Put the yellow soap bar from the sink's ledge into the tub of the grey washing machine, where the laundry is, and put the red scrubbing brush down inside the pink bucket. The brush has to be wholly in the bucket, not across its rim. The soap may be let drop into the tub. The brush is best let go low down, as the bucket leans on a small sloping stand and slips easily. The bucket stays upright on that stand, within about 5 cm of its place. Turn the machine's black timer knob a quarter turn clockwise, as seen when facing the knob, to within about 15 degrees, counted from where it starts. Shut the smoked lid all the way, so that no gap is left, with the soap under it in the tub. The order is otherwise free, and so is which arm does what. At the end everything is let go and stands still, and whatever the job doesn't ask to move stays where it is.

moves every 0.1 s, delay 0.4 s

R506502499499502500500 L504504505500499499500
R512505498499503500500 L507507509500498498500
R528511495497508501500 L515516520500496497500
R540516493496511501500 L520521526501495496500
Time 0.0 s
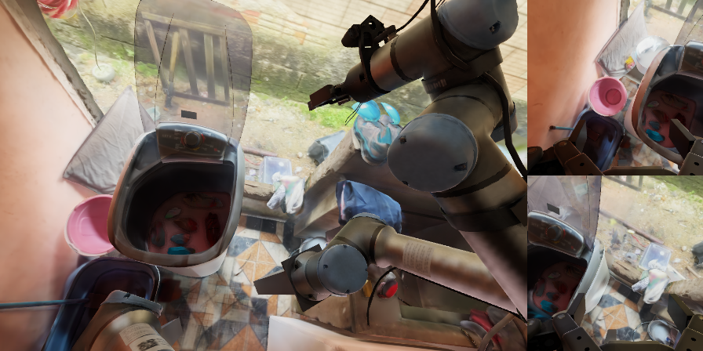C559 R560594352481588543592500540087 L393592277481587545591499541088

R557522490494516502500 L531530538501492494500
R566526488493518502500 L535535544501491492500
R572529487492520503500 L539539549501490491494
R572529487492520502500 L539540549501490491494
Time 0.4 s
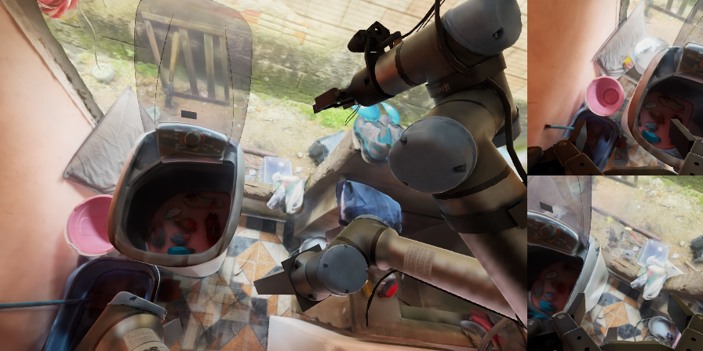C559 R566596351483589543594502535087 L397595282481587545590497544088

R571530485492520502500 L540539550501490491493
R570530482493519502500 L540540550501490491500
R568532477493519502500 L540540550501490492500
R566533473493519502500 L540540549501489492500
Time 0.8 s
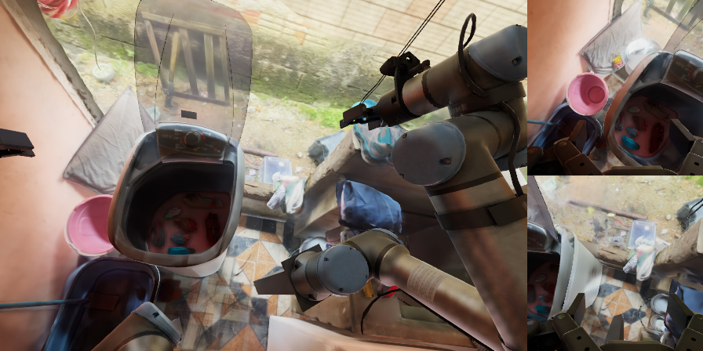C559 R593607346491593537599507508087 L411609300485588544582486555082

R562534467492519502500 L540540550501489492500
R560535463493519503500 L539540550501490491500
R555536458493518502493 L539539550502490491494
R552537454493518502493 L539538550502490491494
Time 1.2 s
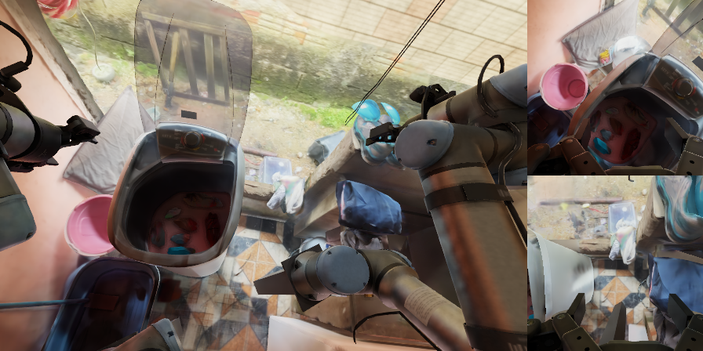C559 R619618339497595530598509483087 L425624319489589544572477565080

R546537450493516502490 L540538550501490492492
R544537446494516502500 L540538551501490492500
R541537445494515502493 L540538550501490492500
R540538443494516502500 L539539550501489491500
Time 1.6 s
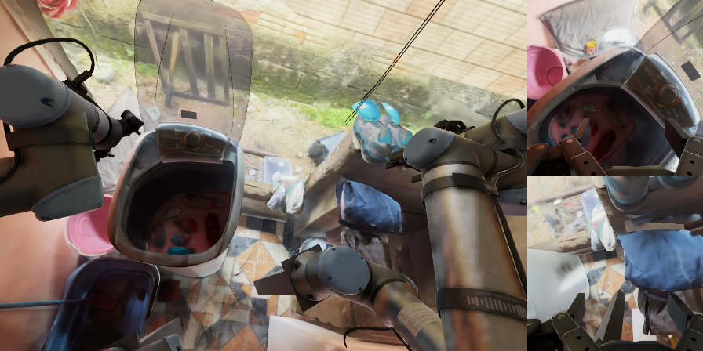C559 R638630326500598522592509462084 L438637335493589545562469572077

R537540443494515502494 L536539548501491492500
R534541442495514501500 L533540546501491493500
R529543442495513501495 L526542541501493495500
R526545442495512501500 L521544539501494496500
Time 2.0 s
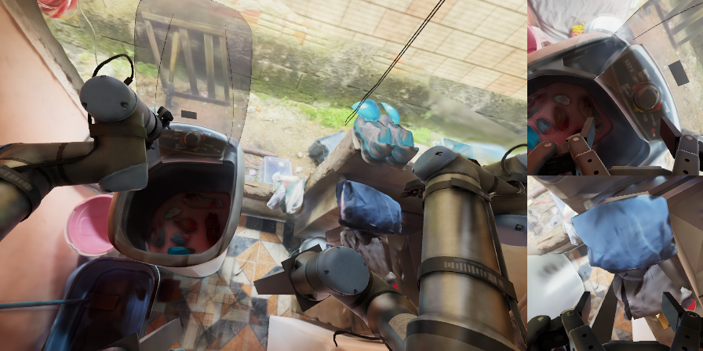C559 R654643307501599514582507443075 L452651354496589545548462579072

R520549442496511502500 L511545531500498498500
R516552443496510501500 L506544527
R509555444497508501500 L501533517
R506556445497507501500 L501522513
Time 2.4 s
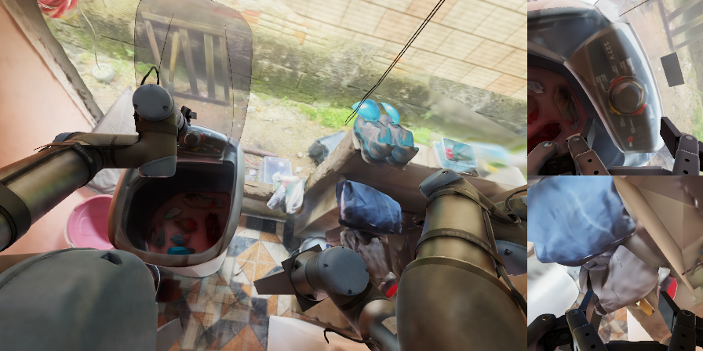C559 R667661283501600506569504428069 L464668372499589546535457583072

R503556450498506501500 L501510506
R502556455498505501500 L501505503
R500554471498503501500
R500553483
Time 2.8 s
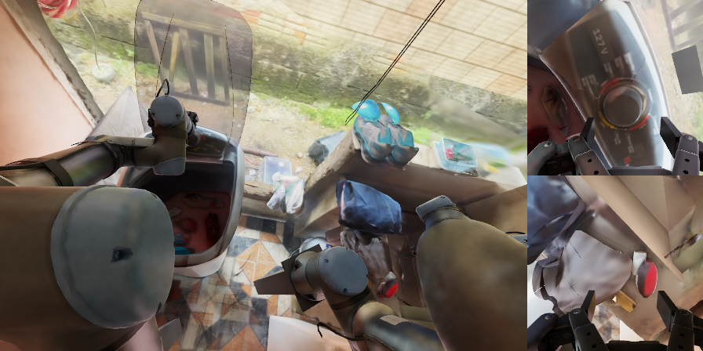C559 R672680263501600502560501420068 L465680379499589546535457584072

R500539495
R500527497
R500512499
R499506500
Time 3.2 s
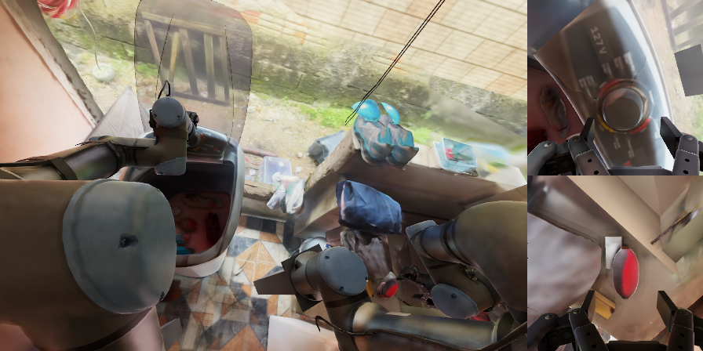C559 R673700251500600500556500417068 L465682380499589546535457583072

hold
hold
hold
hold
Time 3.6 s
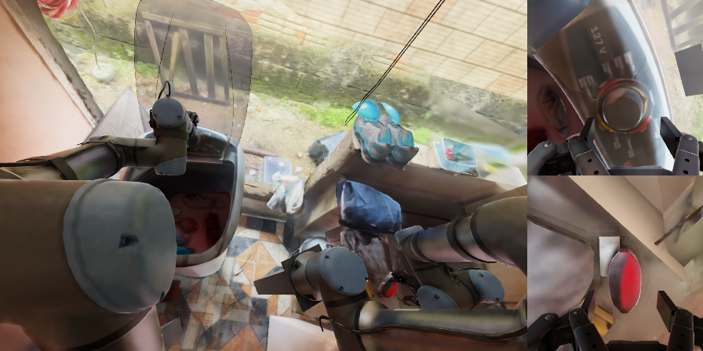C559 R673707250500600500556500417068 L465682380499589546535457583072

R499504499 L499506502
R498509498 L499512504
R497516497500499500500 L499516507500499500493
R497520496 L499516508501499500493
R498520497 L499515508501500500491
R498518498 L500513506
R499515500 L500507504
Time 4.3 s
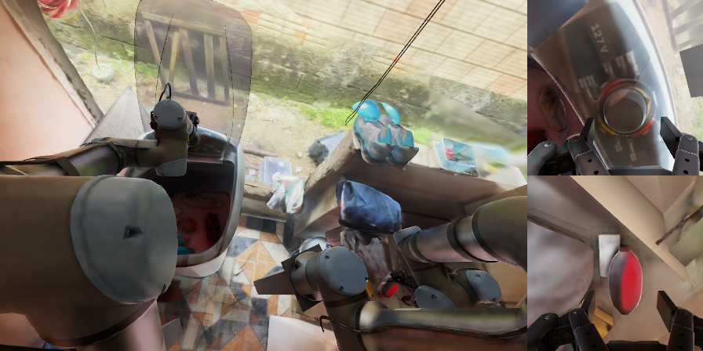C559 R673710250500600500556500417068 L465685381499589546534457584072

R499513500 L500502502
R500507500500499500487
R500502500500500500487
R500500500500500500460
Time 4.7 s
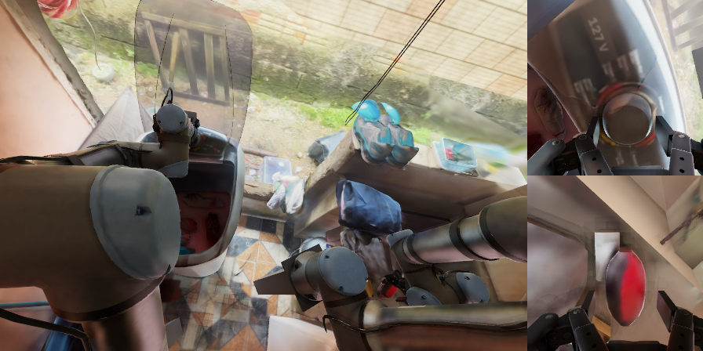C559 R672717249500600500557500418068 L465690383499589546534457583063

R500499500500500500460
R500500500500499500460
R500500500500499500460
R500495496500500500460
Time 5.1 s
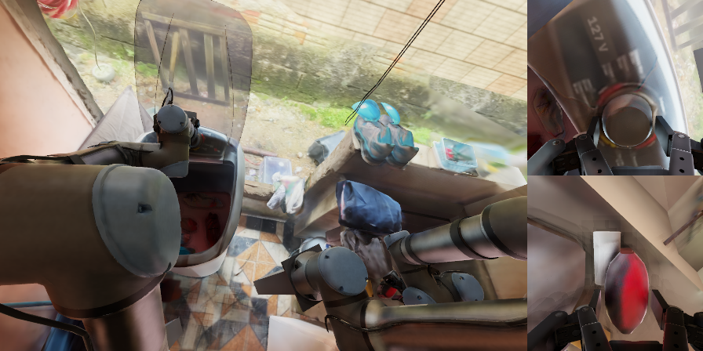C559 R672718249500600500557500418055 L465690383499588547534457583063

R500489493500500500460
R501471493 L500500500500500500495
R502457497 L499500500500500500495
R502447500 L499500500500500500489
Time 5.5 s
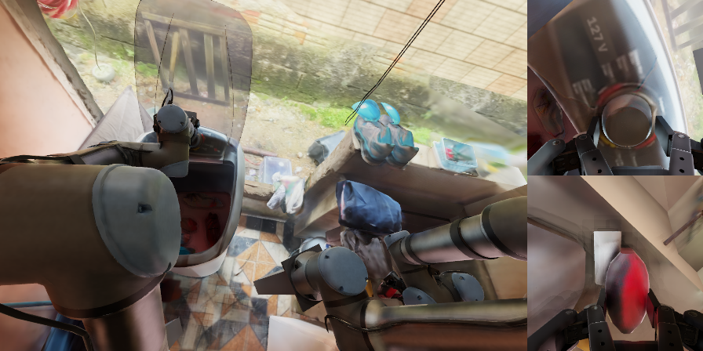C559 R672718249500600500558500418043 L465690384499589547534457583063

R501448500 L500500500500500500493
R501461500 L500500500500500500460
R501473500 L500500500500500500460
R501489500 L500500500500500500460
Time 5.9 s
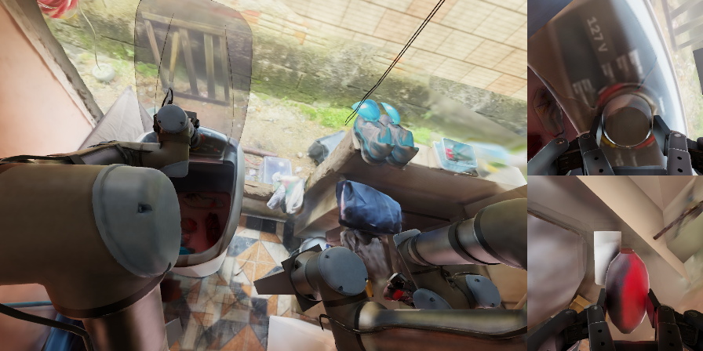C559 R672705247499600500558500418043 L465690384499589547534457583058

R501494500 L500500500500500500460
hold
hold
hold
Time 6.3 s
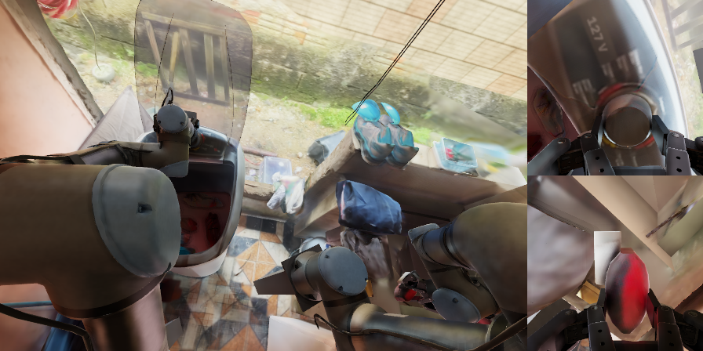C559 R672694247500600500558500418043 L465690384499589546534457583056

R500496505500498500490 L500500500500506503490
R500493511500496500490 L500500500500512506490
R500483525500491500490 L500500500500519510490
R500477535500487500490 L500500500500522511490
R499467550500481499490 L500500500500527514490
R498463558500478500490 L500500500500531516490
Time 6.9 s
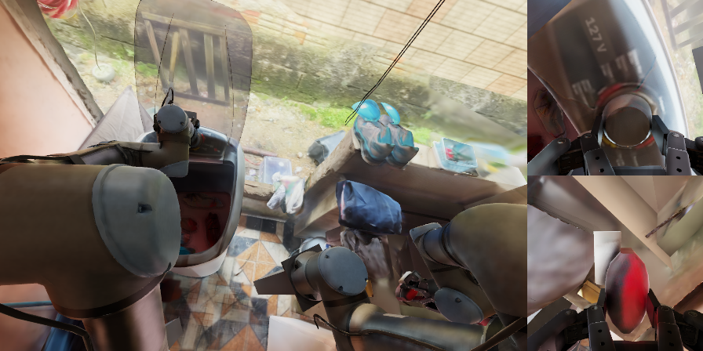C559 R672692249500600500559500419043 L465690383499589546541458581056

R493461565500478500490 L500500500500534518490
R488464566500479500490 L500500501500535518490
R478470567501482500490 L500500501500535518490
R473474568501483500490 L500500501500535518490
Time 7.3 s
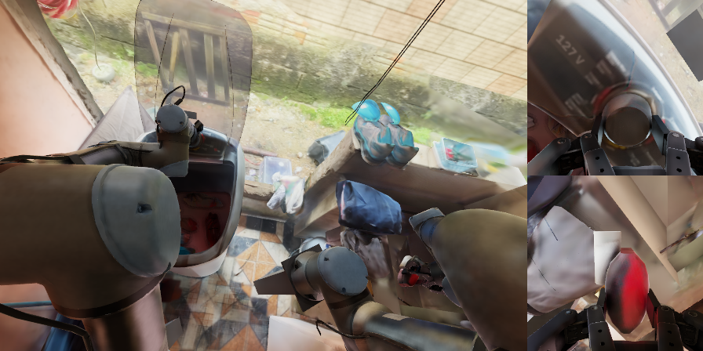C559 R671682265500600500575500434043 L465690383500589546571468562056

R466480567500486500490 L500500501500534518490
R463483566500487499490 L500500500500534518490
R459486563500489500490 L500500500500530516490
R457487563500490500490 L500500500500526514490
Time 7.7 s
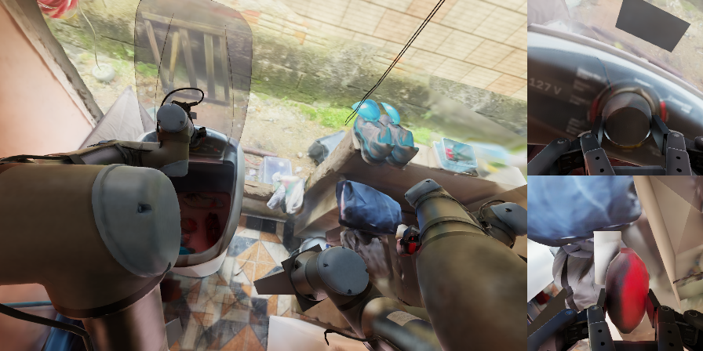C559 R666671286500600500588500452043 L465690383500589546594485529056

R452489560499492501490 L500501501500521511490
R449491557498493501490 L500501501500518510490
R444493551497495502490 L500501501500511505514
R500500500500500500490 L500500500500500500513
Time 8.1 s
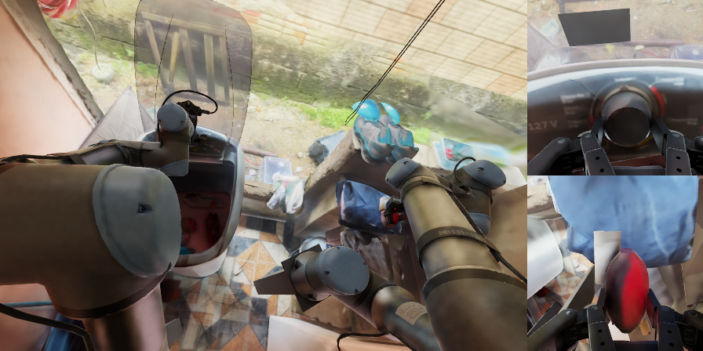C559 R649665313500600500595500468043 L465690383500589546598508485055

R500500500500500500490 L500500500500500500513
R508501495 L500500499500494497508
R484498515 L500500501500497498500
hold
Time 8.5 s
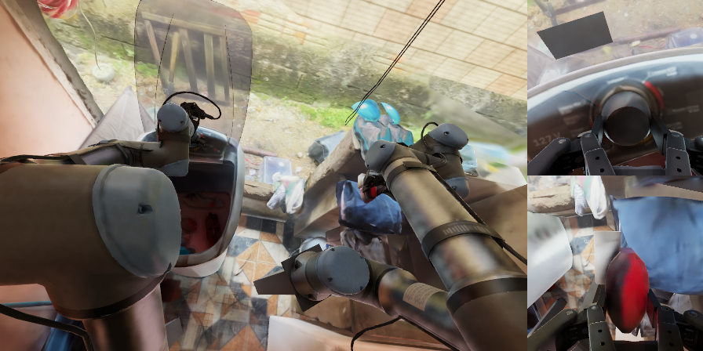C559 R634662329498600497597501475043 L465690383500589546595515472058

hold
hold
hold
R494500502 L499495497
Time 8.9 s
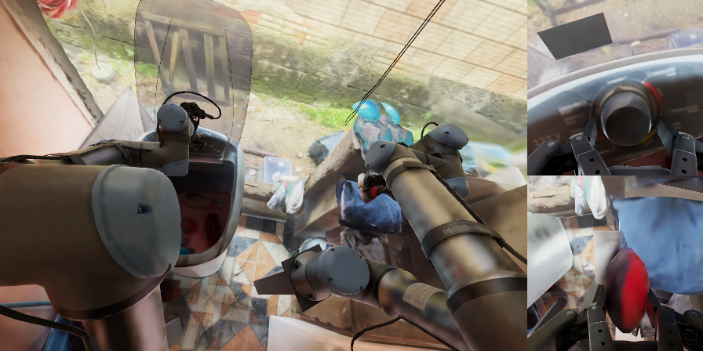C559 R635662328499600498597501475043 L465690383500589546596513475068

R487500504498501501490 L499488494
R470500509496502502490 L500470484
R459500513494503503490 L501458477
R442500519493503503490 L506450465500495495500
R434500522492504504490 L511452458499490489500
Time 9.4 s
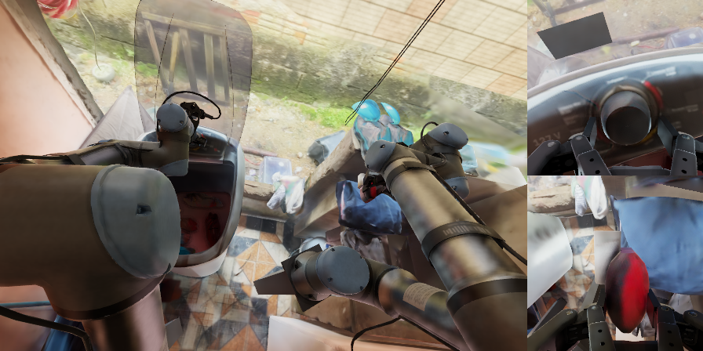C559 R633662328498600497597501475043 L465688383500589546596513475068

R427500524491504504490 L520462450497481479500
R427500524491504505490 L525473447496477474500
R427500522491504505490 L529482446495473470500
R426500521490505505490 L529485447496473470500
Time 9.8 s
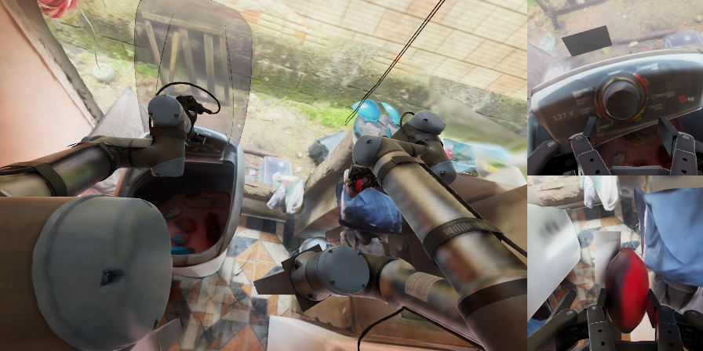C559 R614662334494599489596502471043 L467672371503589546598507480068

R426500517490505504490 L529485449496473470500
R425501514489505504490 L529485449496474470500
R424502508489506505490 L528485449496474470495
R423503505489506506490 L528486449496474470495
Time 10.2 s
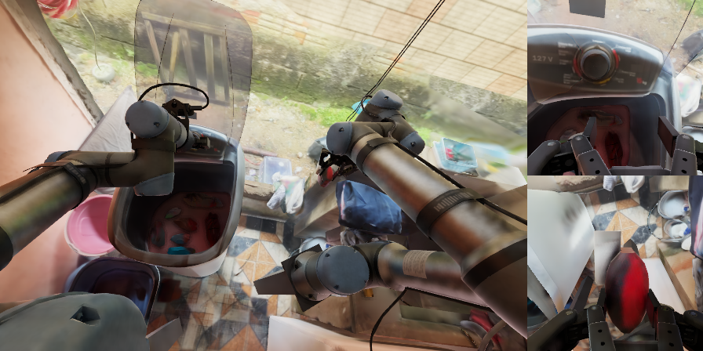C559 R590663341488597479594504466043 L476665355518588544597477507068

R424503498489507506490 L524488456496477475495
R424503494488507506490 L521489462496480478500
R425504487487508505490 L514493475498487485500
R425505483487507506490 L510495482499491489500
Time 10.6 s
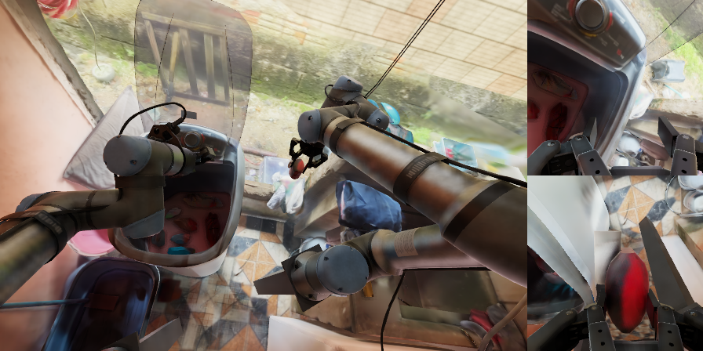C559 R563663345481592467591504459043 L486659336535580549573444539066

R426505479487508506490 L504497492500496496500
R427506478487508506490 L502498496
R437506479489507504490
R446505482490506504490
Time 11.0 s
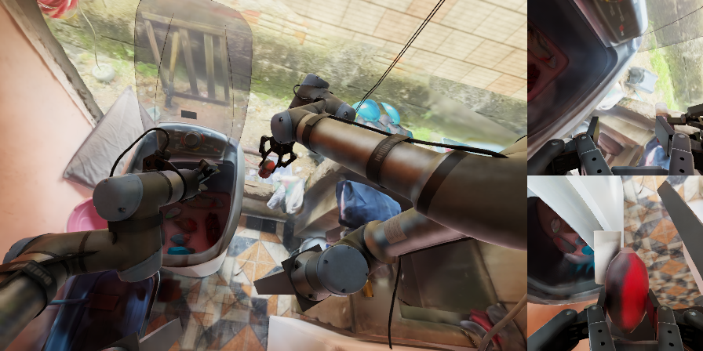C559 R535664342470584455587504450043 L494656323542572555546430555063

R464503488494504503490
R475503492495503502490
R490502496
R496501498
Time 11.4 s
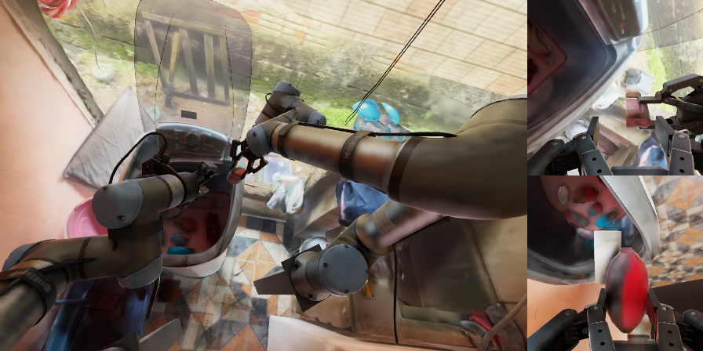C559 R510666334460574446581501442043 L494655322542571557543429556063

hold
hold
L502504502
L505508504
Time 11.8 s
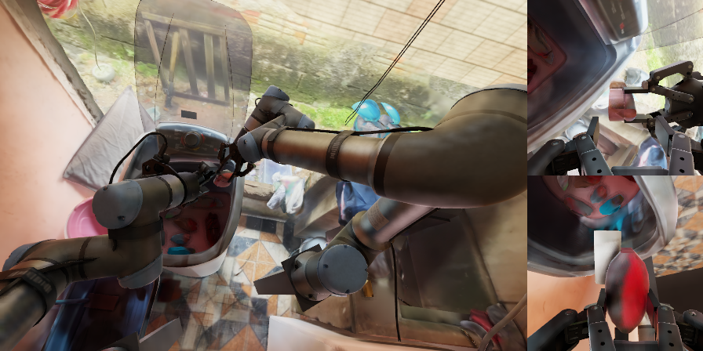C559 R502667331457570444579500439043 L494655322542571557543429556063

L509516509
L512520513
L512521515500500500491
L511518514500500500491
L509514511500500500488
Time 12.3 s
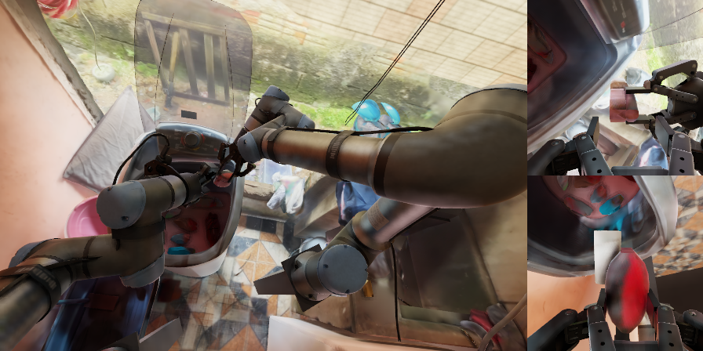C559 R502667331457570443579500439043 L496658323542571556543429556063

L507511509
L504506506
L501502504
hold
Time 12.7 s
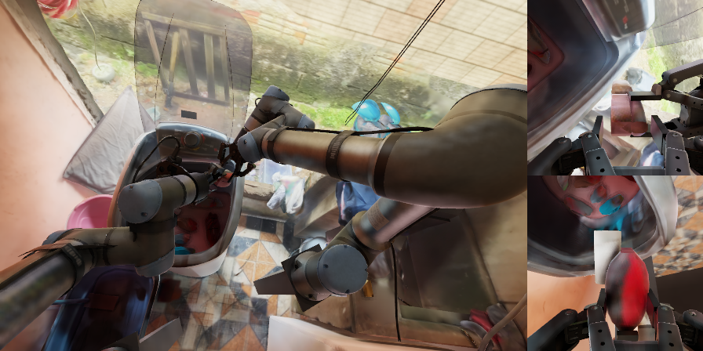C559 R502667331457570444579500439043 L500665328542571556543429556054

hold
L500499501500500500492
L500499501500500500492
L500499500500500500485
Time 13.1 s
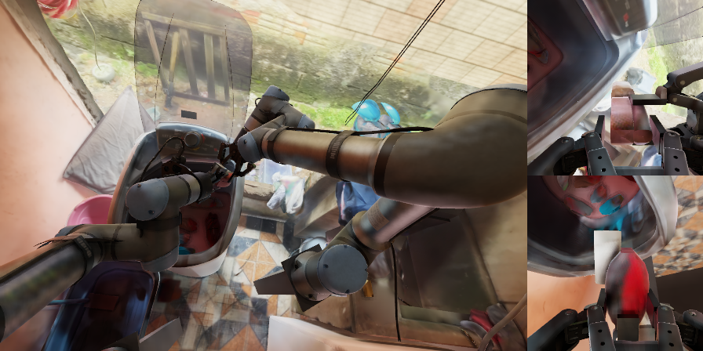C559 R502667331457570444579499439043 L501667329542571556543429556050

L500500500500500500493
L500500500500500500460
L500500500500500500460
R500500500500500500522 L500500500500500500461
R500500500500500500522 L500500500500500500461
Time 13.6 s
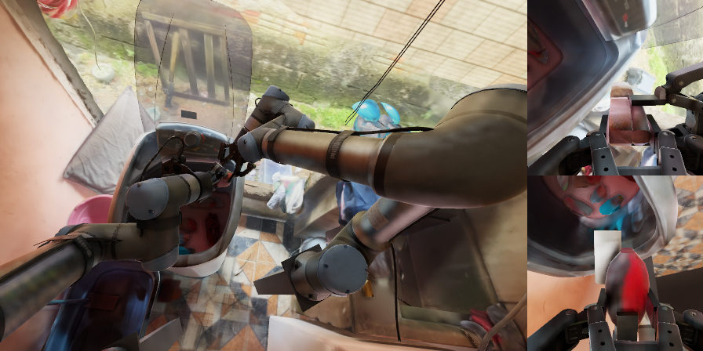C559 R502667331457570444579499439043 L501667330543571556543429556041

R500500500500500500522
R500500500500500500518
R503495504
R506490508
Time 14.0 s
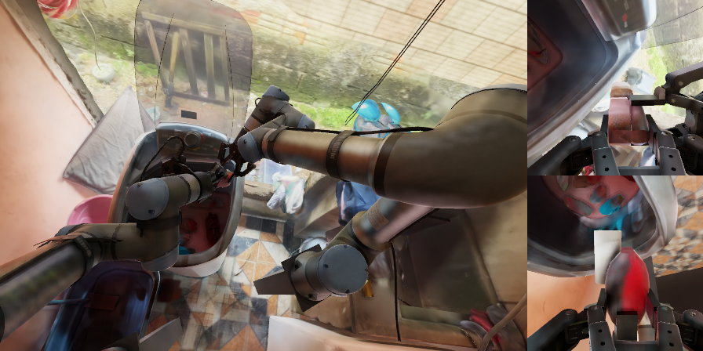C559 R502667331457570443579499439047 L501667330542571556543429556040

R516478518
R524471525501499500500
R544474527504498498500 L494499498500503501490
R557484524506496497500 L489499497500505503490
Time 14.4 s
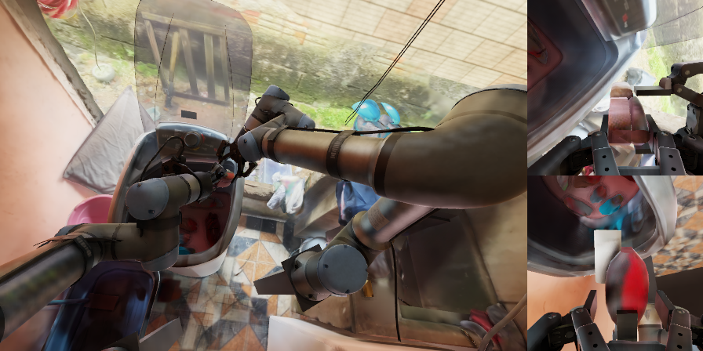C559 R502665332457570443579499439065 L501667330542571556543429556040

R571493521508495496500 L476496495501511506490
R575495520509494496500 L468495493502515509490
R579498517510494496500 L459492491503519511490
R578499514509494496500 L458492491502519511490
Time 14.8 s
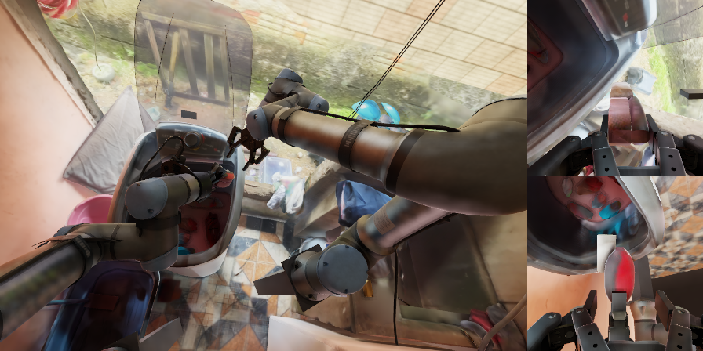C559 R516657341460573445580500440065 L499667329543571555546430555040

R579500509508494497500 L456491491502520511490
R579501505508494497500 L456491492502520512490
R580502499507494498500 L455491491503521512490
R580504494506494497500 L453491491503521512490
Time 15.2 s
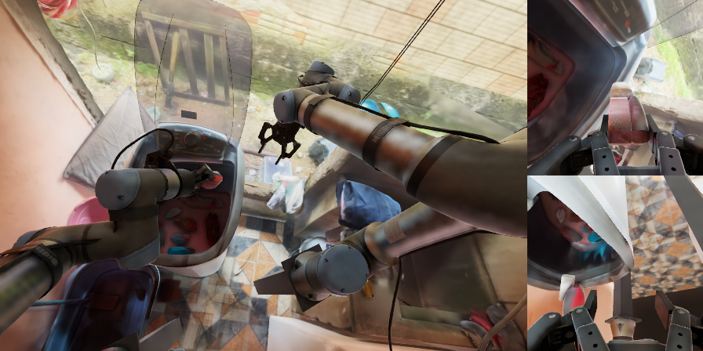C559 R540655347466580451584502446065 L488665326545575548562435544040

R579505489505495498500 L450492490503521512490
R578506486505495498500 L448493490503521513490
R578507482505495499500 L443495489503521513490
R577507479505494498500 L440495488502522513490
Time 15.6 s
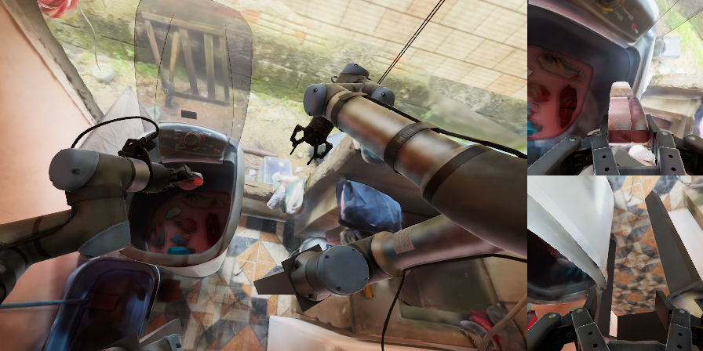C559 R569656350472586457588504453065 L472662322545581538580445524040

R574508474505494498500 L434497487502522513490
R573509471506494498500 L430497487502523513490
R570511464507494498500 L425501486503521513490
R568512459507493497500 L424502486502521512490
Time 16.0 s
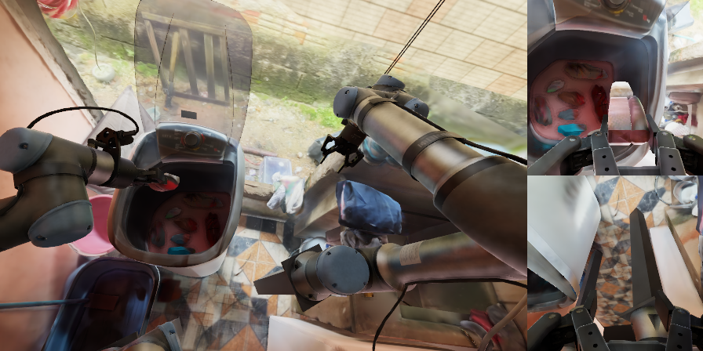C559 R602658344478590462591506459065 L450660317540588528592460496040

R562514452507493497494 L422505486502519511490
R559515449508493497494 L422506487502518510490
R553516444509493497491 L422508486502516510490
R550516441509492497500 L422509486502516510490
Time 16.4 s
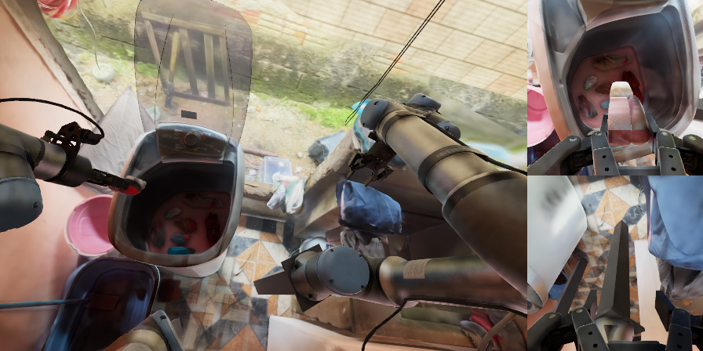C559 R628661332483593468594506467065 L424660312531593520592476469040

R545517437509492497494 L421511487501516510490
R543518435509492496500 L422513487502516509490
R535522432509493496494 L426523489501514509490
R529525431508493497500 L429533489502514508490
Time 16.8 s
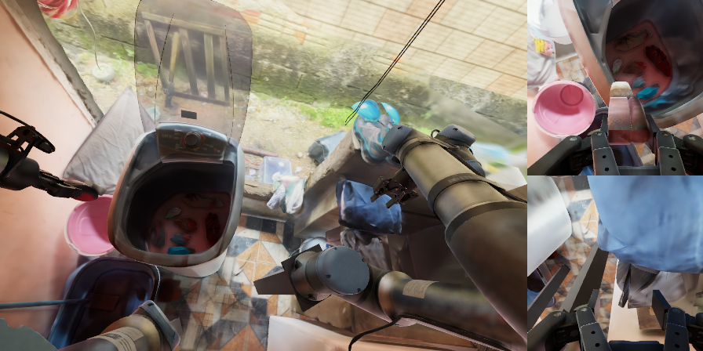C559 R646666316489596476597505475057 L399663307524596516586487451040

R515530429508494498495 L440549493501512507490
R506532429507494497500 L449557495501510506490
R488536432506495498500 L467569500500506504490
R478537435505495498500 L478575501500504502490
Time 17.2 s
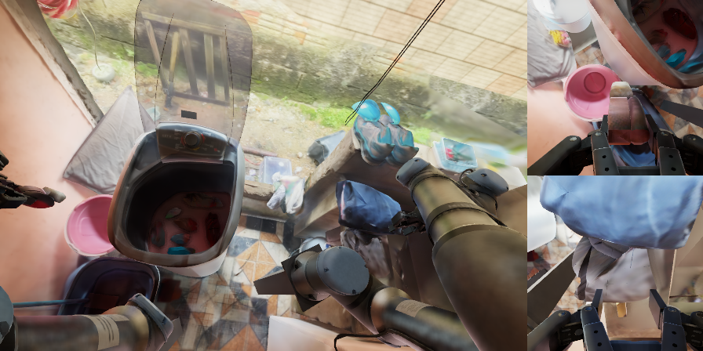C559 R663674289495599489599503486050 L368671302515598514575498434040

R471541443504496499500 L491579504
R473542447503497499500 L495578505
R480547465 L500579506
R488549479 L500579507
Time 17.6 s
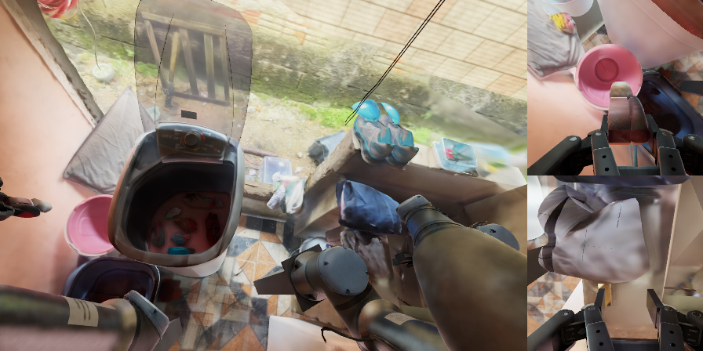C559 R661687264499600497600501493047 L354694301510599513568503426040

R495540494 L501579506
R497528496 L500578507
R498512499 L500570506
R498506499 L500563506
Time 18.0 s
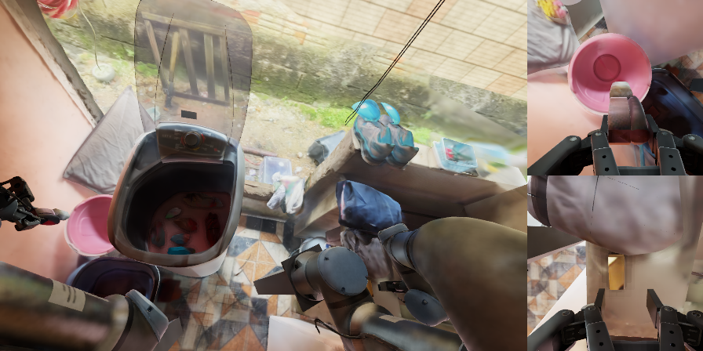C559 R655700250500600500600500495047 L352719303510599513567503426040

L499543504
R498501499 L500529503
L500512502
L500505501
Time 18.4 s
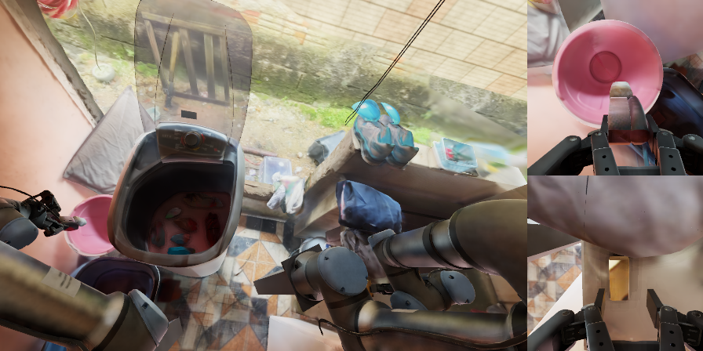C559 R654710249500600500600500495047 L352749305511599513567503426040

hold
hold
R499505499500499500500 L500507502500501500490
R498509499 L500513504500502500490
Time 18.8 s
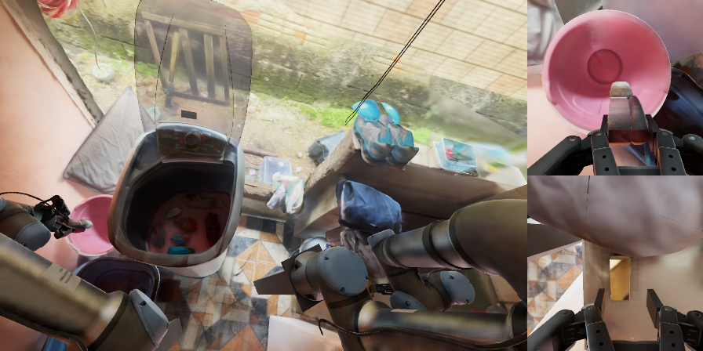C559 R654710249500600499600500495047 L352757306511599513567503426040

R497517498500498500500 L502531507500505500490
R496520497 L503544509500507500490
R497521497 L504563512500509499490
R498518498 L504571515500509499490
R499515499 L505576516500506499490
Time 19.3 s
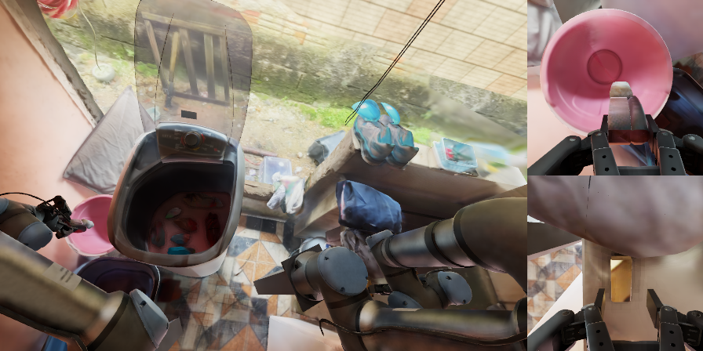C559 R654712249500600499600500496047 L352760306511599513566503425040

R499513499 L505576517500503500490
R500507500500500500488 L505576517
R500502500500500500488 L504577517
R500499500500500500460 L504577516
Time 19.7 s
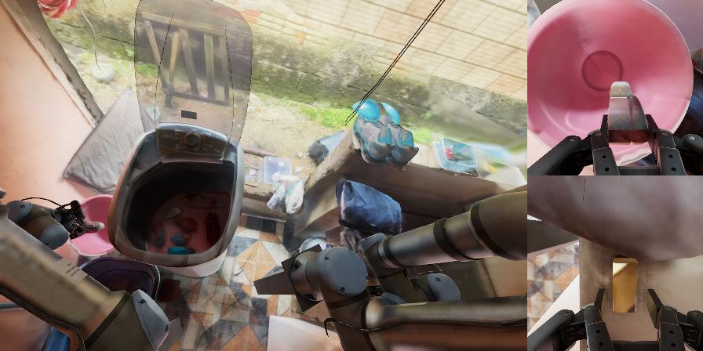C559 R653719248500600499600500497047 L353782311513598512558502419040

R500499500500500500463 L504577516
R500500500500500500464 L505575516
R500500500500500500472 L505573516
R500496496500500500472 L504560513
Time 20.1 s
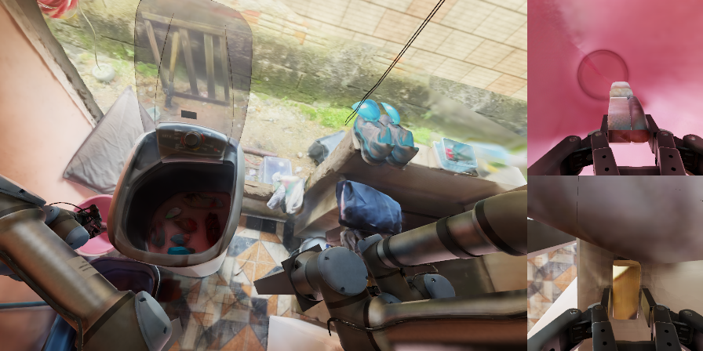C559 R653721248500600499600500497035 L354814318513598512557502418040

R500492492500500500472 L504549509
R501478492 L503535506
R502467495 L503531506
R510456497 L503523505
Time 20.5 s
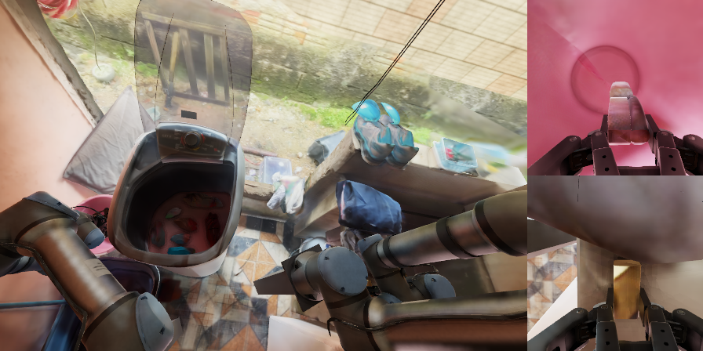C559 R652721248500600499600500498027 L356840324513598512557502418040

R516455497 L503520504
R522456496 L502511502500500499517
R523459495 L501505501500500499517
R519470496 L501501500500500500517
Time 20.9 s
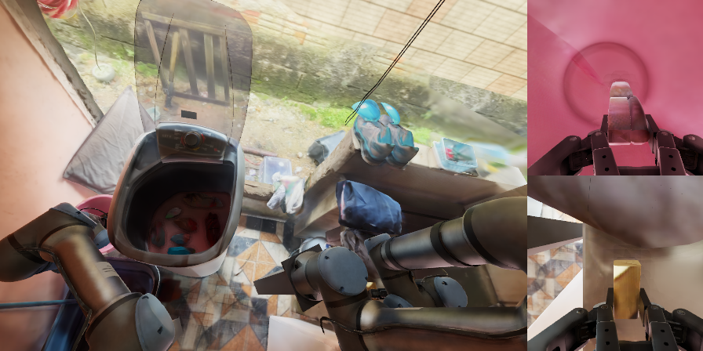C559 R653713245499600499600500497027 L356850326513598512557502418040

R513480498 L499500499500500500511
R505492499
R503496500
hold
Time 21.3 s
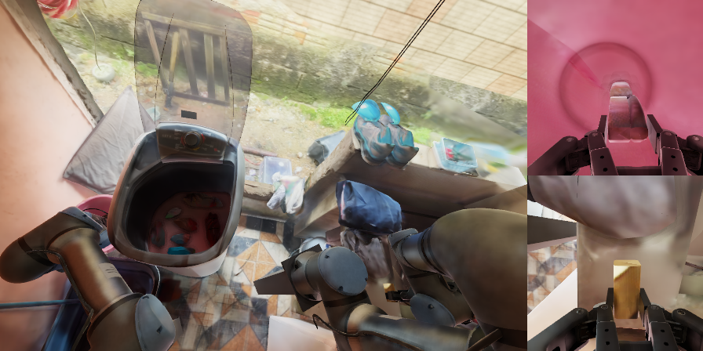C559 R660697244500600499600500497027 L357854327514598512557502418051

hold
hold
R502496506 L499494499
R503493512 L499487497
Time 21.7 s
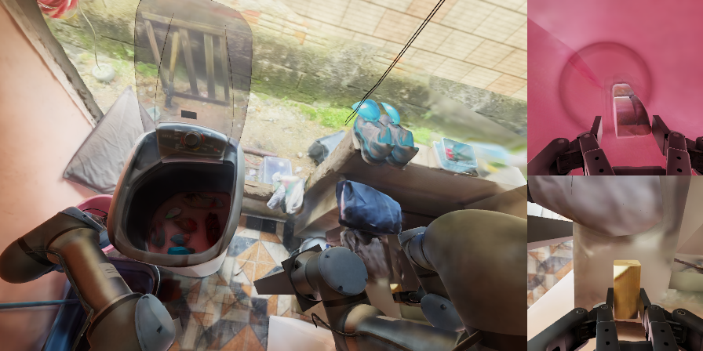C559 R662694243500600499600500497027 L357854327514598512557502418057

R507483527500502500490 L498468494
R509476539500503500490 L497455491
R513466554500504500490 L496437488
R513463561501505500490 L495430486
R508462568501505500490 L494423485
R501465569500505500490 L495425485
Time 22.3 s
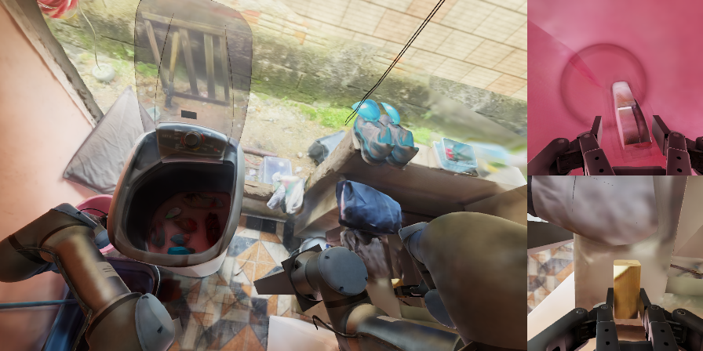C559 R664690250500600499600500496027 L357847325514598512557501418057

R489470570500504500490 L495424484
R482473570500504499490 L495424485
R471479569 L495424485
R466481568500502500490 L496424485
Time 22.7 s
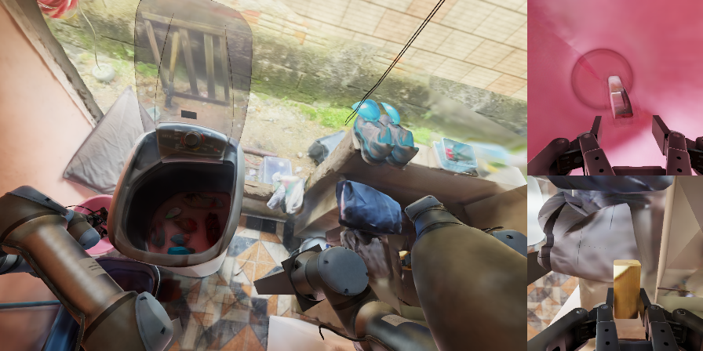C559 R667677272499600500600501491027 L356822319514598512557501418057

R459486565500502500490 L496424486
R457487564500503500490 L497423489
R451490560 L498423493500500499500
R449490558 L499422496
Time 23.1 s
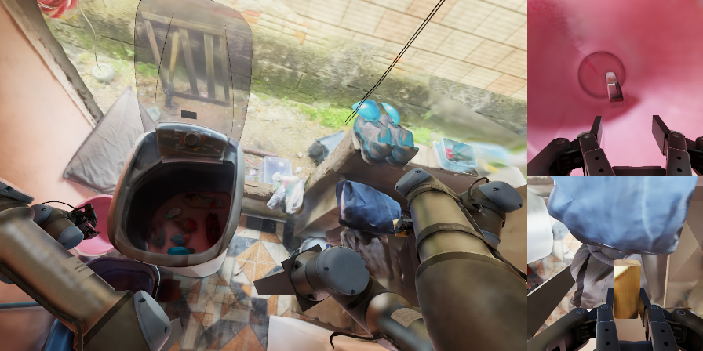C559 R659668298500600500599500487027 L354795314514598512557502418057

R442493552500501501490 L499422499501500498500
R440493548 L500423500501500498500
R434496541501501502490 L499422500501499497495
R431497537 L500423500501499498495
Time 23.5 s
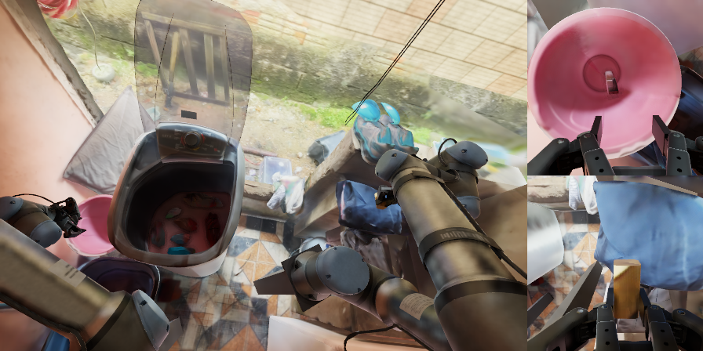C559 R642663321500600500599500484027 L354767310515598512557501418057

R427499529501500502490 L500422500501499498494
R426500524500500502490 L500423501501500498500
R425502518501499503490 L501423503501500497500
R423503515501499503490 L502422506501499497500
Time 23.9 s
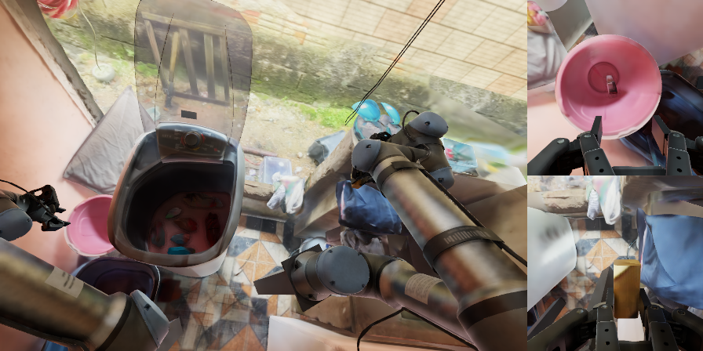C559 R616661339498600501599502483027 L353735310518598513557500418052

R422505509501499503490 L507424514502499495500
R422505507500499502490 L510425520503498493500
R422507502500499502490 L516431530504498491500
R422507500501499502490 L520434536503498490500
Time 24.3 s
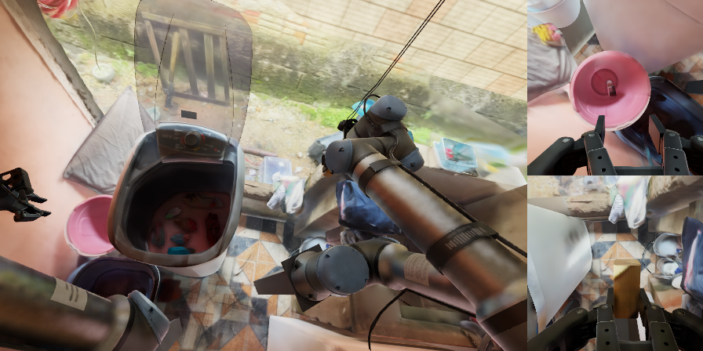C559 R588661346495600502599505485027 L354707310521597514558499418050

R422508496501499503490 L526442545504498488500
R423509494 L528446550505498486500
R423510490500499502490 L532455556505497485500
R423510489501499502490 L533461559505497485500
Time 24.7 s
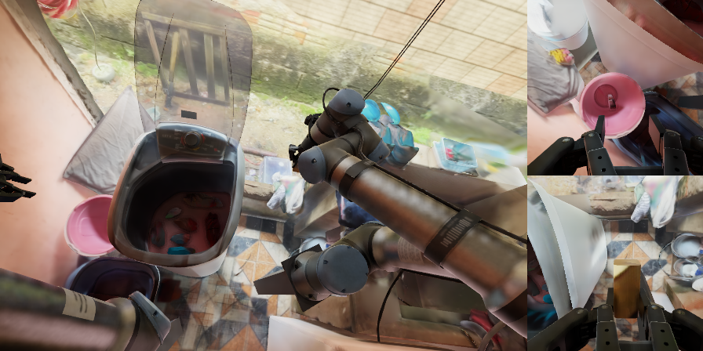C559 R559663348492600502599508486027 L359681320531593518560496420050

R424511486501499503490 L535464561505497484500
R424511485 L535465561505497484500
R425512483501499502490 L535465561505497484500
R425513483501499502490 L535466561505497484500
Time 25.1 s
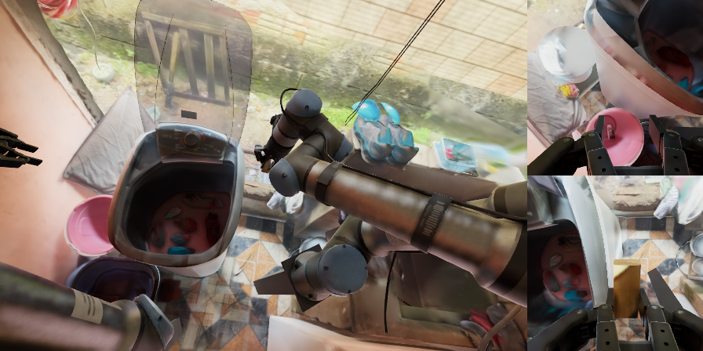C559 R535666345490599503599511487027 L368665336544586524561491421050

R427521483501499502490 L535465561505497484500
R429528484500499502490 L535466561505497484500
R440544487 L536468561505497484500
R449554489501499502490 L537472562505497484500
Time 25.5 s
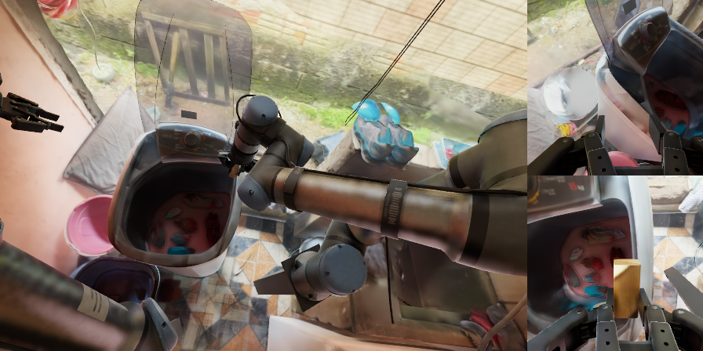C559 R503671338486599504598514489027 L382650362561572533561484423050

R468568493 L539480564505498484500
R481573496 L541487564505498485500
R495570499 L538496556504498488500
R497563499 L534501549503498490500
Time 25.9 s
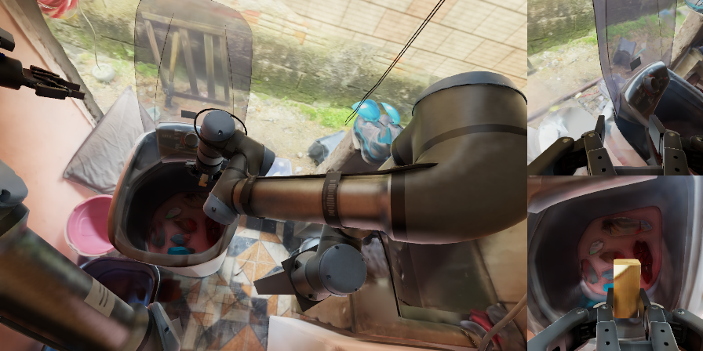C559 R480685333484599504598516491027 L394638384572556540560477424050

R499543500 L523503533502499493500
R499530500 L516503522501499495500
R500512500500501500533 L507501509
R500506500500501500533 L504501504
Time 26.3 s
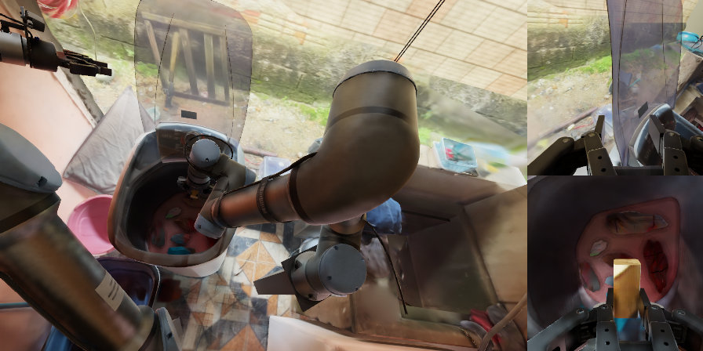C559 R475710332483598505598518491027 L407635406579541545558472424050

R500500500500501500533
R500500500500500500525
R500500500500500500512
hold
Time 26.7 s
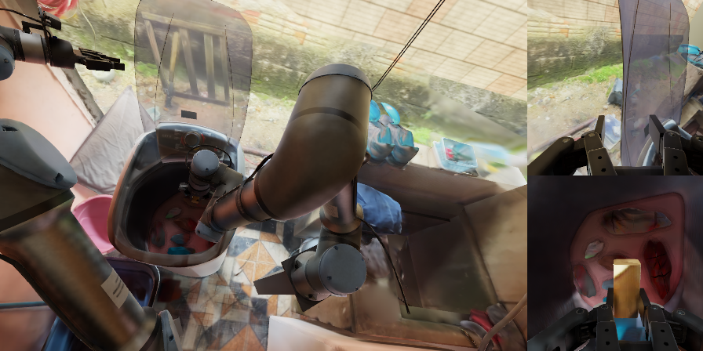C559 R475717332483598505598517490034 L411635411580538546558470424050

hold
hold
hold
hold
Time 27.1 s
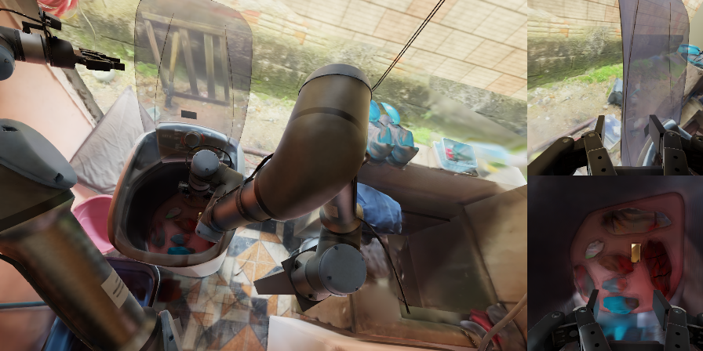C559 R475718332483598505598517490060 L411635411580538546558470424050

R501494500 L506503504
R501487500 L511505507
R503468500 L522510513
R504455500 L528514517
R507437501500500500507 L532515518499500500495
R510430502500500500507 L530514516499500500495
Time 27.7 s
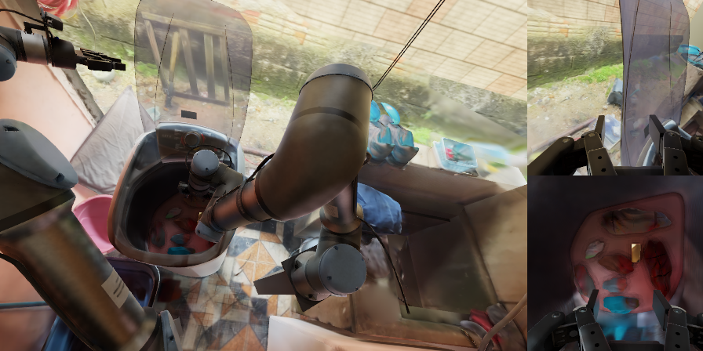C559 R475716332483598505598517490060 L412636412580537546558470424050

R524430508500500503511 L520505502503502502490
R537437512500500505505 L511499490508504504494
R555454518500500507508 L501488472514506508486
R563465520500500507500 L498482463518507510491
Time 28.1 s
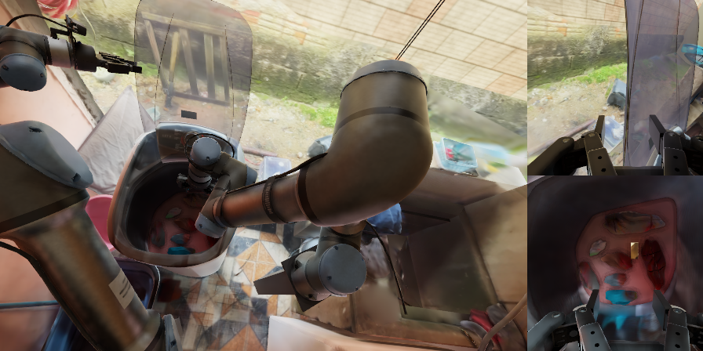C559 R477696332483599505598517490066 L424641418580538546558469424046

R570477522500500508507 L496481454520509511491
R570480523500500509500 L499483452521510511500
R571483523500500509506 L498486450520509511500
R571483523500500509500 L498489449520508511500
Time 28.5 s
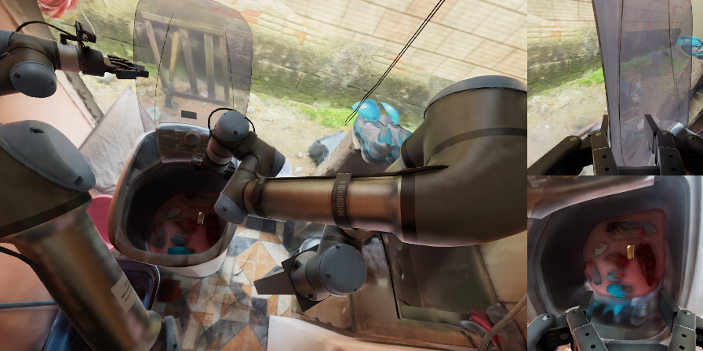C559 R494677338476597505597524491074 L426640411580538546554485417031

R571483522500499509506 L498491450519507509500
R571483522500499509500 L499491449518507507500
R563485520500500508505 L500492449518507506500
R554486518500500506500 L500493447518507506500
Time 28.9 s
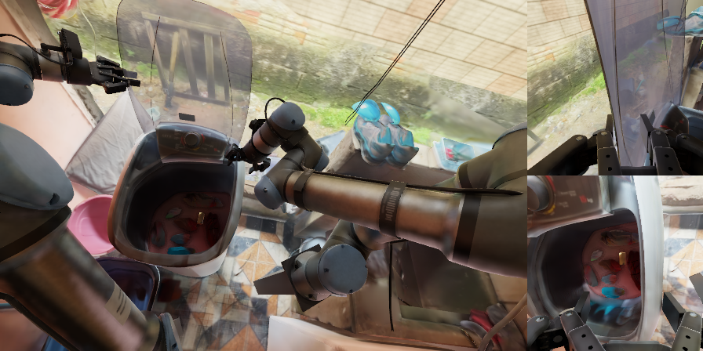C559 R520670347465594504593535491080 L426636393581537546544513411031

R537490513500500504500 L500498447518506505500
R526493509500500503500 L500501447518505505500
R511498503 L500505447517505505500
R505499501 L500506447517505505500
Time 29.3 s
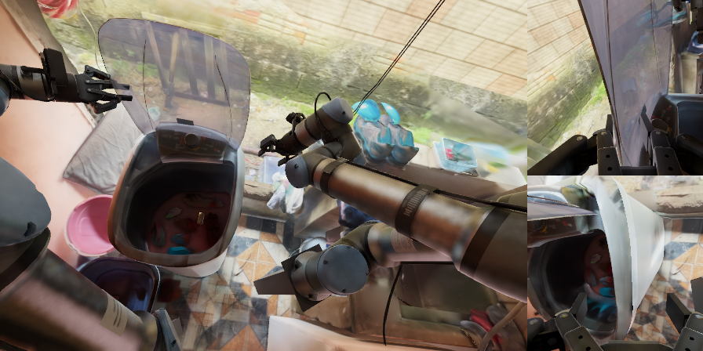C559 R541665353456590504590544491085 L427634376582534546535534413031

L500508446517505505507
L500510446517505505507
L501513444517504505510
L501516443517504505500
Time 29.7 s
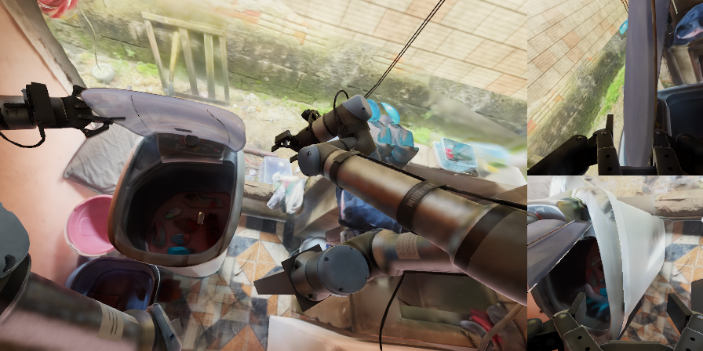C559 R550662357453588504588547491086 L427635357583529547527554420031

L502522440518504505507
L502526439519504506500
L503533440519504506507
L503537441519503506500
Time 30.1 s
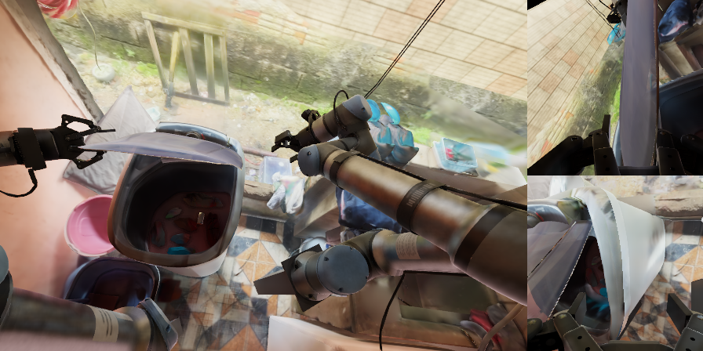C559 R550662357453588504588547491086 L428641334584523548518573434041

L504543444518503506507
L504547447518503506500
L505552453517503506506
L505555457517503506500
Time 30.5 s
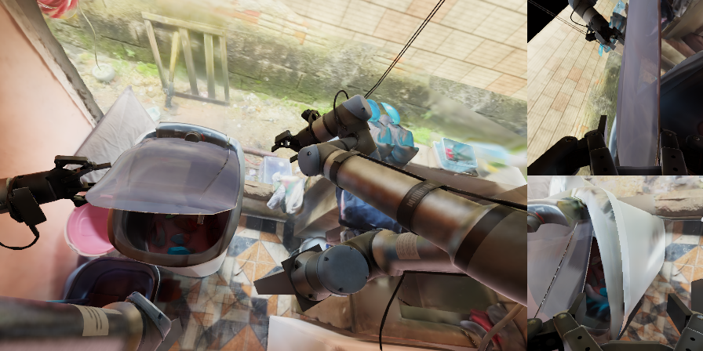C559 R550662356453588504588547491086 L430652312586518549509588452048

L506552465514502505500
L506548472512502505500
L506540481510501504500
L505536485509501503500
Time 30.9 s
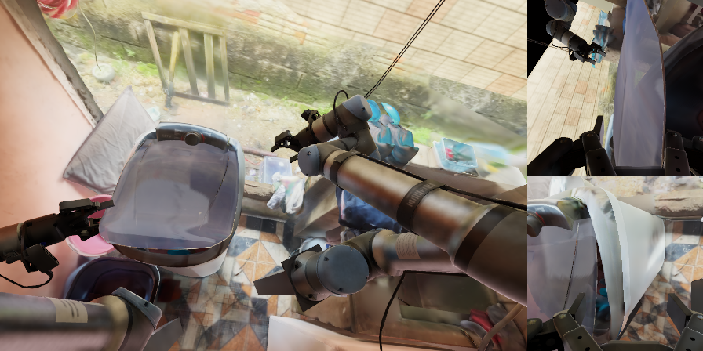C559 R550662356453588504588547491086 L432668296586514549501595470054

L505531489507501503500
L505530489507501503500
L502525490506500502500
L498521489505500501500
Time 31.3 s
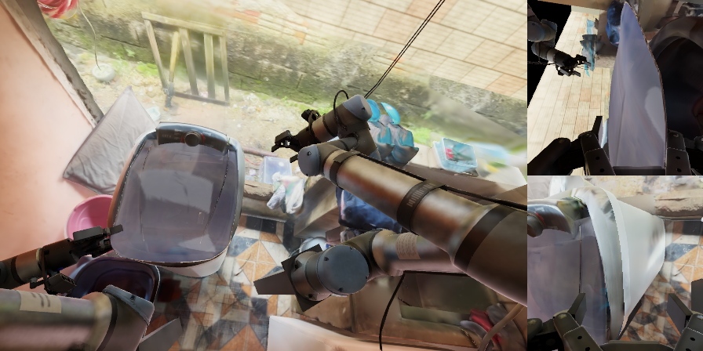C559 R550662356453588504588547491086 L434687285586512549495599486055

L484511485
L472504480
L458496473500500501511
L454492469500500501511
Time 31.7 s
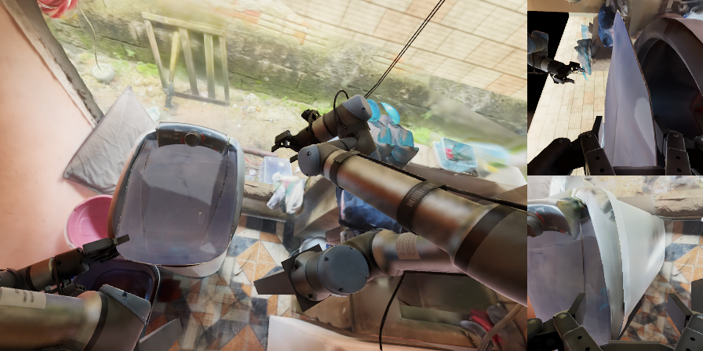C559 R550662356453588504588547491086 L436696282586510549492599493055

L452485469500500501527
L454480470500500501517
L466483479500500500522
L477489485501500500508
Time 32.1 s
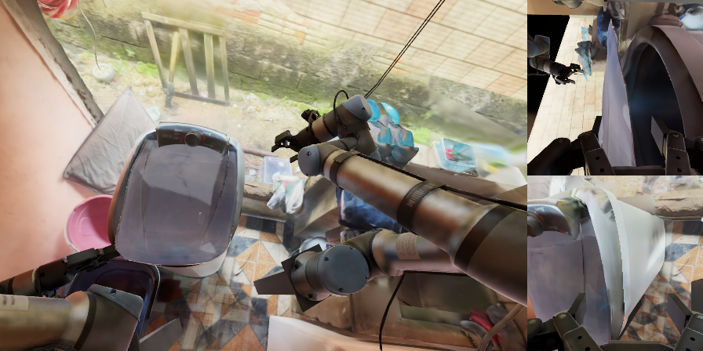C559 R550662356453588504588547491086 L423696272586510549492599494066

L490496494501500500505
L495498497
hold
hold
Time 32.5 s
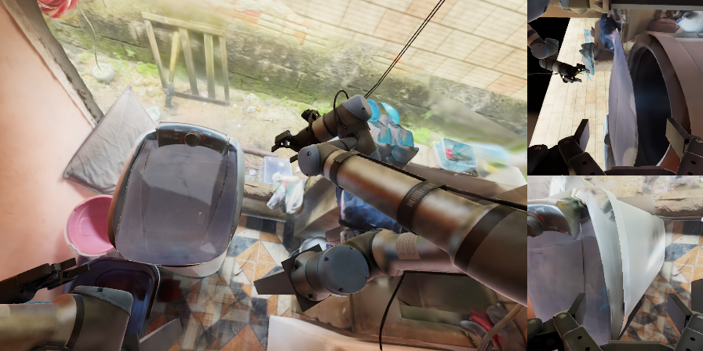C559 R550662356453588504588547491086 L411690264587510549492600494088

hold
hold
hold
hold
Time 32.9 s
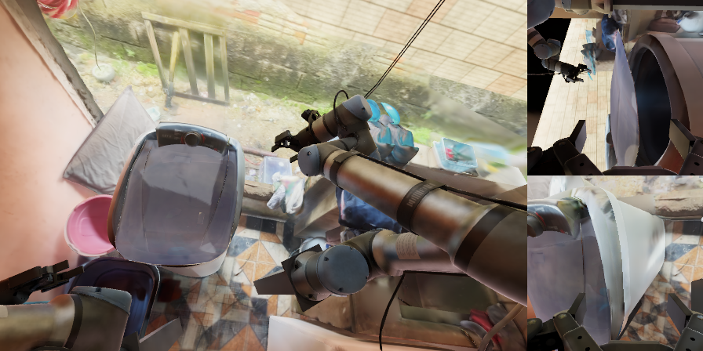C559 R550662356453588504588547491086 L410690263586510549492600495088

hold
hold
hold
hold
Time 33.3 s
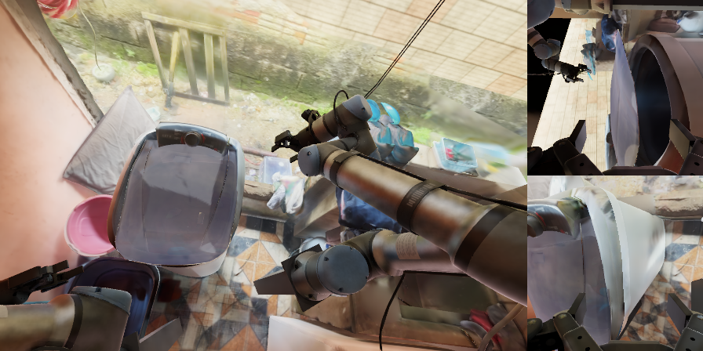C559 R550662356453588504588547491086 L410690263586510549492600495088

hold
hold
hold
hold
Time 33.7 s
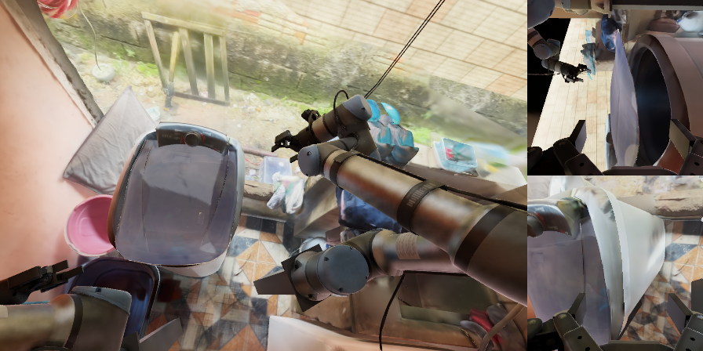C559 R550662356453588504588547491086 L409690263586510549492600495088

done
